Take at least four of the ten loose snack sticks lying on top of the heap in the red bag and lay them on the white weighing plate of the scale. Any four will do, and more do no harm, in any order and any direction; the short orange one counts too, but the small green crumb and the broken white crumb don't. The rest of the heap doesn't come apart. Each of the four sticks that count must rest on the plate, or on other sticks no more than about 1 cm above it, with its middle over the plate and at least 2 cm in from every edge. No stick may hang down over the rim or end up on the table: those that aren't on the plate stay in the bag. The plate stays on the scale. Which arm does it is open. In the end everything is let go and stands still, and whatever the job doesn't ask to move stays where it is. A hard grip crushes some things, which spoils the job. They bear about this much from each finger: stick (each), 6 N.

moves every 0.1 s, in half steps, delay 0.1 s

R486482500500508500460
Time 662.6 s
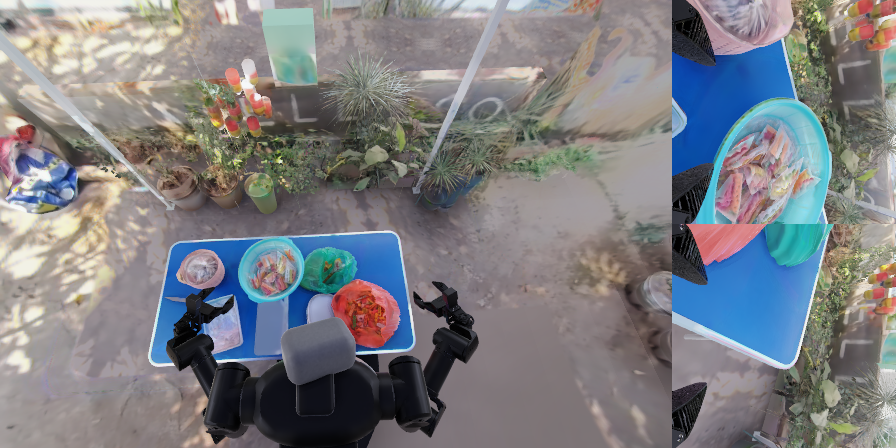C565 R590829326466560572590500543093e558785212 L374828323532558575593497463093e410786210

R474462499498514500460
R454442499498524498460e464496462
R450430501498534498460e460494460
R432428495498534500469
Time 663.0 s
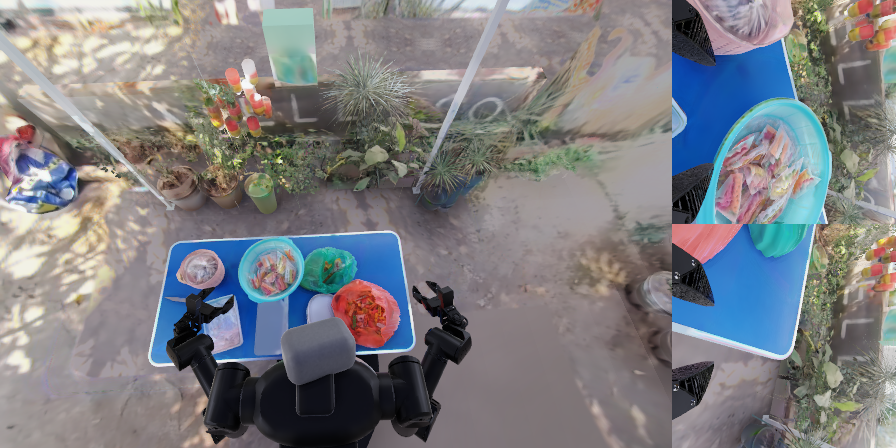C565 R586822326478562575596500528051e553785208 L374828323532558575593497463093e410786210

R430428497498534498478
R428440494498532498489
R424450492498528500500
R441468490498520502500
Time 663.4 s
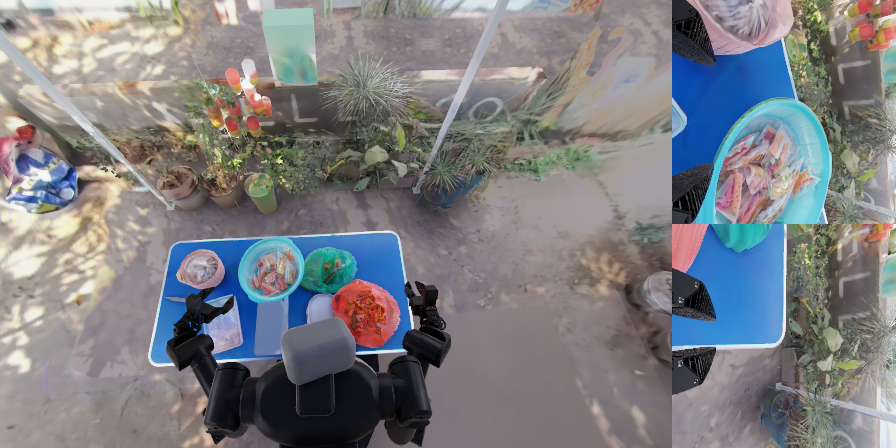C565 R574810324499564576600499502025e546784204 L374828323532558575593497463093e410786210

R437474489498518502500
R435484483496526502500
R437484485496520502500
R442492476488518501500
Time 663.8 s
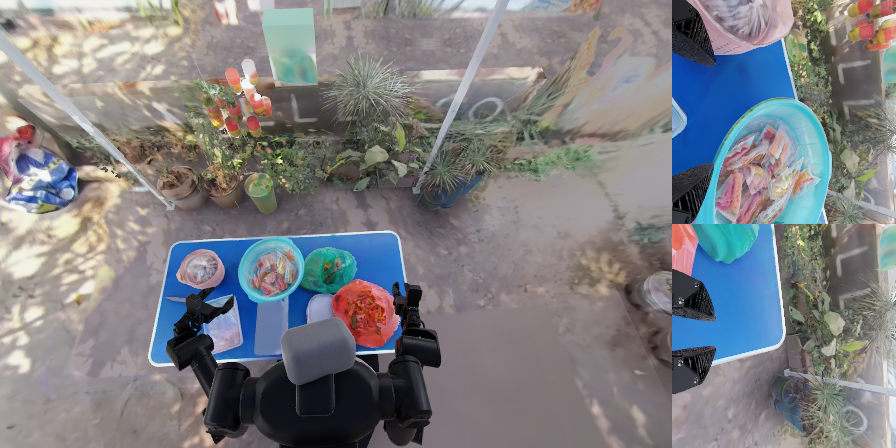C565 R562806322509566574599501487025e545784204 L374828323532558575593497463093e410786210

R433496473480516502500
R429498472477514504500e502520573
R419500467469510505500e575508566
R410500462463504508500e795416578
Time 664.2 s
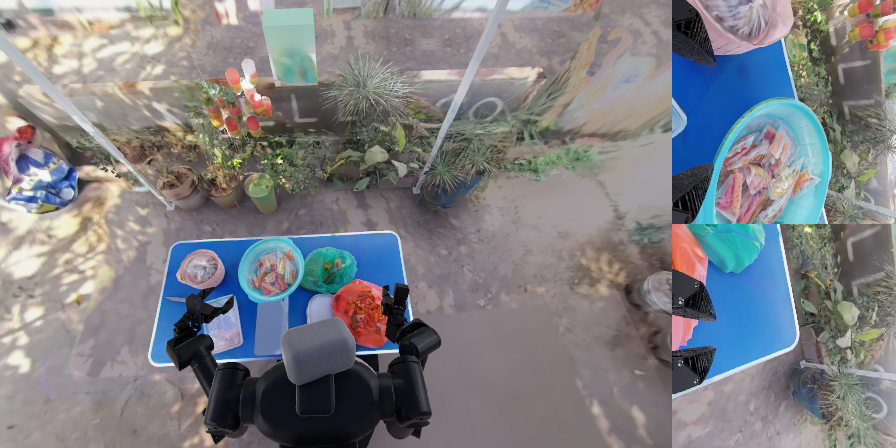C565 R552806320515572568598501478025e550785210 L374828323532558575593497463093e410786210

R411510452457502507500e896324637
R415554410437498505500e873266695
R460588389432502497500e773288670
R520600388437510485500e688320625
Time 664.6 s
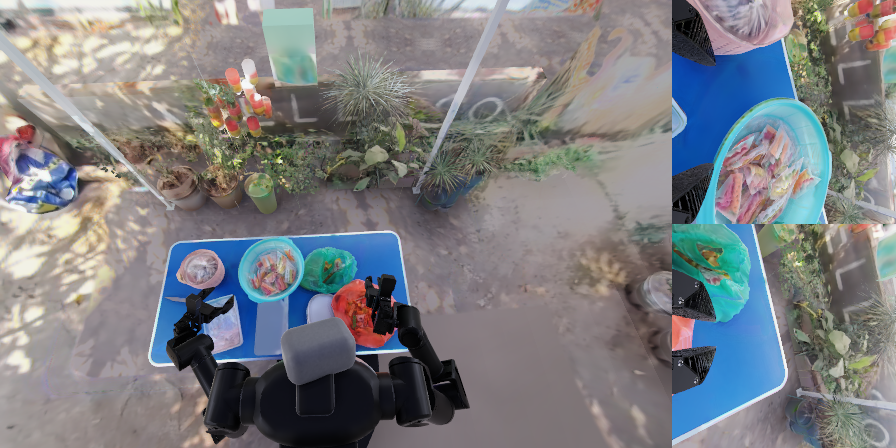C565 R532796325502573569598512485025e583774225 L374828323532558575593497463093e410786210

R533592399442510482500e620342623
R499552438461500490500e551398608
R464532462474490499500
R460534463476488501500
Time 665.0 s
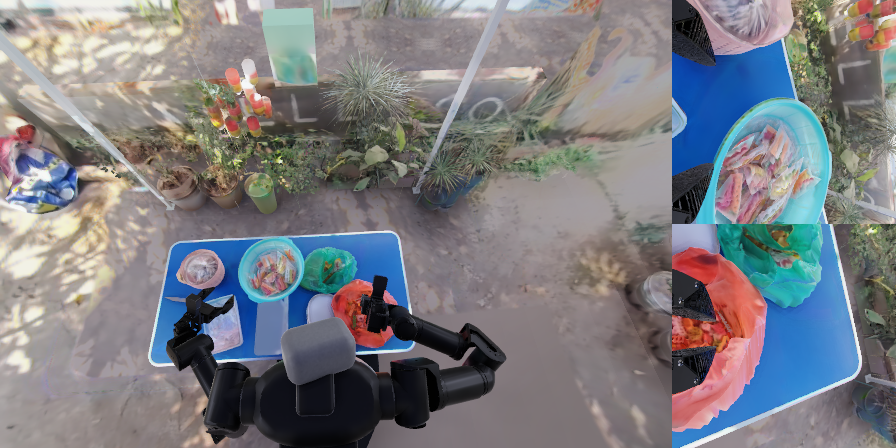C565 R531810309507591541598501480025e604751246 L374828323532558575593497463093e410786210

R459534465478490502500e487496547
R467538466484490500500e489502529
R474548461488490501500
R475556453490490501500
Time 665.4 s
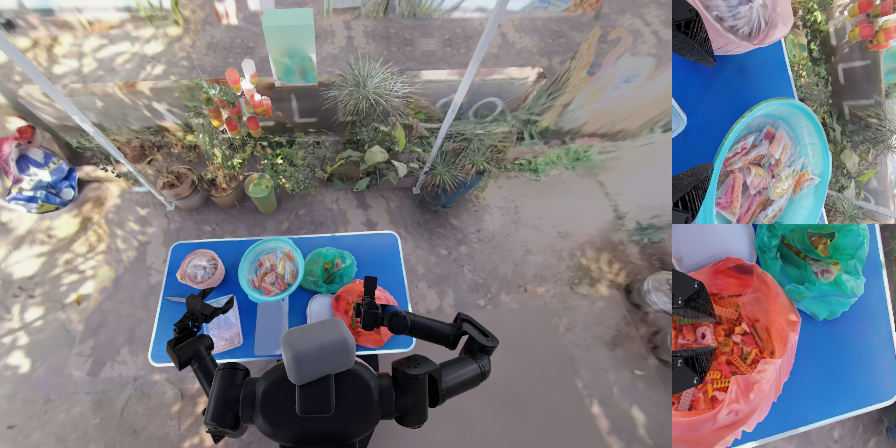C565 R524817301504596529599500487025e602750254 L374828323532558575593497463093e410786210

R484538466492494501500
R484540464496494502500
R484546464498492500500
R483550454496490500500e494512497
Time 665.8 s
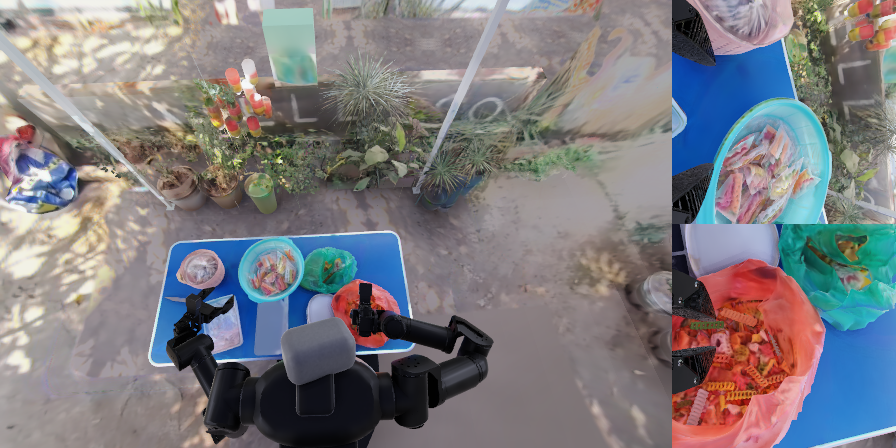C565 R520825295502597526600500492025e601753253 L374828323532558575593497463093e410786210

R489530473e498502504
R494524481
R496524483500496498500
R492524479
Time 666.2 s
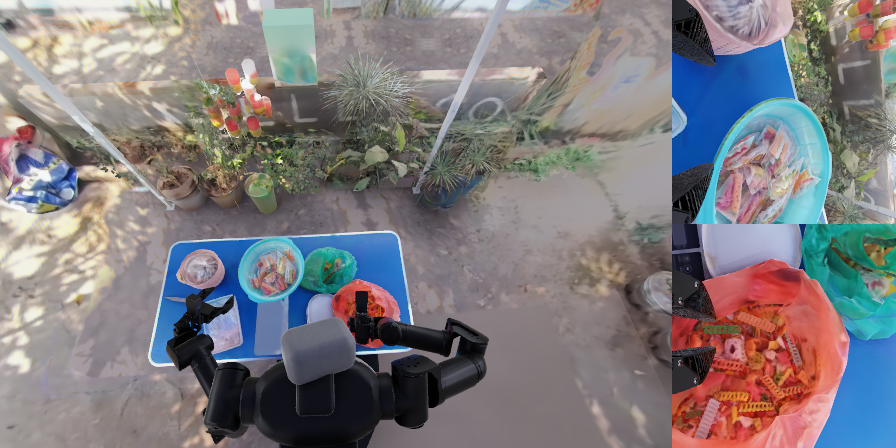C565 R518832290501597525600500496025e600755252 L374828323532558575593497463093e410786210

R494520481
R494516485500498500500
R497510490
R497508492e501494508
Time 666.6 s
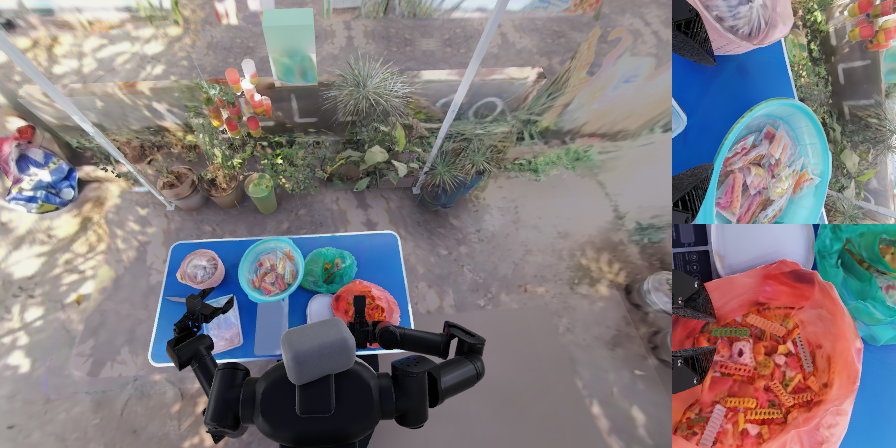C565 R517835287501597525600500498025e599757251 L374828323532558575593497463093e410786210

R497510494e501494510
R499512494
R499512494500498500500
R497510492
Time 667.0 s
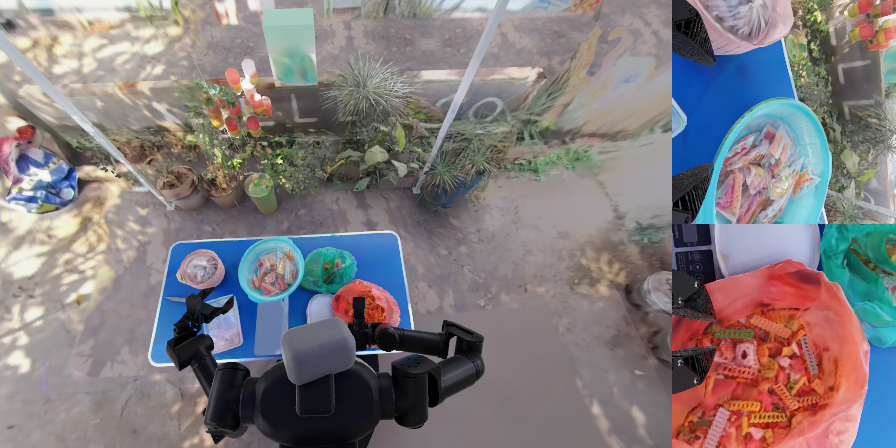C565 R516837285501597525600500498025e599757252 L374828323532558575593497463093e410786210

R499508494
R498504496
hold
hold
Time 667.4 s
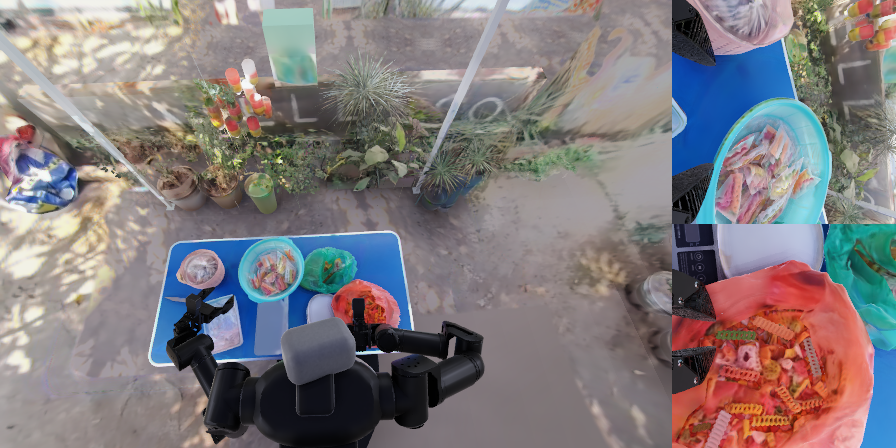C565 R516838285500597525600500499025e598757252 L374828323532558575593497463093e410786210

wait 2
R503516512
R503532528
R505538533500502500500
R503536530
R504532521
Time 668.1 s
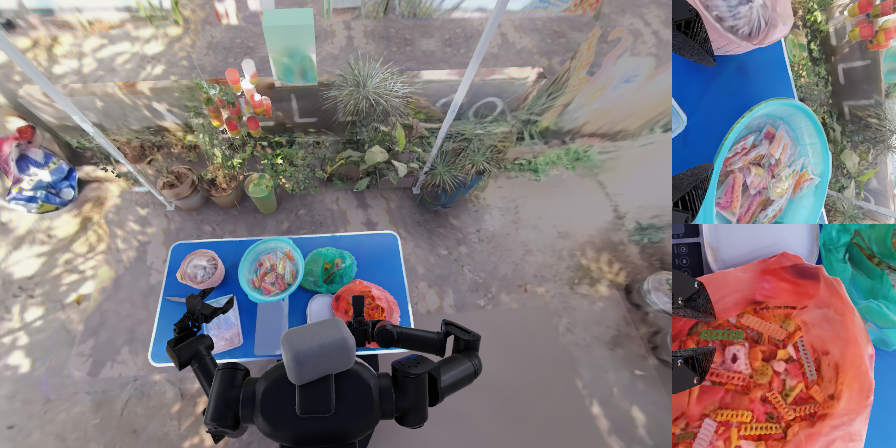C565 R516844289500597525600500499025e597758253 L374828323532558575593497463093e410786210

R502528514
R501520508
R500516504
R500508502500500500485
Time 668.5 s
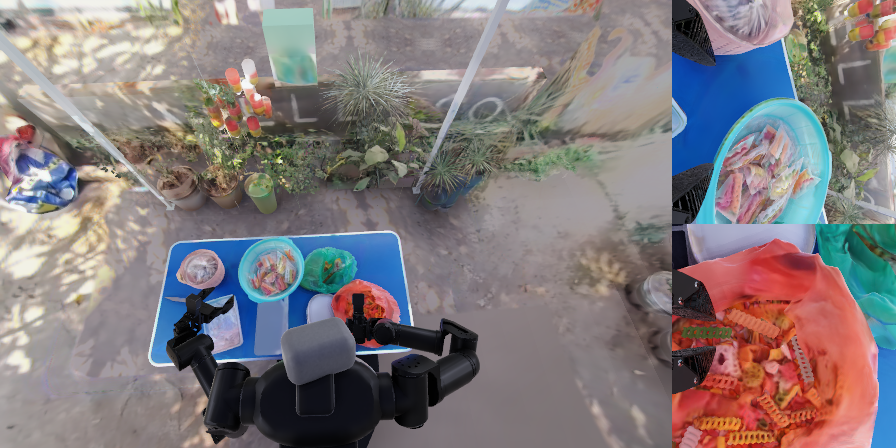C565 R516849292500597525600500498025e596760254 L374828323532558575593497463093e410786210

R500504500500500500485
R500500498500500500488
R500500498500500500495
hold
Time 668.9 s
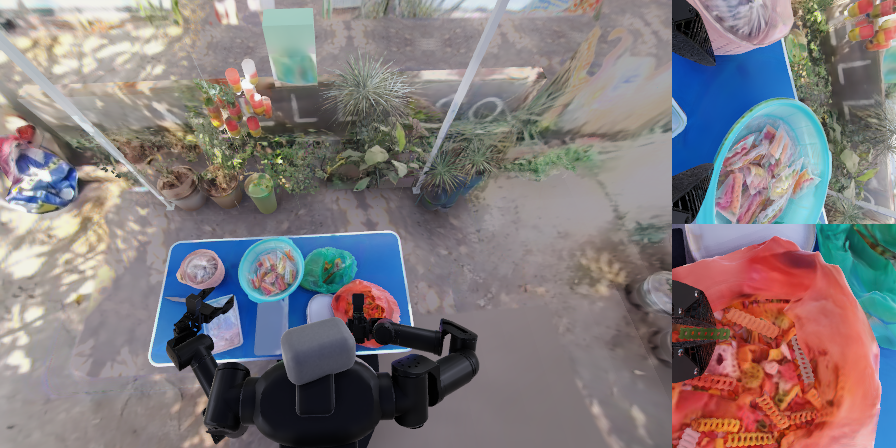C565 R516850292500597525600500498011e596760254 L374828323532558575593497463093e410786210

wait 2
R500488500
R500478498
R500464496
R501456494
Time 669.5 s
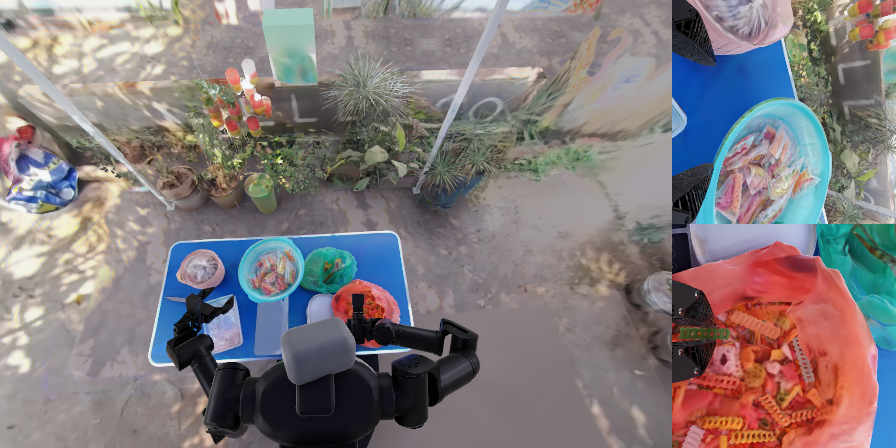C565 R516847291500597525600500498011e596759254 L374828323532558575593497463093e410786210

R501458492
R501464492
R502480496
R500492502
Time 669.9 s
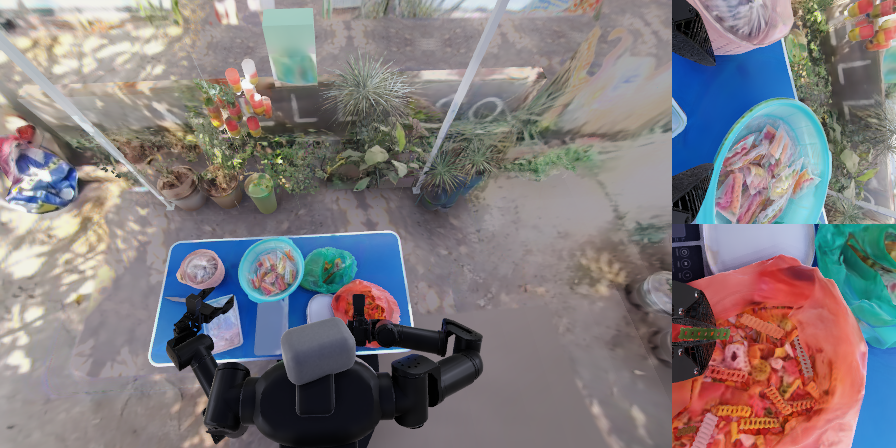C565 R516840289500597525600500498011e598757253 L374828323532558575593497463093e410786210

R502498502
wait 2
R481502506500498500500
R461504508500496500500
R437506509500488500500
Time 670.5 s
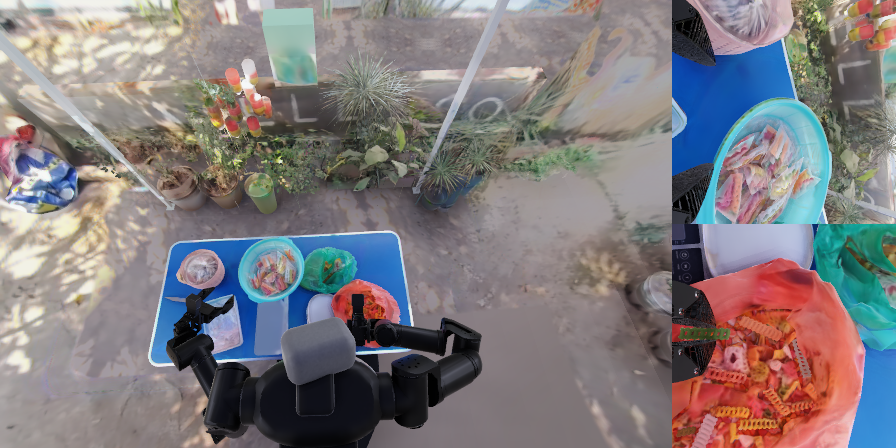C565 R514839289500597525600500499011e596758255 L374828323532558575593497463093e410786210

R429508508500484500500
R435506509500484500500
R437506507500482500500
R430506511500480500500
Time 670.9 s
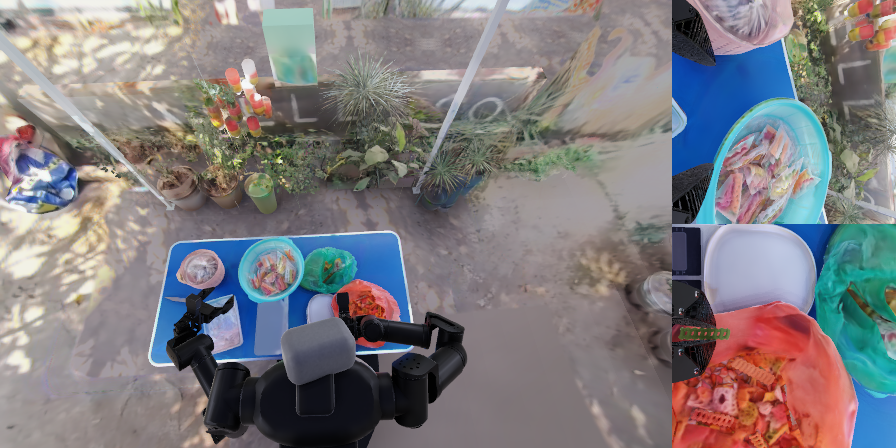C565 R501840291498597525600500510011e586765261 L374828323532558575593497463093e410786210

R426506510500478500500
R426510512500478500500e442508550
R428516510500480500500e440504550
R443514510500482500500
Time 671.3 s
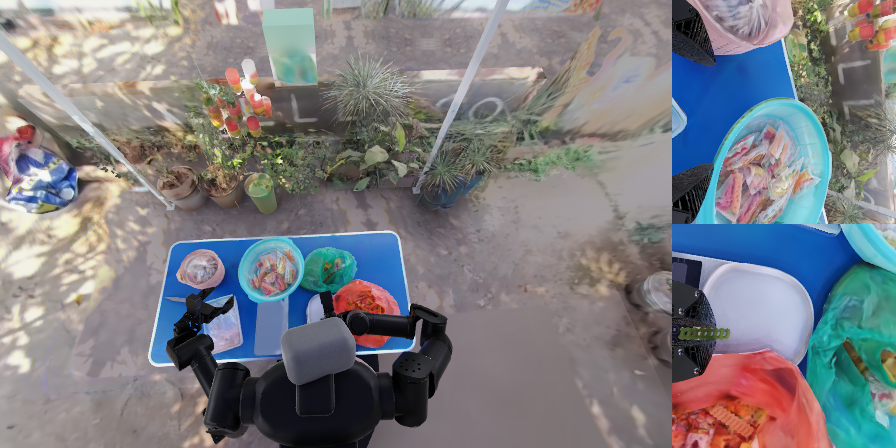C565 R487842292494597524597500524011e575768269 L374828323532558575593497463093e410786210

R455522507500488500500
R463528508500492500500
R467528505500492500500
R481516504
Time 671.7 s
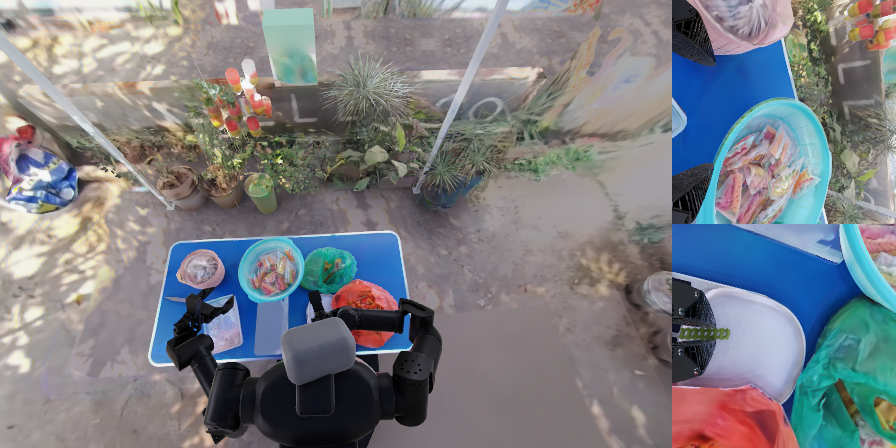C565 R477847294492597523595501532011e567769273 L374828323532558575593497463093e410786210

R492516501
R494520501e489494513
R494522499e488494515
R496518502
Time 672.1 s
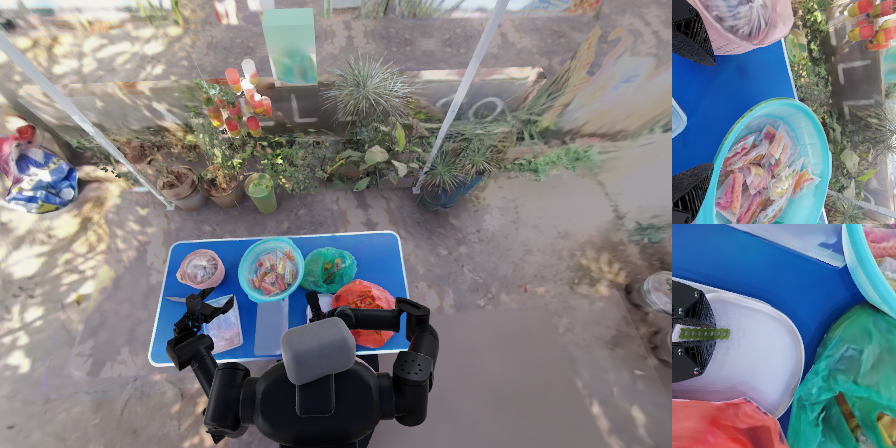C565 R475850294491597523594501533011e565769275 L374828323532558575593497463093e410786210

R496514500
R496512500
R496514498
R498514498
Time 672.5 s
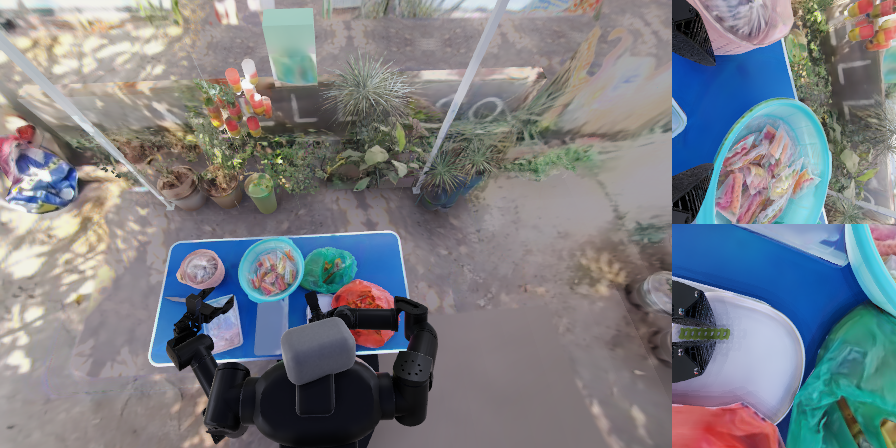C565 R475853295491597523594500534011e564769276 L374828323532558575593497463093e410786210

R500512498
R498506500500500500514e495494510
R498504498500500500514e495494510
R498500500500498498511
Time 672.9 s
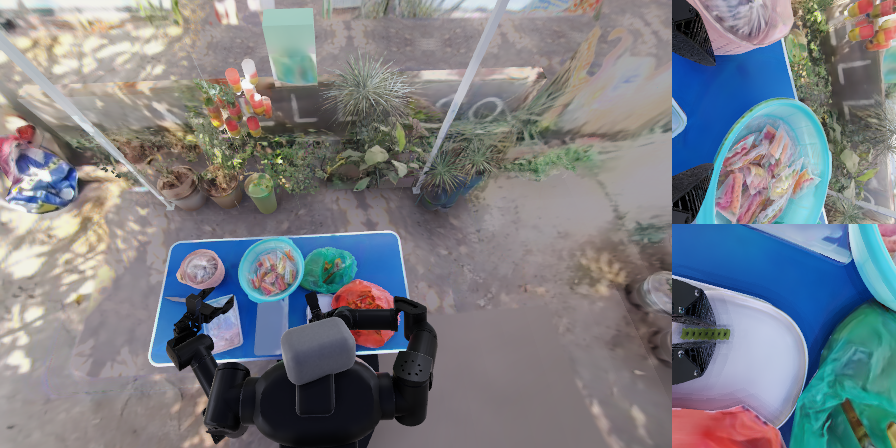C565 R475854294491597523594500533017e563769276 L374828323532558575593497463093e410786210

hold
hold
hold
hold
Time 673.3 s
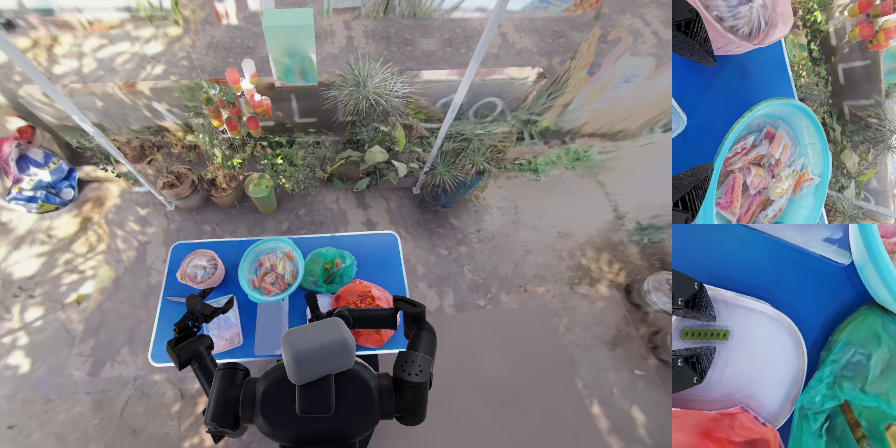C565 R475854294492597523594500534024e563768277 L374828323532558575593497463093e410786210

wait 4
R502480500
R504458500
R526434499502508502500
R553426498502518502500
R569450491500522502500
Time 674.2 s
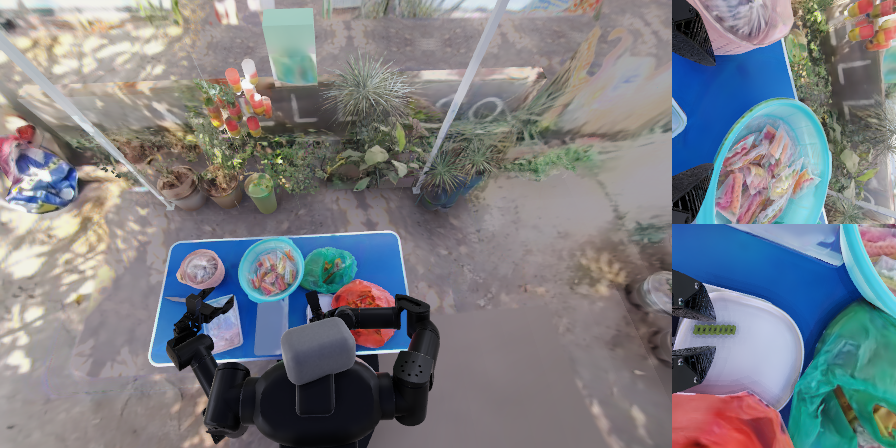C565 R478845294493597524595499530024e567767276 L374828323532558575593497463093e410786210

R570476489500522502500
R576490488500524500500
R545494491500514500500e537482490
R547498491500514500500e535480490
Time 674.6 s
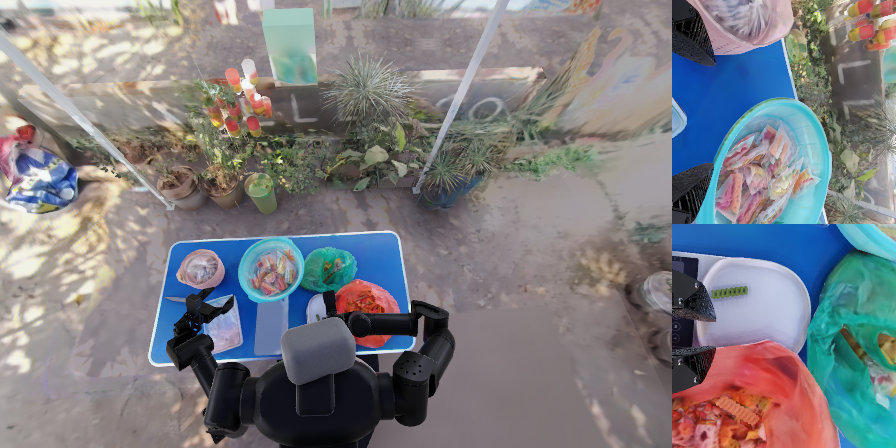C565 R492840292496597525599500515024e579764271 L374828323532558575593497463093e410786210

R561496492500520500500
R575498490500526498500
R572496486500524500500
R572498486500524500500
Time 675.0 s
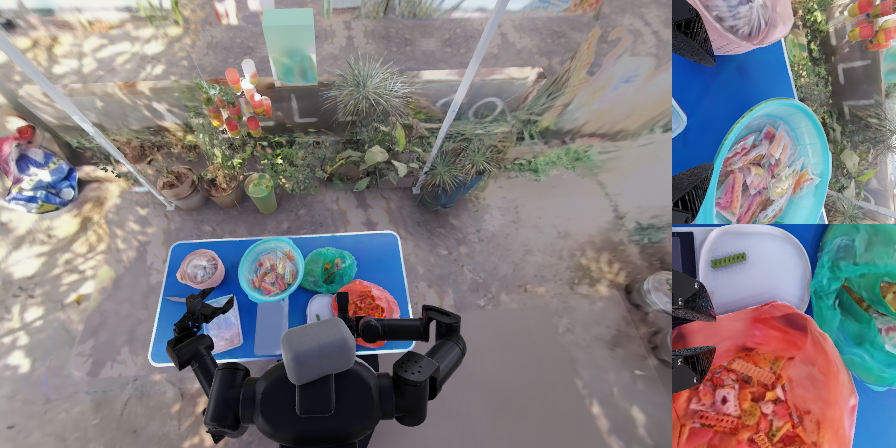C565 R503839291500597525600500501024e588760266 L374828323532558575593497463093e410786210

R574498488500524500500
R545498491498514500500
R541498494500510500500
R539496496500510502500
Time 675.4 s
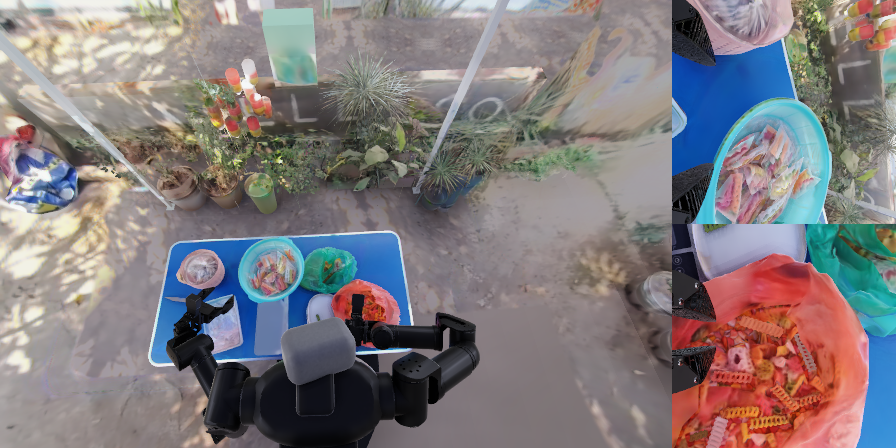C565 R515839289503597524599500488024e596756259 L374828323532558575593497463093e410786210

R545498493500510500500
R535496496500508500500
R527498495500506500500
R523498496
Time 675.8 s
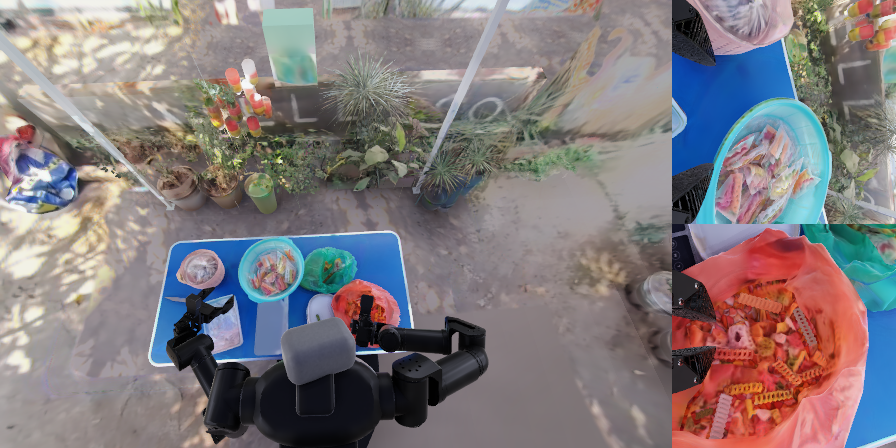C565 R522839288504597524598500482024e601752255 L374828323532558575593497463093e410786210

R518498498
R516498498500502500500
R514498498
R514498498
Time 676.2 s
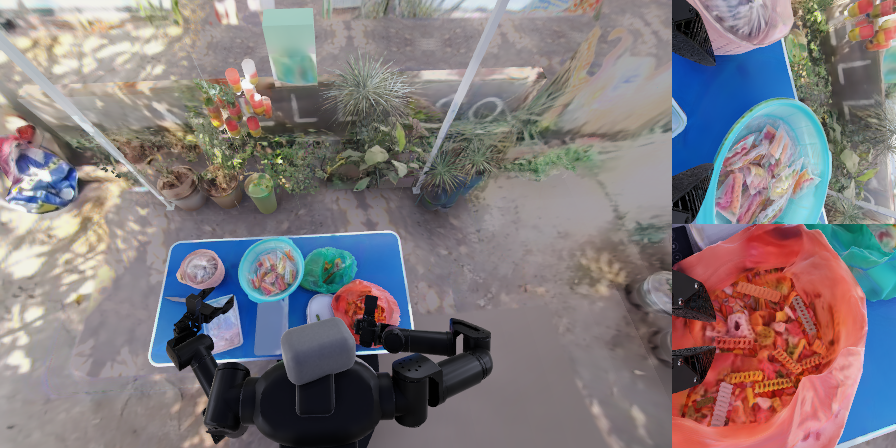C565 R526839287505597524598500481024e603749254 L374828323532558575593497463093e410786210

R514498500500502500500
R512498497
R506498499
Re501494506
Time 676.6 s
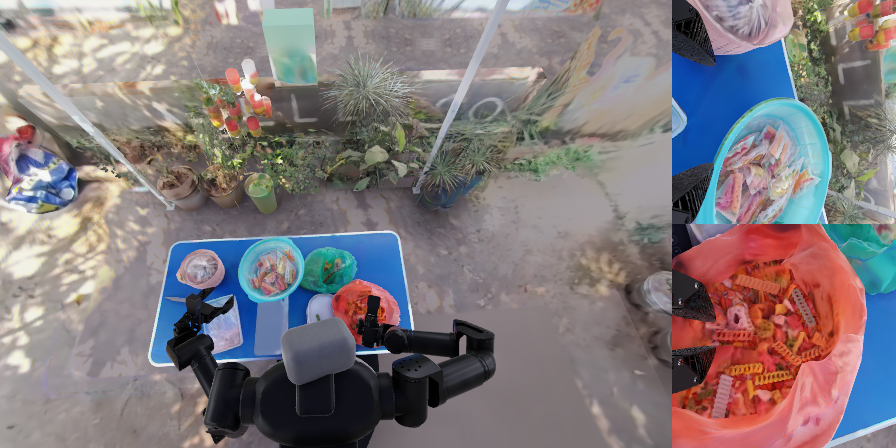C565 R528839287505597524598500480024e604747253 L374828323532558575593497463093e410786210

hold
hold
hold
hold
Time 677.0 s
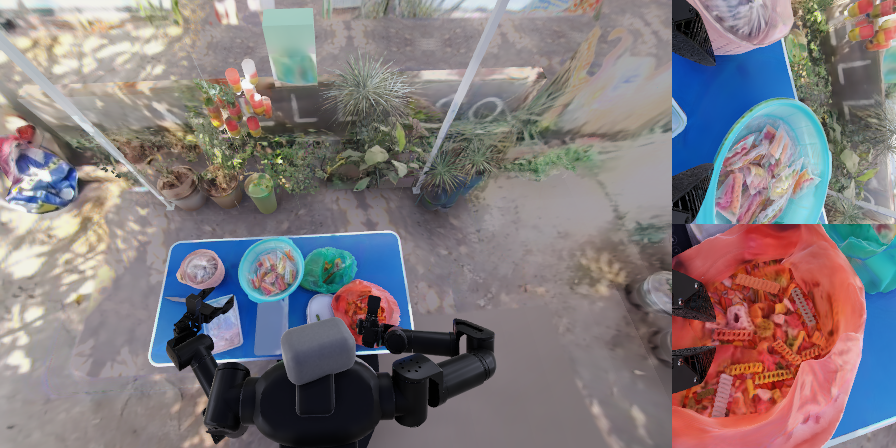C565 R528839287505597524598500480024e604747253 L374828323532558575593497463093e410786210

hold
R505516513500502500500
R507530525
R507538527500504498500
R505536525
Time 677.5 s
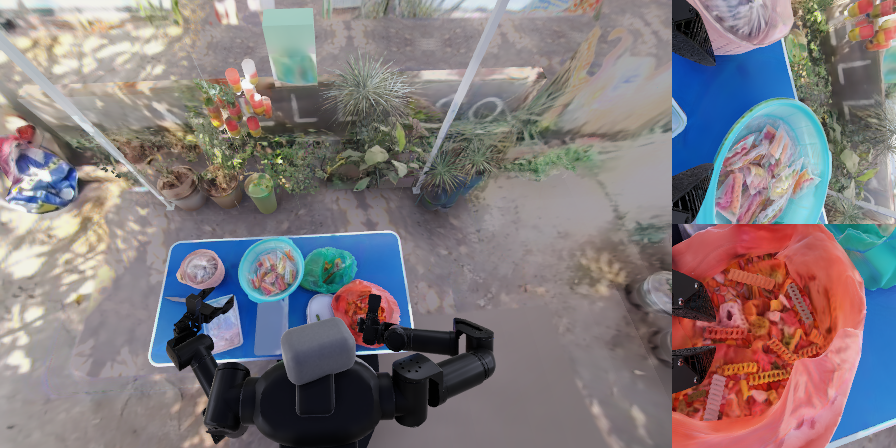C565 R529842290505597524598500479024e604747254 L374828323532558575593497463093e410786210

R502532516
R503528510
R500522504
R500516502
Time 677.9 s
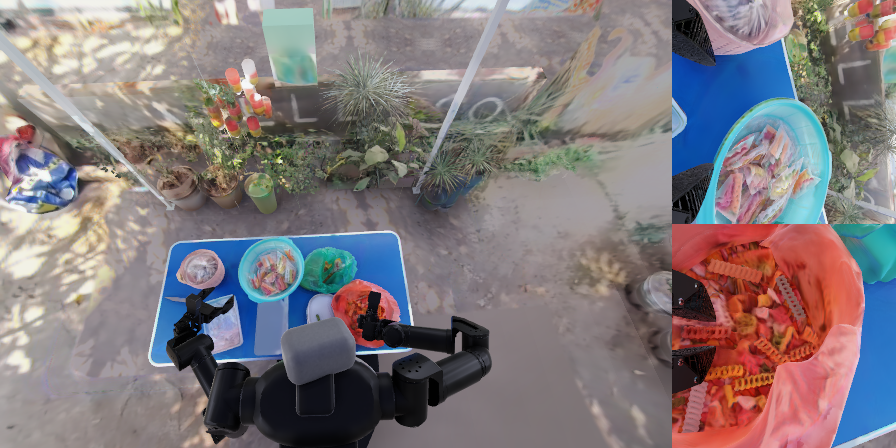C565 R530848293506597524597500477024e602750255 L374828323532558575593497463093e410786210

R498508500500500500486
R498504500500500500486
R498502500500500500489
hold
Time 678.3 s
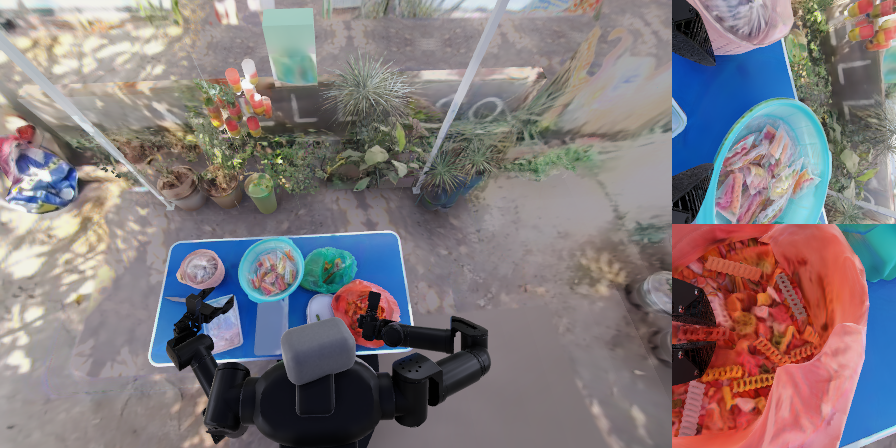C565 R530849293506597524597500477013e602750255 L374828323532558575593497463093e410786210

hold
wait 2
R500490500
R500480498
R498464496
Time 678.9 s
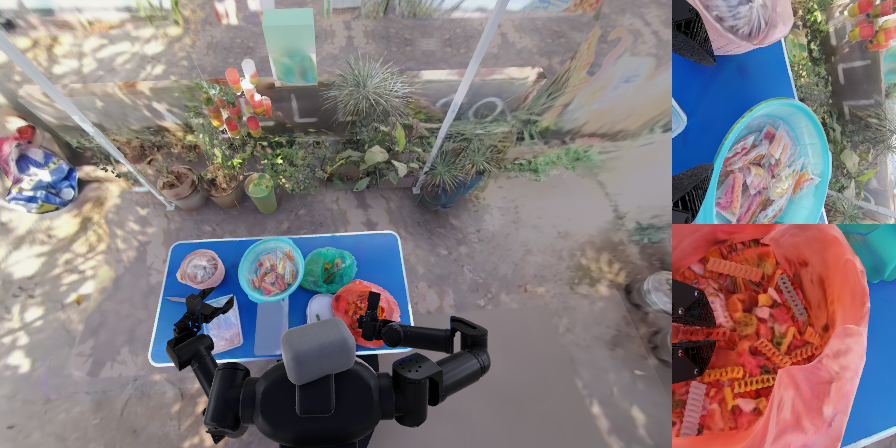C565 R529849293506597524597500478012e602750255 L374828323532558575593497463093e410786210

R499454492
R497456492
R499464492
R500478496
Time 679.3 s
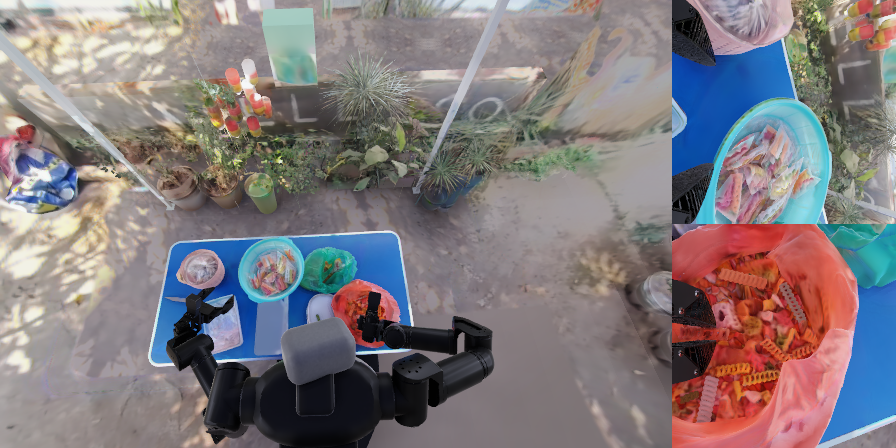C565 R529841291506597524597500478012e603748255 L374828323532558575593497463093e410786210

R500490500
hold
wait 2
R480494500500496500500
R460488500500494500500
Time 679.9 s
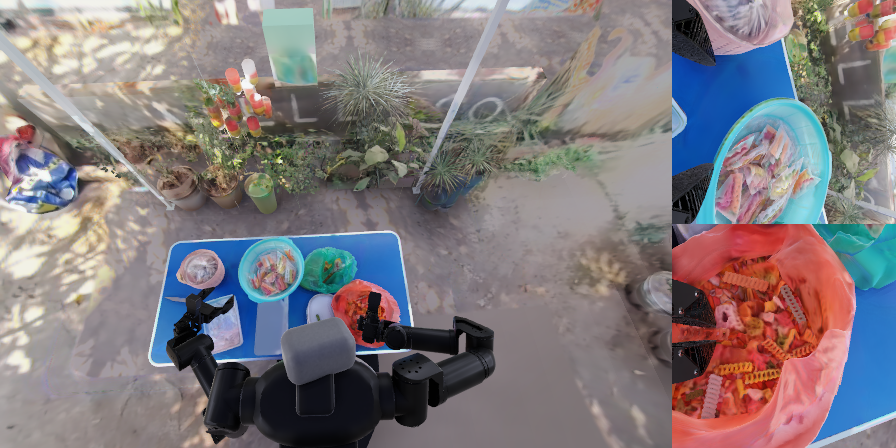C565 R529839290506597524597499478012e603747255 L374828323532558575593497463093e410786210

R434486501502484502500
R425486502502478502500
R437490503500480500500
R437496505500476500500
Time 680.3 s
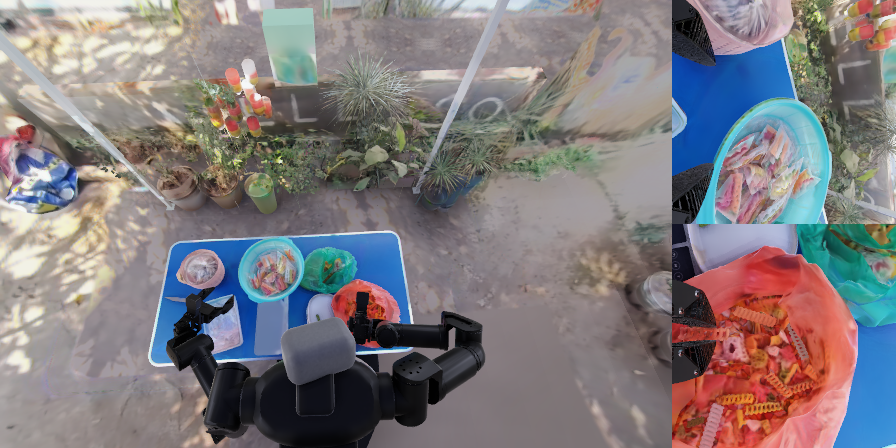C565 R517836290503597525599500489012e598753260 L374828323532558575593497463093e410786210

R431502509500472500500
R443502508500478500500
R444506512500478500500
R438512513500472500500
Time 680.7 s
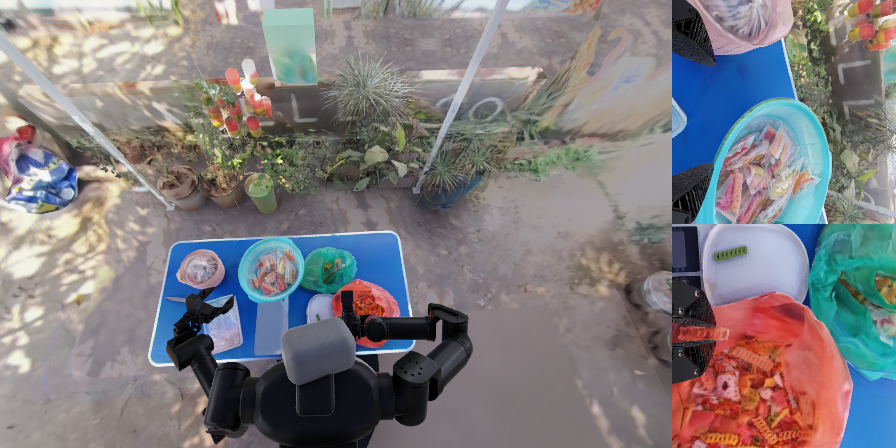C565 R505837291499597524600500506012e590757268 L374828323532558575593497463093e410786210

R446510514502476500500
R450518517502480500500
R442528516500476500500e449500545
R448526515500478500500e451496543
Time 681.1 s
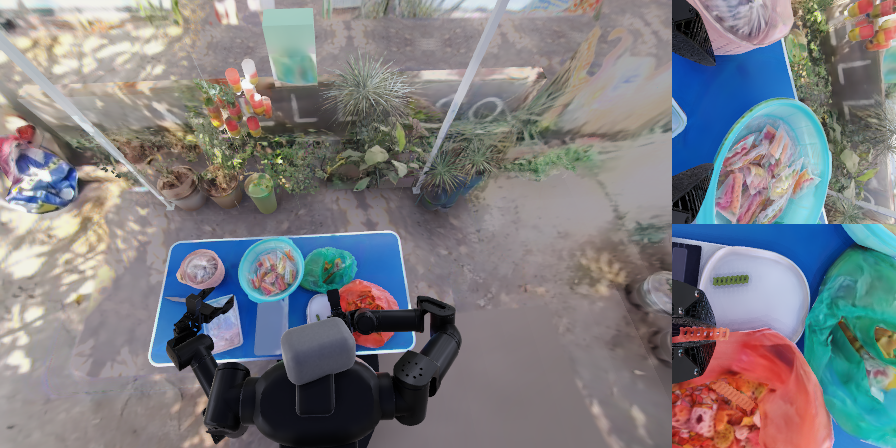C565 R493840294494597524597500523012e582759275 L374828323532558575593497463093e410786210

R462530516500486498500
R471536511500490498500
R473534507500492500500
R485520504
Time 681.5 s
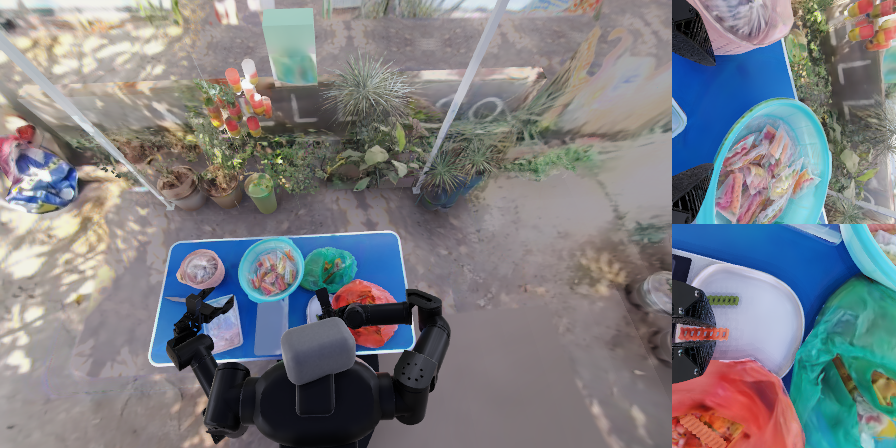C565 R485846296492597523595500532012e573759280 L374828323532558575593497463093e410786210

R492518503
R494522501
R496524498
R496520498
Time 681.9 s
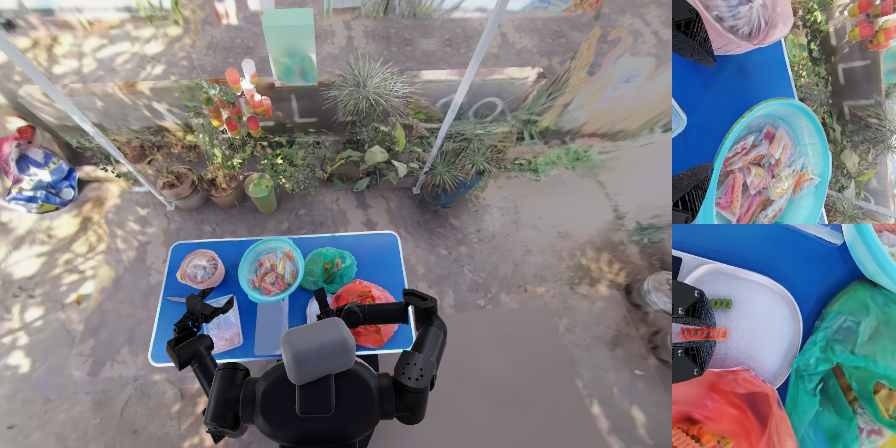C565 R483850297492597524594500533012e571760281 L374828323532558575593497463093e410786210

R496516498e491498507
R496508500e493494509
R500508500
R498510500
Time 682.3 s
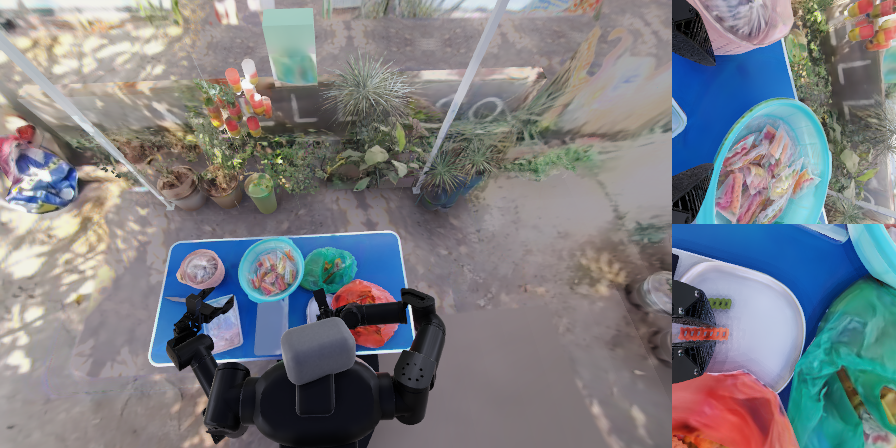C565 R483852297492597523594500533012e570761282 L374828323532558575593497463093e410786210

R500514500
R498512498
R500508498500498500513
R498504498500498500513
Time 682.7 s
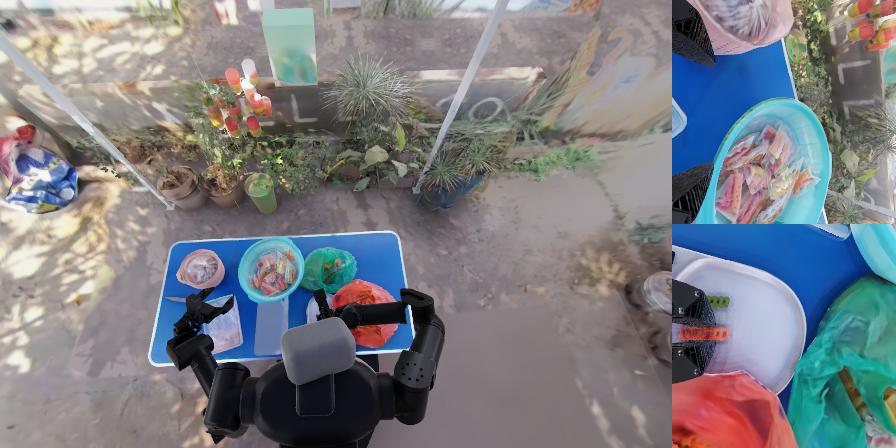C565 R483854297492597524594500533013e569761282 L374828323532558575593497463093e410786210

R500502498500500500510
hold
hold
hold
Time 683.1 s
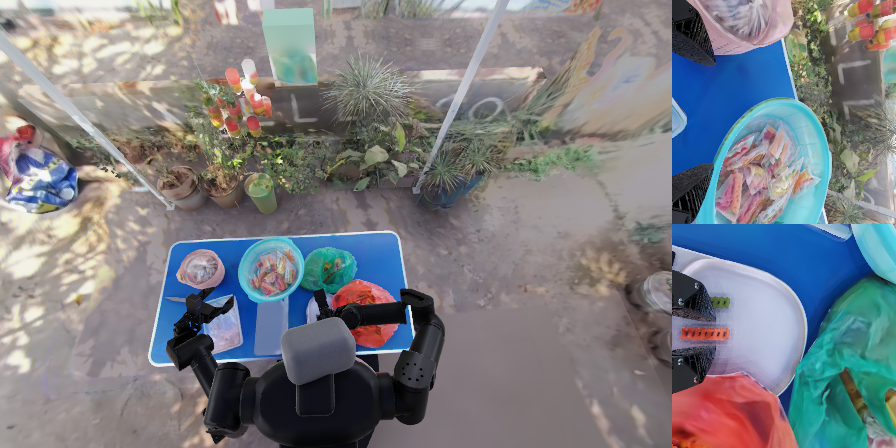C565 R483854297492597523594500533024e569761281 L374828323532558575593497463093e410786210

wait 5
R500478500
R502456500500504500500
R513442505500520500500
R527442507500534500500
R536456502500536502500
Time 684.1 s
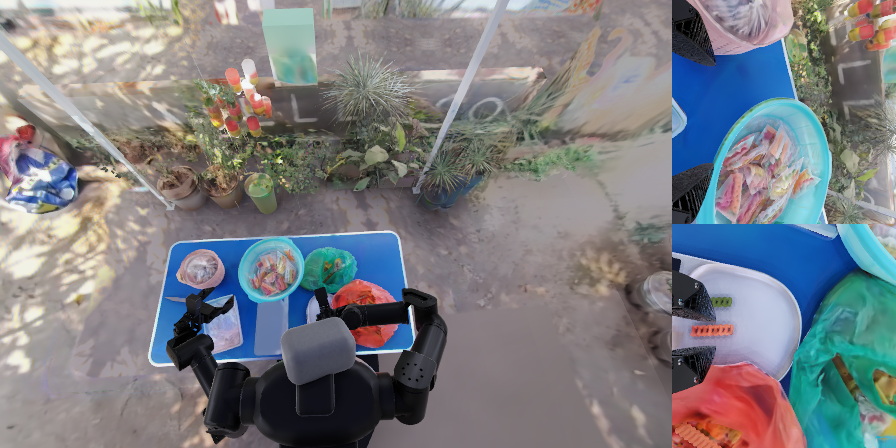C565 R485846298495597524597499524024e572760281 L374828323532558575593497463093e410786210

R540470498500536502500
R546482499500538500500
R546488499498538500500
R548494499498536502500e526494485
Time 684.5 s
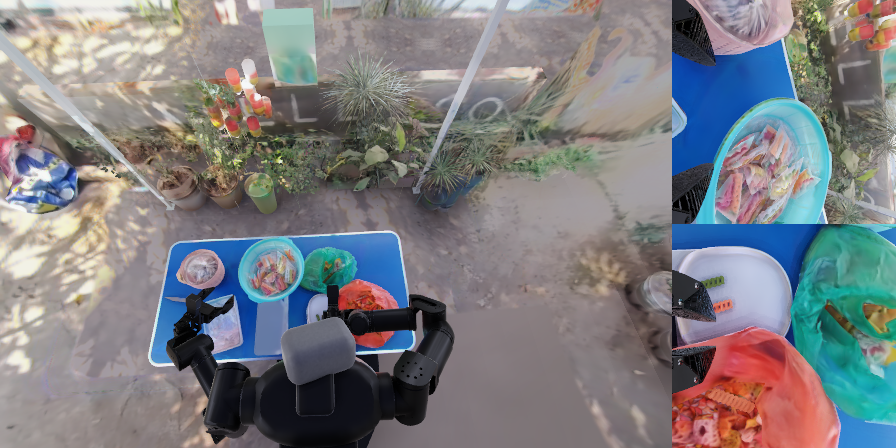C565 R494840298501597525600500498024e578761276 L374828323532558575593497463093e410786210

R550496501500536502500e526492487
R548496501500532500500
R540498498500526498500
R532498499500520500500
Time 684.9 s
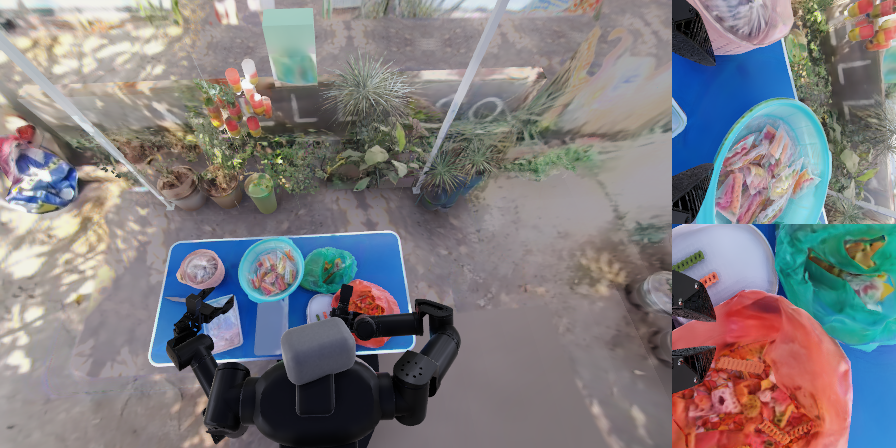C565 R503839298506597524596500474024e583760272 L374828323532558575593497463093e410786210

R526498501500514500500
R522498502500510500500e511482507
R518498502500506500500e509480513
R516498504
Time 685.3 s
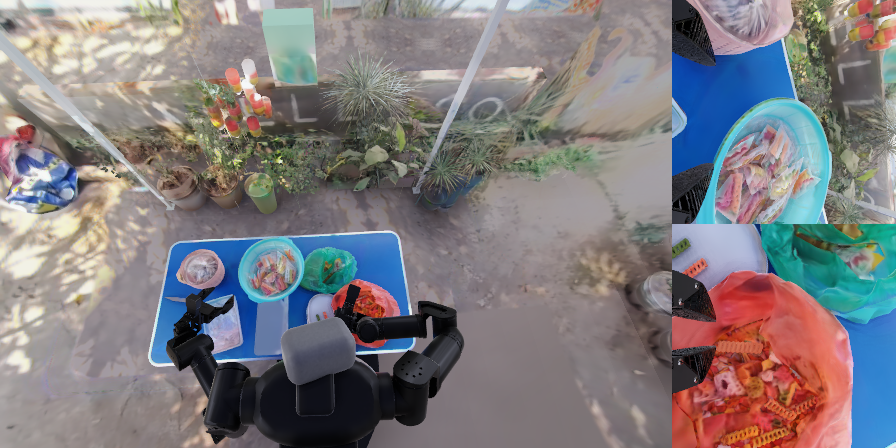C565 R508839298509597523593500465024e585759271 L374828323532558575593497463093e410786210

R516500504500504500500
R514500501
R514500500500506500500e507484509
R512498501e504482515
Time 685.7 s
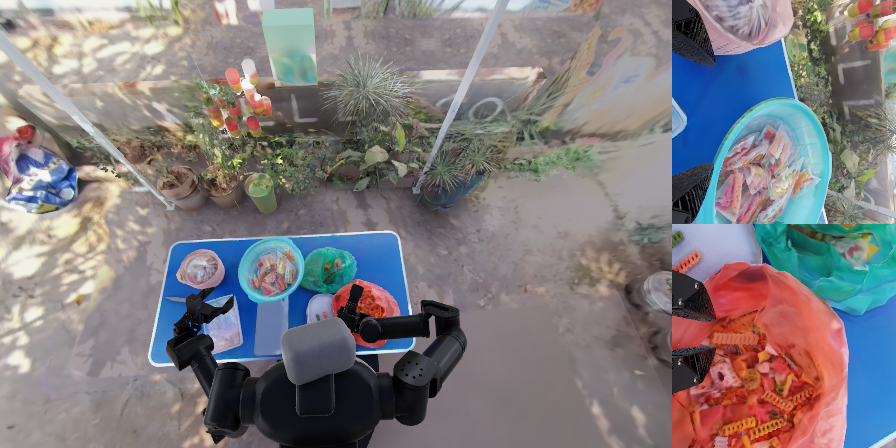C565 R511839298509597523593500462024e587757271 L374828323532558575593497463093e410786210

R508498503
R504498502
hold
hold
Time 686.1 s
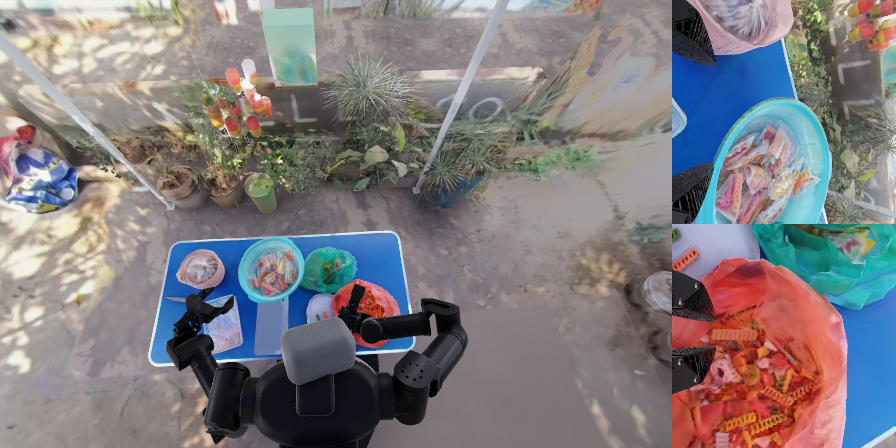C565 R512839298510597523592500461024e587755273 L374828323532558575593497463093e410786210

hold
R507516513
R512530523
R515538526
R514536524500500498500
R508532515e495494512
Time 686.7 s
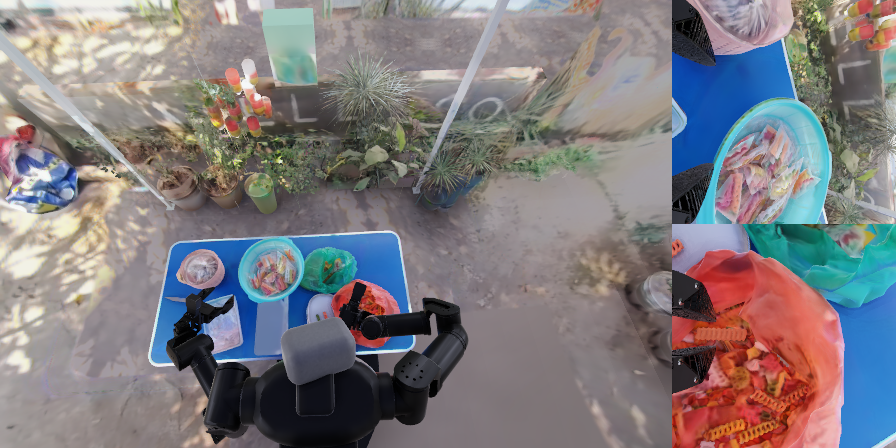C565 R513844302509597523592500461024e587755273 L374828323532558575593497463093e410786210

R503528508e493496511
R501520506
R502514504
R498508502500498500488
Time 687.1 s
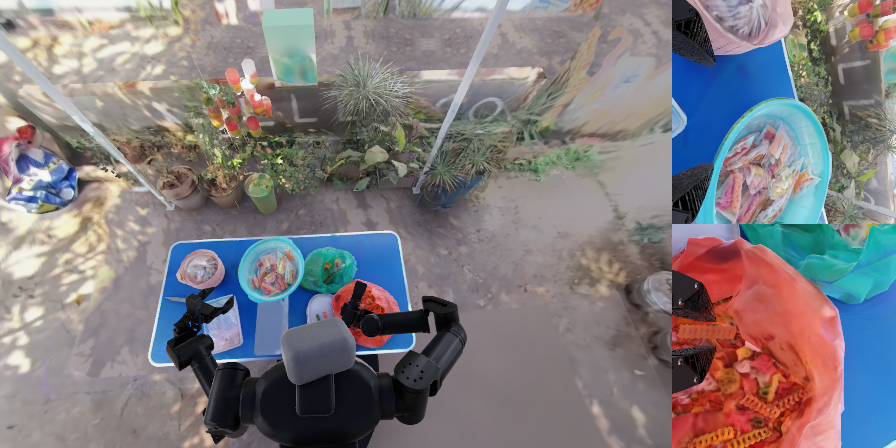C565 R515849304510597523592500461024e586755274 L374828323532558575593497463093e410786210

R498504500500498500488
R498502500500500502490
hold
hold
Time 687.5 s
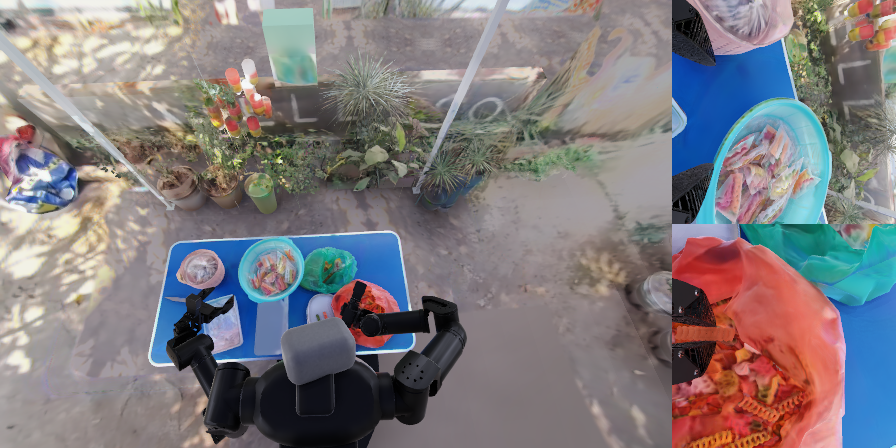C565 R514850304509597523593500462013e586755274 L374828323532558575593497463093e410786210

hold
hold
R500490498
R500478498
R496464496e503482512
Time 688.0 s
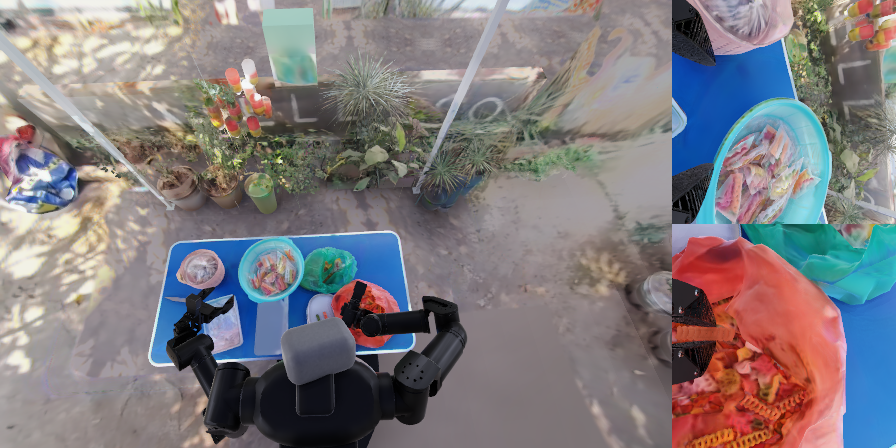C565 R514849303509597523592500462013e586754274 L374828323532558575593497463093e410786210

R495454493e502478514
R495458491
R495466491
R498480496
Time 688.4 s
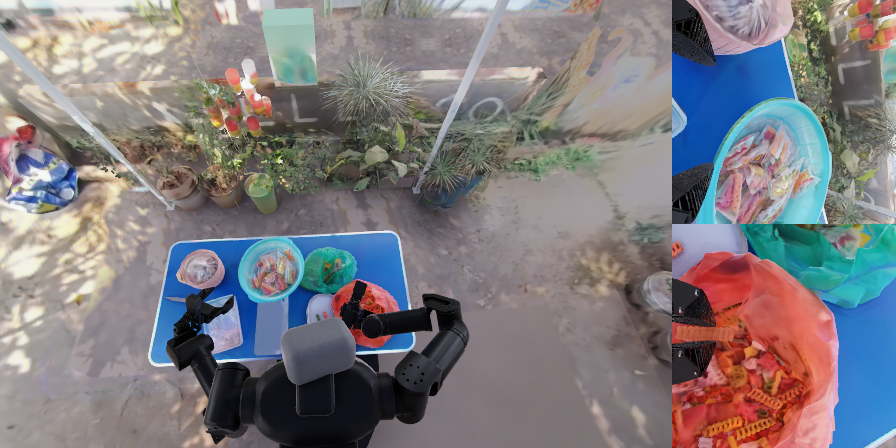C565 R514841301509597523592500462013e587751276 L374828323532558575593497463093e410786210

R498492502
R502498504
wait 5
R476500499500494500500
R454502497500488500500
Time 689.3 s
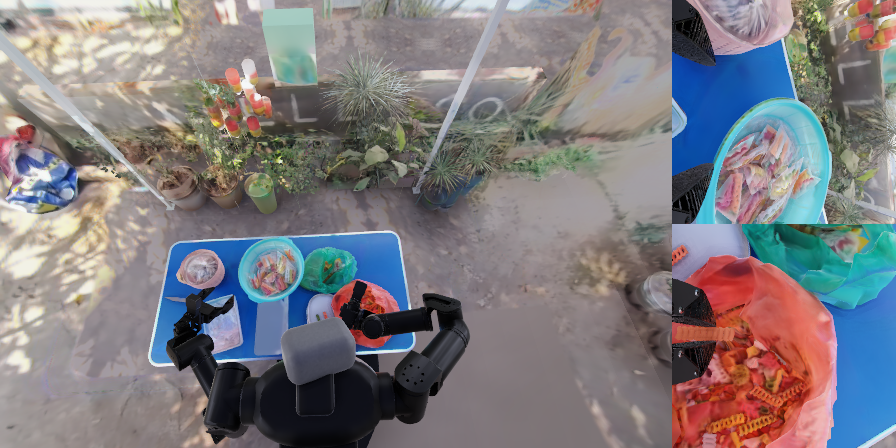C565 R513839301509597523593500462013e587751277 L374828323532558575593497463093e410786210

R432504501500476500500
R427508506500468500500
R447504508500476500500
R453504511500474500500e462482540
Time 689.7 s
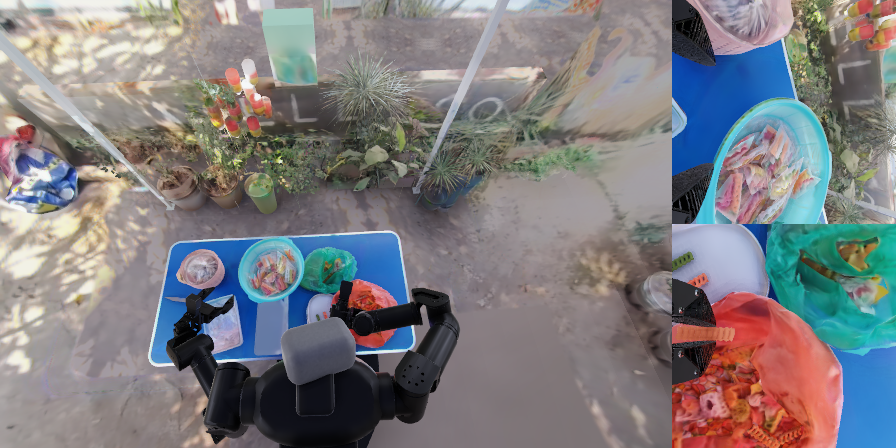C565 R501840302505597524598500478013e579752282 L374828323532558575593497463093e410786210

R443506510500466500500e455474545
R434504517502460498500
R436506517500460498500
R432508517500460500500
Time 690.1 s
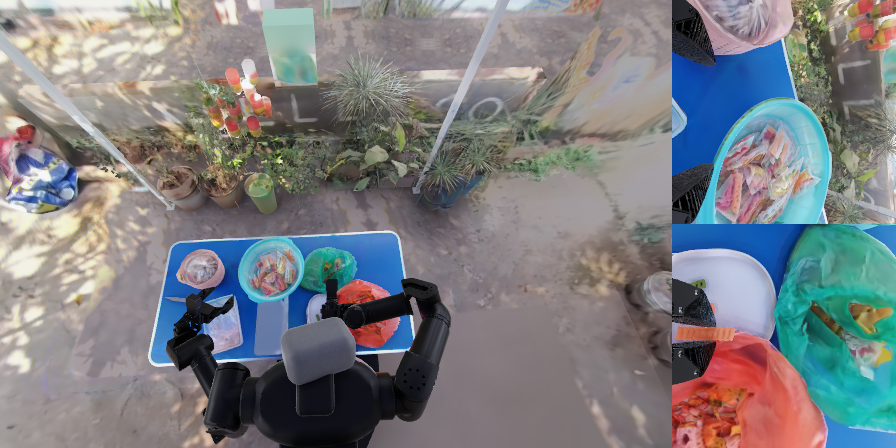C565 R489841304499597524600500502013e571748290 L374828323532558575593497463093e410786210

R430510519502460500500
R436518515502468500500
R448524513500476500500
R459524508500482498500
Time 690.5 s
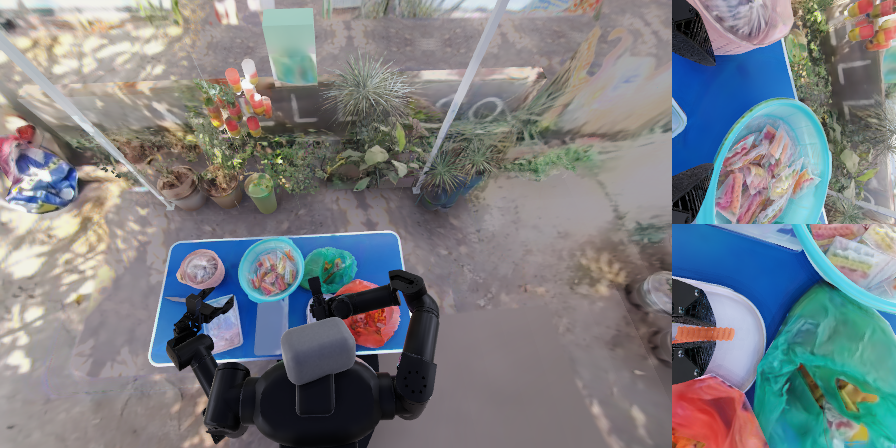C565 R476844307493597524596501527013e560746295 L374828323532558575593497463093e410786210

R475514505500490498500
R484518502
R490524501
R490524497e489524489
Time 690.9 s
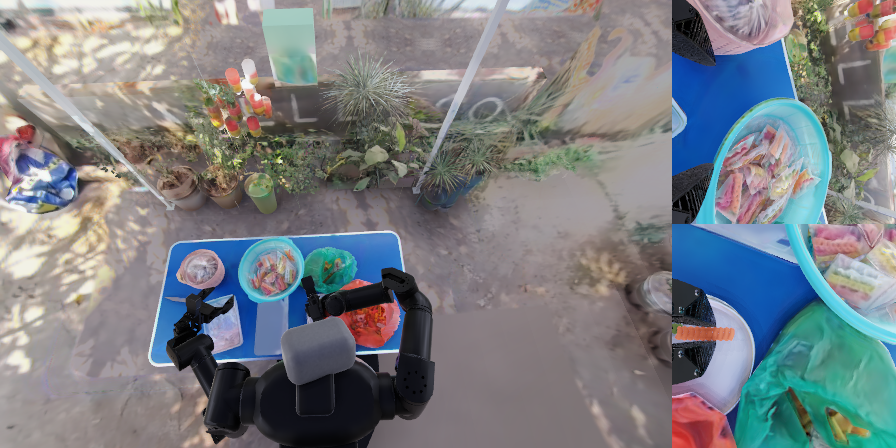C565 R471847309492597524594500533013e555746297 L374828323532558575593497463093e410786210

R490520495e493524489
R490516497
R492510497
R494508497
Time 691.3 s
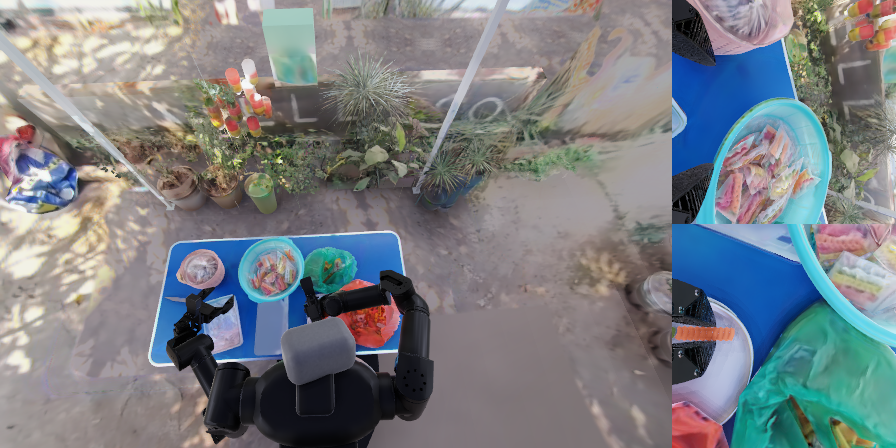C565 R470851309492597524594500533013e553750295 L374828323532558575593497463093e410786210

R496510496
R498514496
R499516494
R498510496e501516490
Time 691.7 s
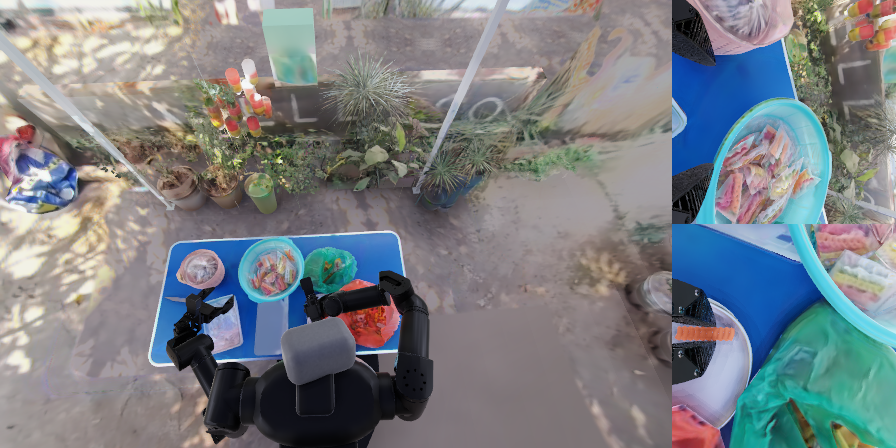C565 R470853309492597524594500533013e552750295 L374828323532558575593497463093e410786210

R497506494500498500512e503514492
R498502496498500502512
R500502498498500500509
hold
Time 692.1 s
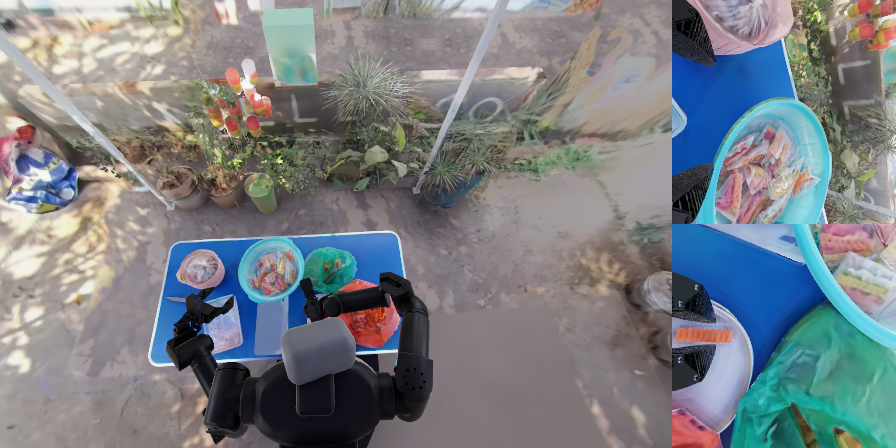C565 R470854308492597523594500534022e553752294 L374828323532558575593497463093e410786210

hold
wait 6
R502478500
R504454500
R526436499504514500500
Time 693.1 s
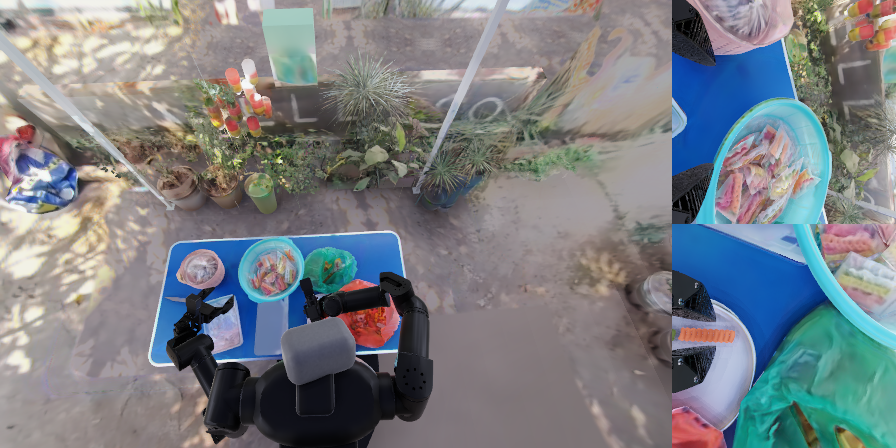C565 R470851308492597523594500534024e554751294 L374828323532558575593497463093e410786210

R551434495506526501500
R566458487504532500500
R566478487506534499500
R566492483506536499500
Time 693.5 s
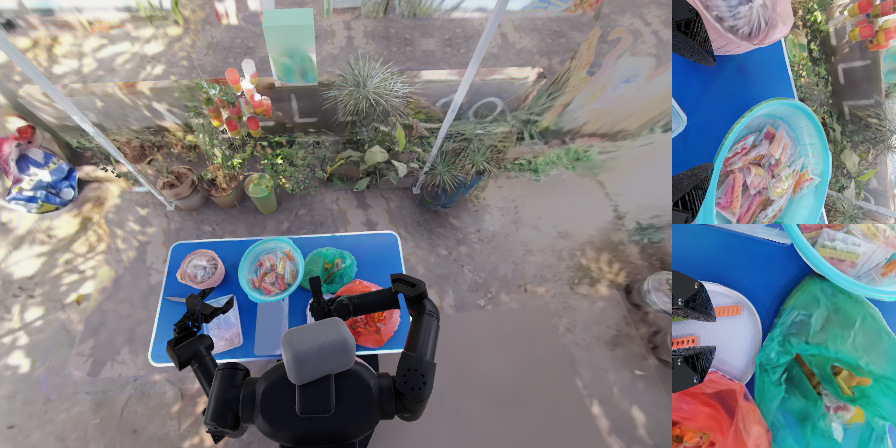C565 R480840308497596528599498515024e563750292 L374828323532558575593497463093e410786210

R560498480504536498500
R560502482504538498500
R558500484504538498500
R558500482504536498500
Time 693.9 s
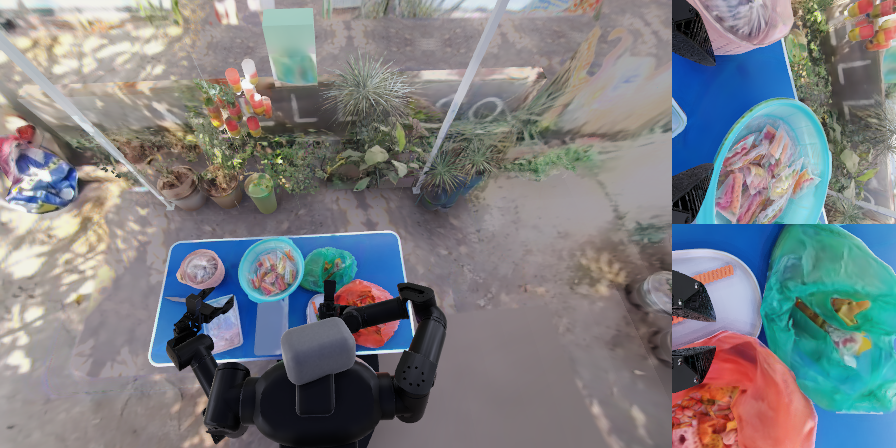C565 R492839306507594532599497488024e570754287 L374828323532558575593497463093e410786210

R556500484504536498500e511498495
R556502486504536498500e486464533
R555498490506534497500
R557496494508532497500
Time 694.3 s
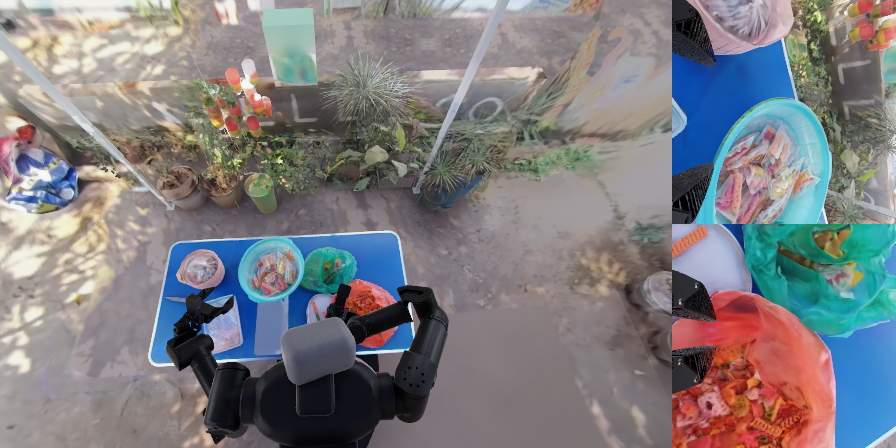C565 R503839304516593532592498460024e570753287 L374828323532558575593497463093e410786210

R559498492506534497500
R565500493504536496500e466464533
R565498497506534497500
R540498498504518496500
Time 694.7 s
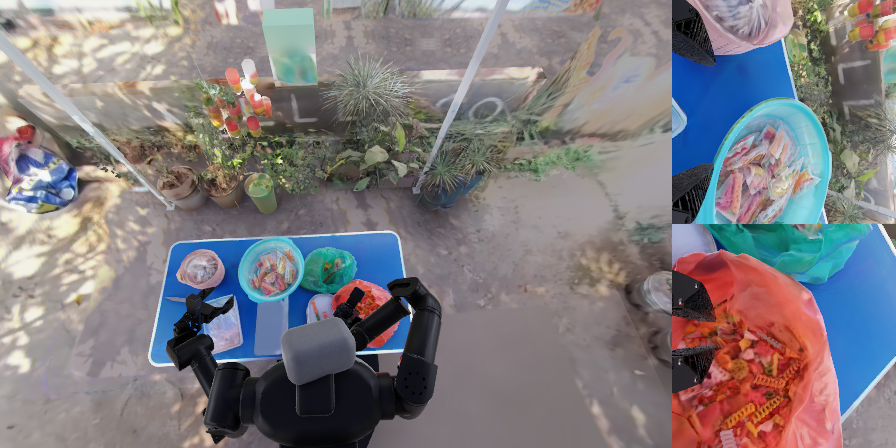C565 R516839303526592530578499437024e564746294 L374828323532558575593497463093e410786210

R532500497502512498500e493486509
R536498500502516498500e495484510
R540498500502516498500
R530500499502512500500
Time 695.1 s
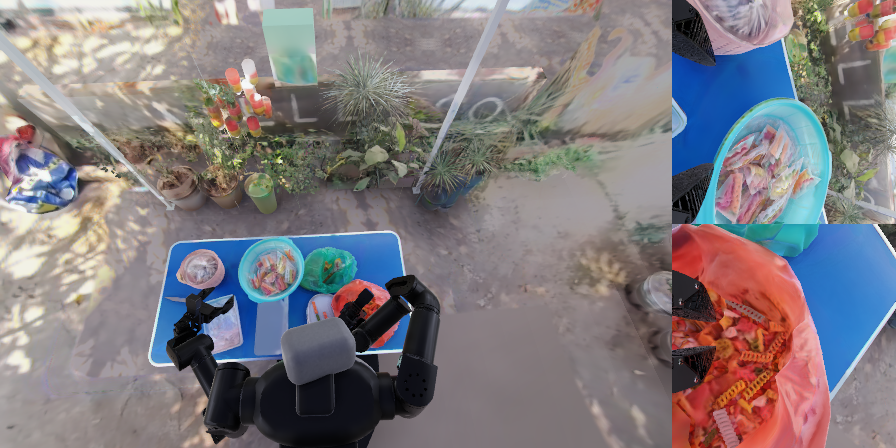C565 R523839303531591529570499428024e563743296 L374828323532558575593497463093e410786210

R524500499502510500500
R518500498e497490506
R518500498e502488504
R514498500500502498500
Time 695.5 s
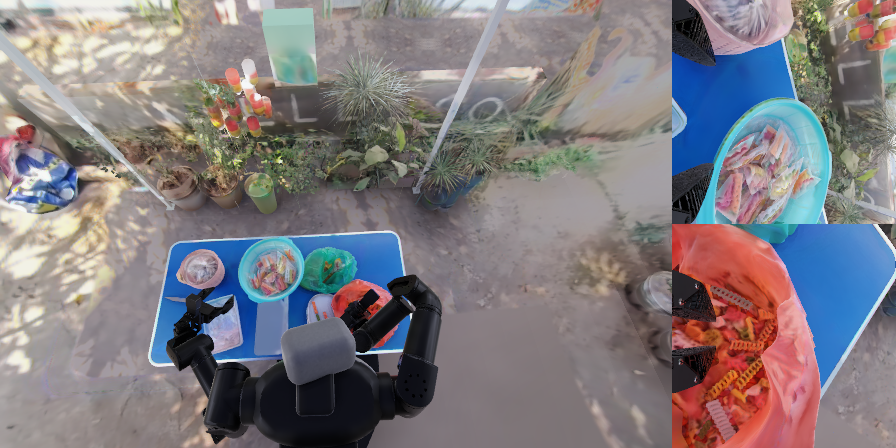C565 R528839303532590528565500424024e565742296 L374828323532558575593497463093e410786210

R514500500
R516500500
R516500500500504500500
R514500500
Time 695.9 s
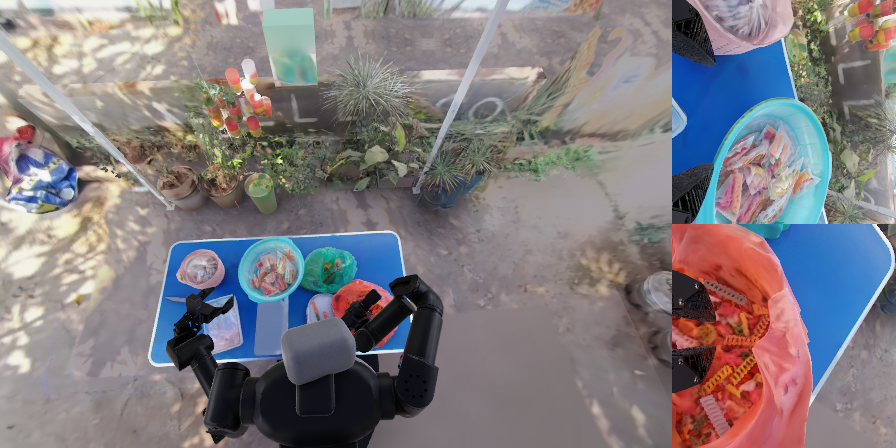C565 R530838303534590528564500424024e566742296 L374828323532558575593497463093e410786210

R508500501
R504500498
hold
hold
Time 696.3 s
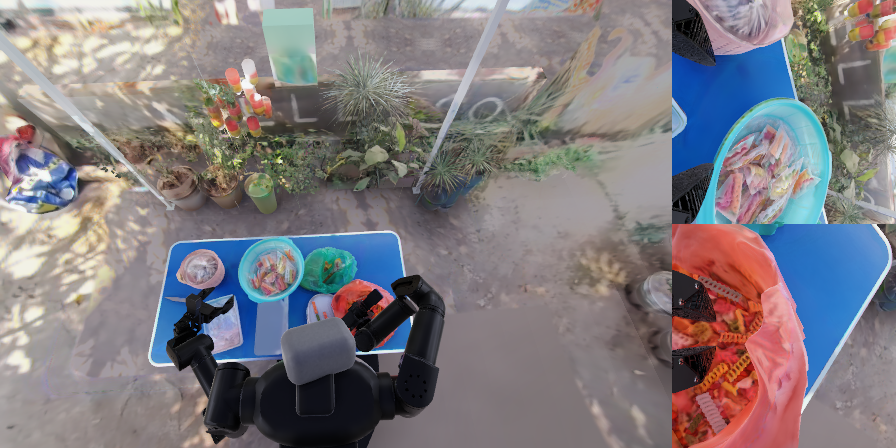C565 R532838303534590528564500423024e568742295 L374828323532558575593497463093e410786210

R515514508
R526528517
R534536518
R526536517
R521532512
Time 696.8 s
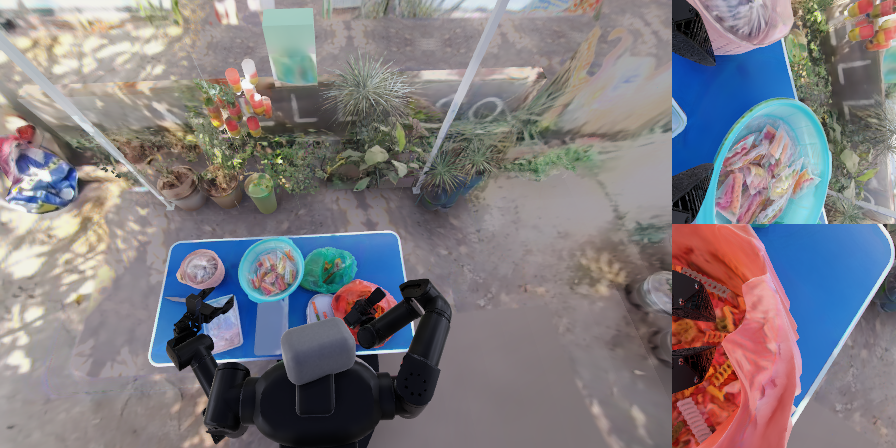C565 R536844306533590528564500423024e573744291 L374828323532558575593497463093e410786210

R515530508
R508522503
R506516501
R504508500500500500487
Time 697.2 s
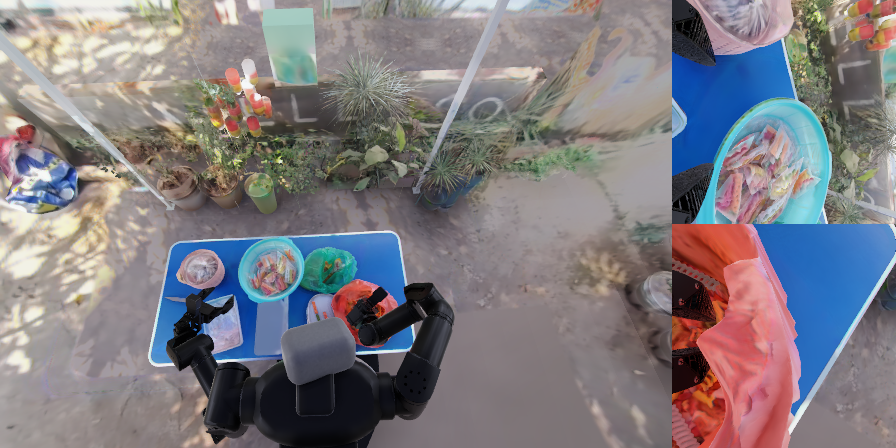C565 R538849308533590528564500423024e576746289 L374828323532558575593497463093e410786210

R504502500500500500487
R502500500500502500489
R500500500500500500495
hold
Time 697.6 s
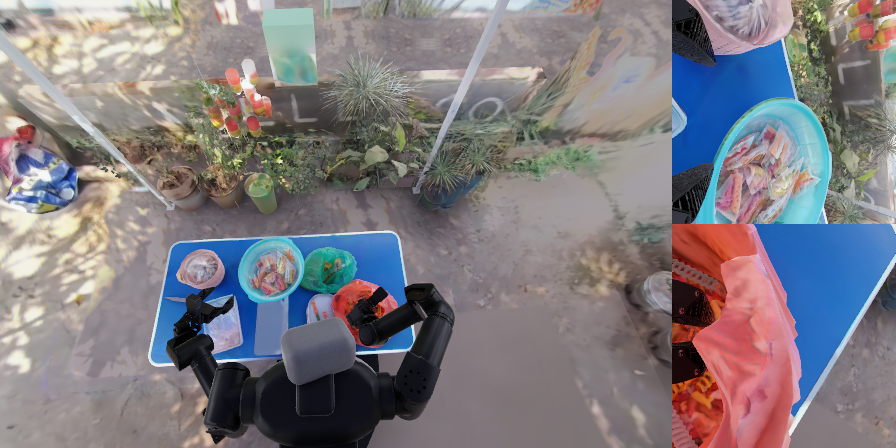C565 R538849308533590528564500423012e576746288 L374828323532558575593497463093e410786210

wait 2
R500488500
R498478498
R490464495
R483456488
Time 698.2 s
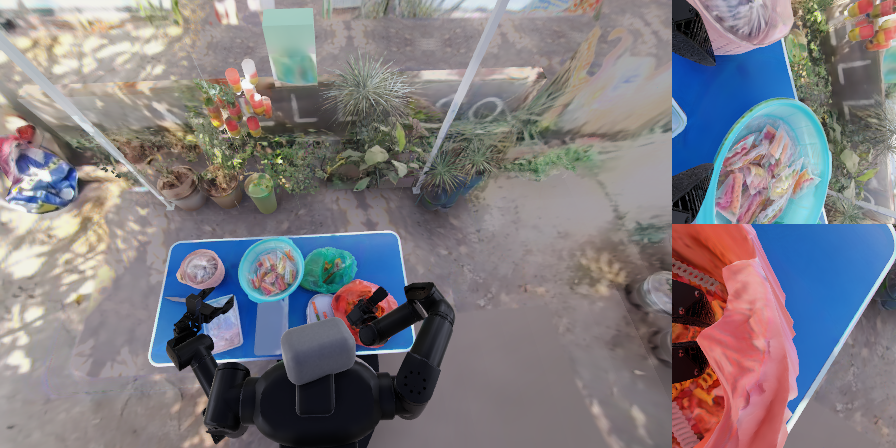C565 R538847307534590527563500423012e576745289 L374828323532558575593497463093e410786210

R477460487
R479466488
R489482493
R494494499
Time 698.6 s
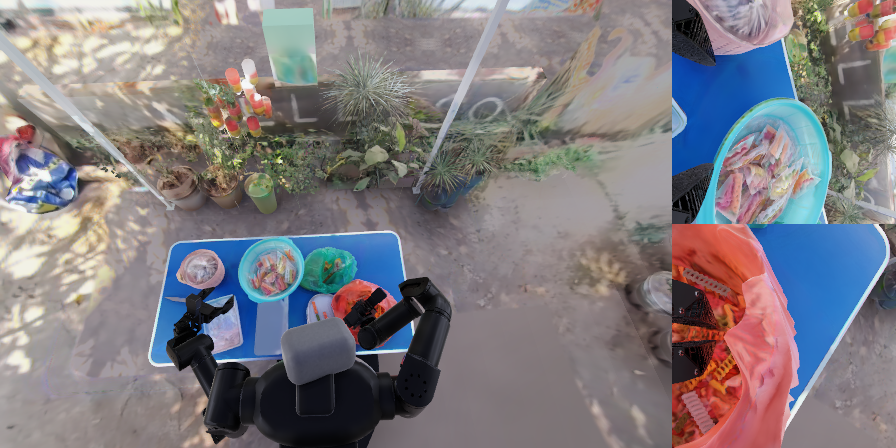C565 R535839305534590527563500423012e573741293 L374828323532558575593497463093e410786210

hold
hold
R481490494495496506500
R461480486493492509500
R449468485491482513500
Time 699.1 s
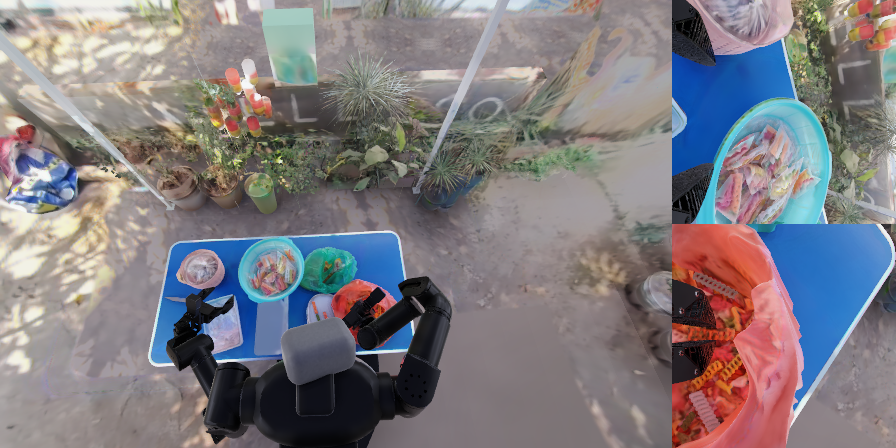C565 R532838304531591526565500424012e573740293 L374828323532558575593497463093e410786210

R444466480487472513500
R447468484489470513500
R447470488491468511500
R451478491491466507500e499458514
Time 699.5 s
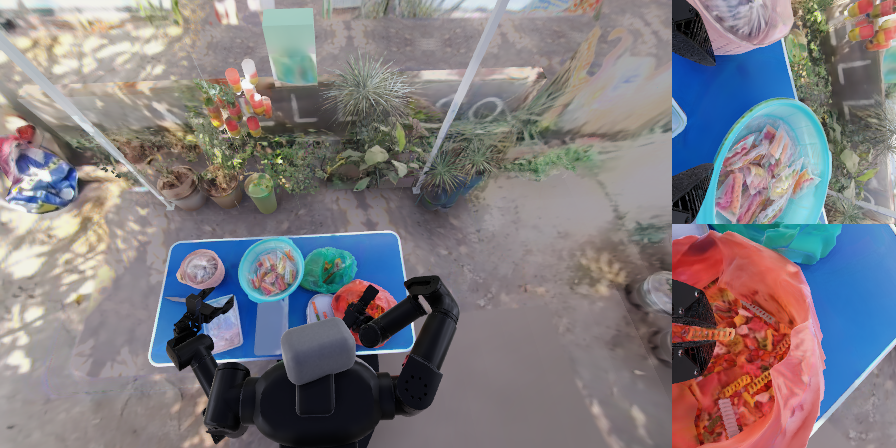C565 R521833299518596523579499439012e577735293 L374828323532558575593497463093e410786210

R448480496493466507500e490456519
R448486500496464504500
R447492502496464502500
R447498508498464502500
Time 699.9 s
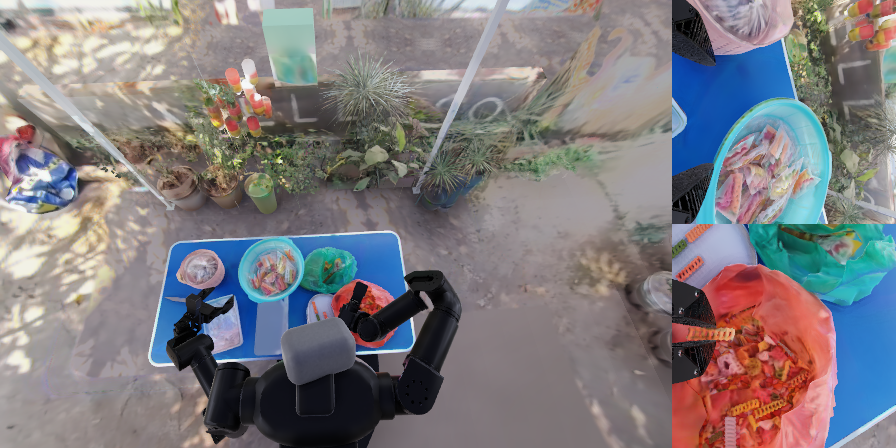C565 R511830297509597521592499461012e576729295 L374828323532558575593497463093e410786210

R450502515500466502500
R452510517500464500500
R452514519502464500500
R453518523506464501500
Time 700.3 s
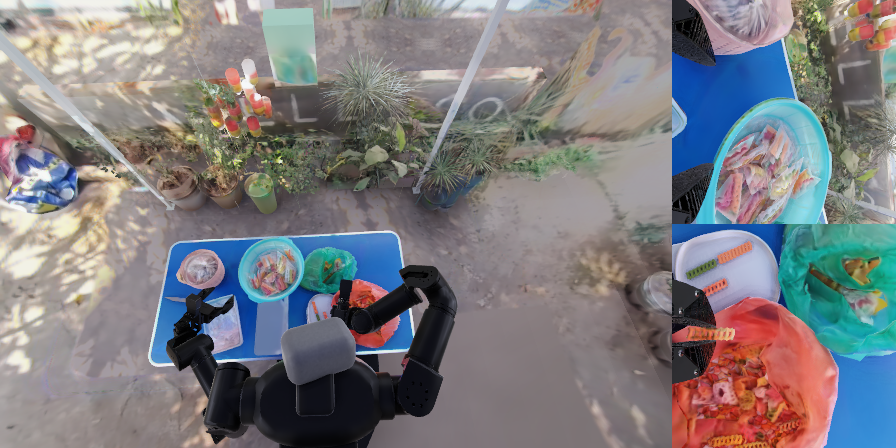C565 R501831299503598521599500487012e571725298 L374828323532558575593497463093e410786210

R455522523506464499500
R457526524508466499500
R453526527512466501500e465508510
R453532525514466501500e465518508
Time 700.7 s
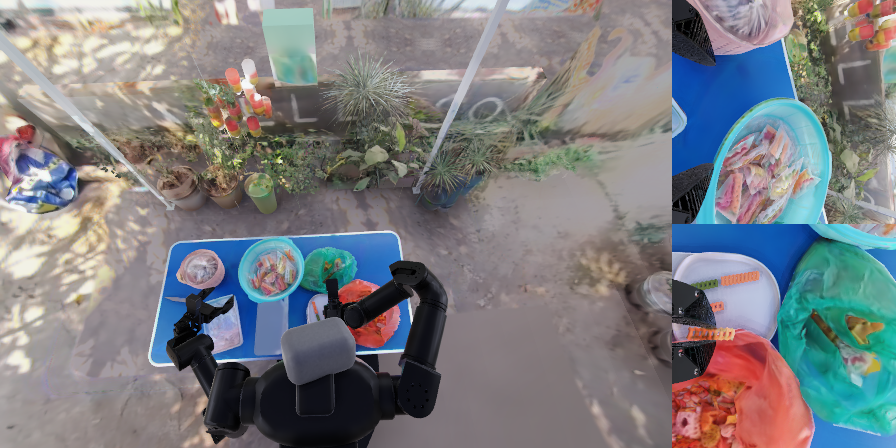C565 R491836303496597526599500513012e563724302 L374828323532558575593497463093e410786210

R449540523514468503500
R458544518514478503500
R470542513514488503500
R477538506512492503500e487548491
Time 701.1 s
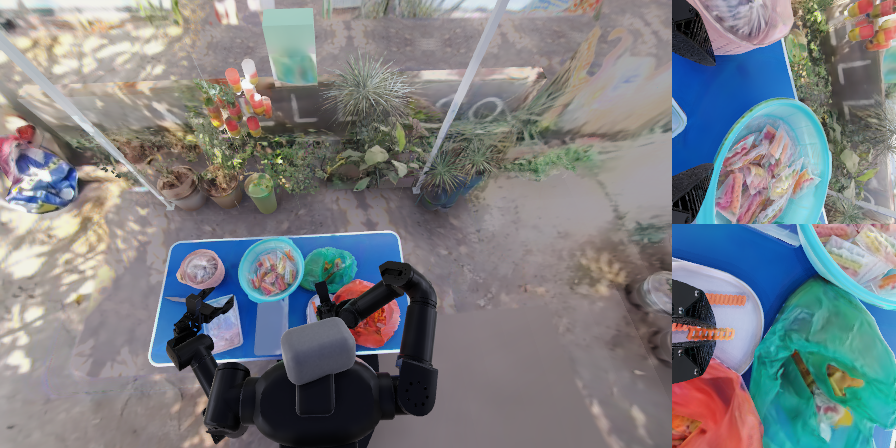C565 R482843308488593535595501531012e556729303 L374828323532558575593497463093e410786210

R488526501506494501500e501540490
R494522499502500500500
R495520506504502502500
R494522503506500503500
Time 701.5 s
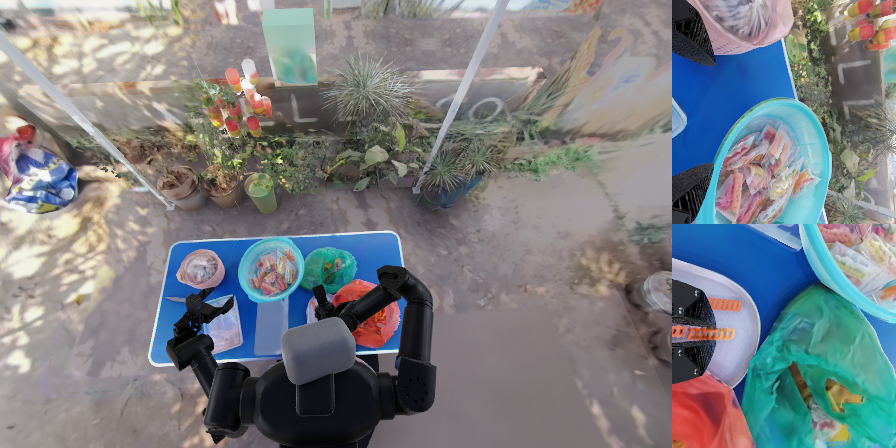C565 R479848309486591539594500534012e554735301 L374828323532558575593497463093e410786210

R496520500
R496516500e509530487
R496508500e513526487
R500508500
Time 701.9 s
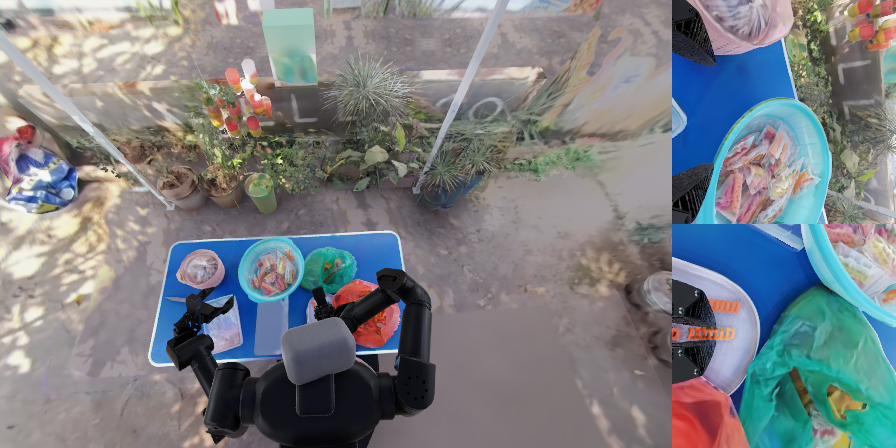C565 R479851309485590540594500535012e554739300 L374828323532558575593497463093e410786210

R500510502
R500514502
R500512500
R498506498502500500513e507516491
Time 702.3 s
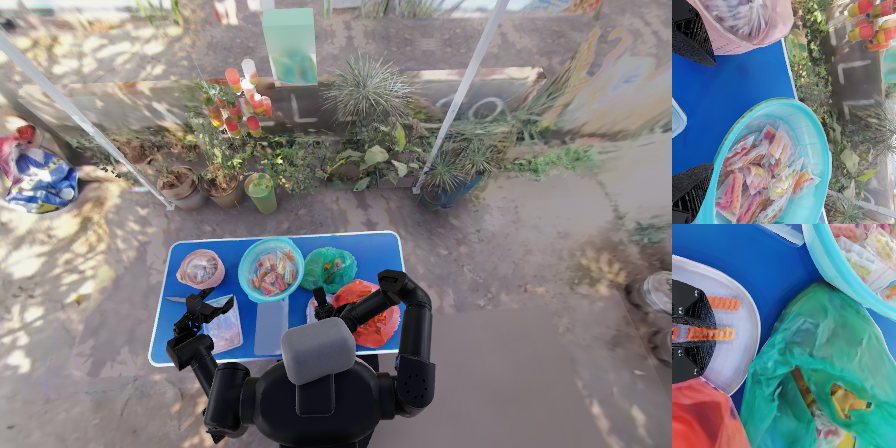C565 R479853309485590540594500534012e555742299 L374828323532558575593497463093e410786210

R498502500502500500513e509514493
R500502500500502500510
hold
hold
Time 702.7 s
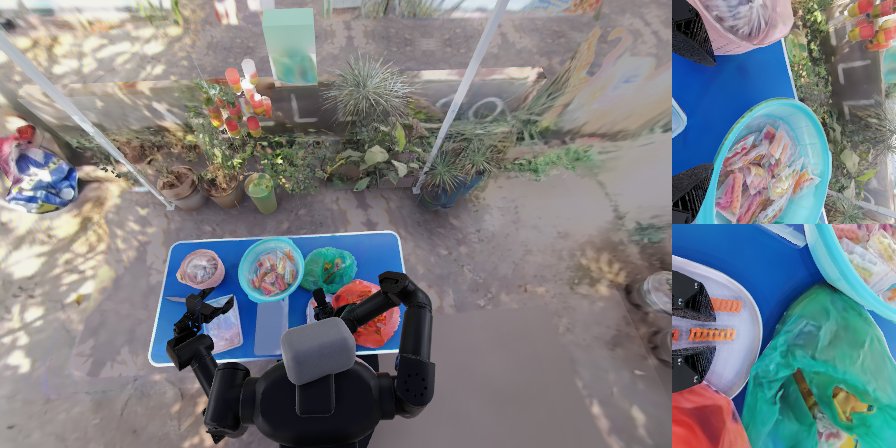C565 R478854309485590541594500534023e556743298 L374828323532558575593497463093e410786210

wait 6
R502482500
R504466500
R514442500496500500500
R525428495494500499500
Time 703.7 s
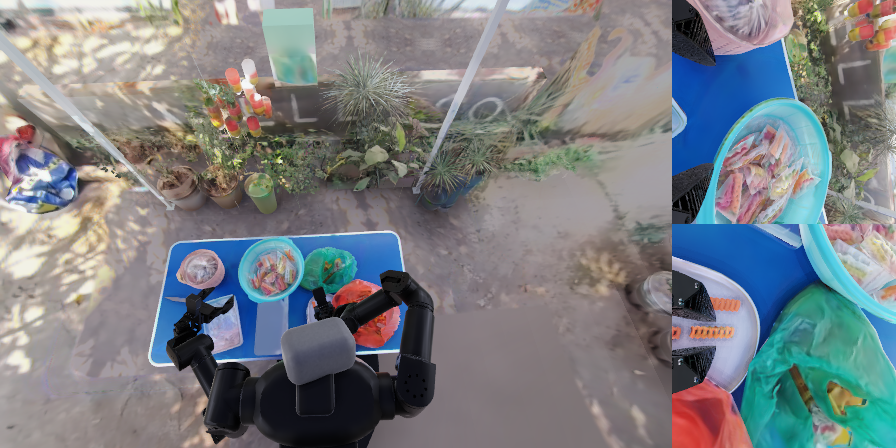C565 R480849309486590540594500534024e558741298 L374828323532558575593497463093e410786210

R545424497494500499500e571450494
R559430492490500497500e582450485
R563442493490502497500
R551446495494500499500
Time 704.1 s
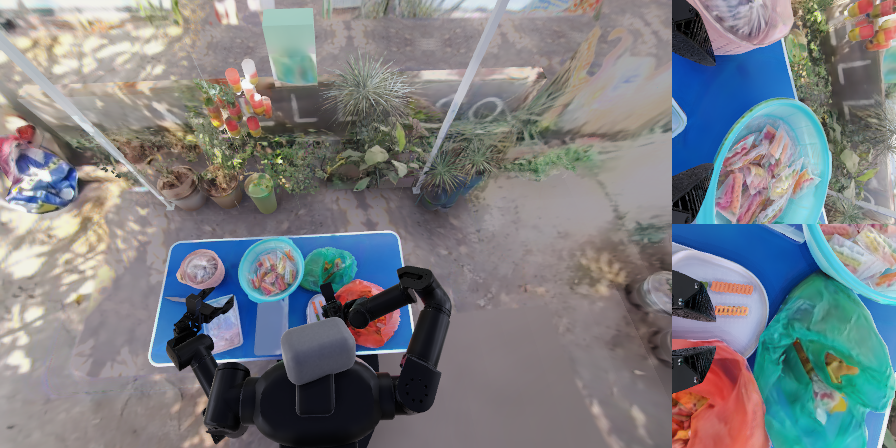C565 R490836307488593535594499534024e570732297 L374828323532558575593497463093e410786210

R541462494
R533470495
R517486496
R504494498
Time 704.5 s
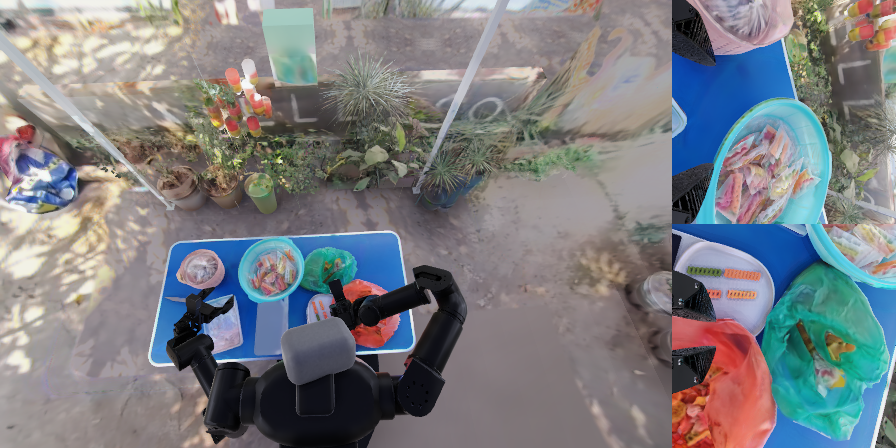C565 R497829306489594533594500534024e579725294 L374828323532558575593497463093e410786210

hold
hold
hold
hold
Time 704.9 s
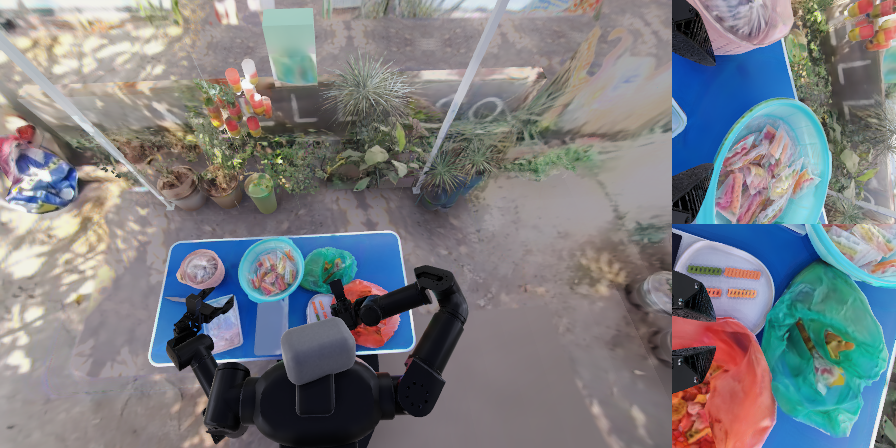C565 R498829306488594533594500534024e580724294 L374828323532558575593497463093e410786210

hold
hold
hold
hold
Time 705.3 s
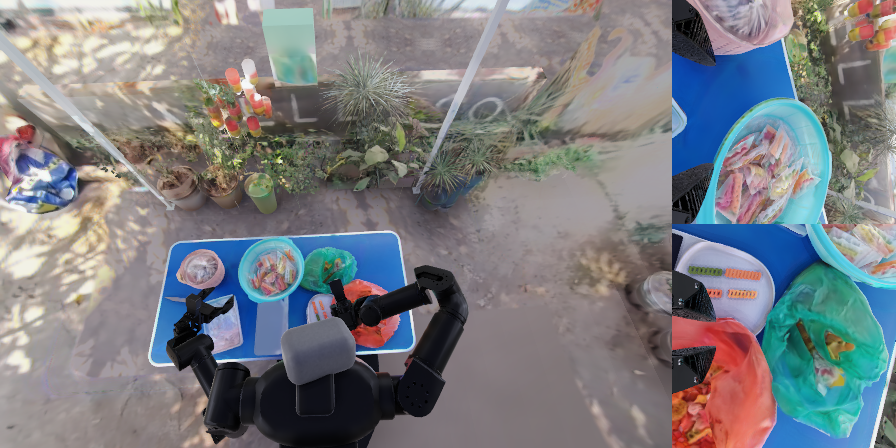C565 R497829306488594533594500534024e580724294 L374828323532558575593497463093e410786210

hold
hold
hold
hold
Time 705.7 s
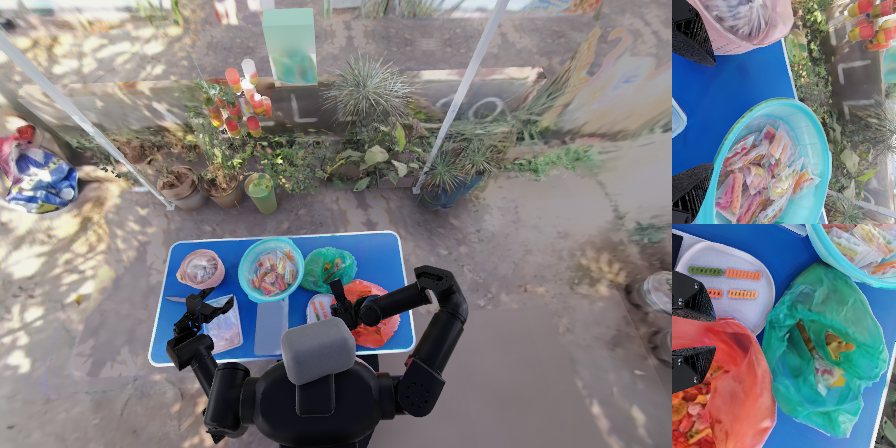C565 R497829306488594533594500534024e580724294 L374828323532558575593497463093e410786210

done
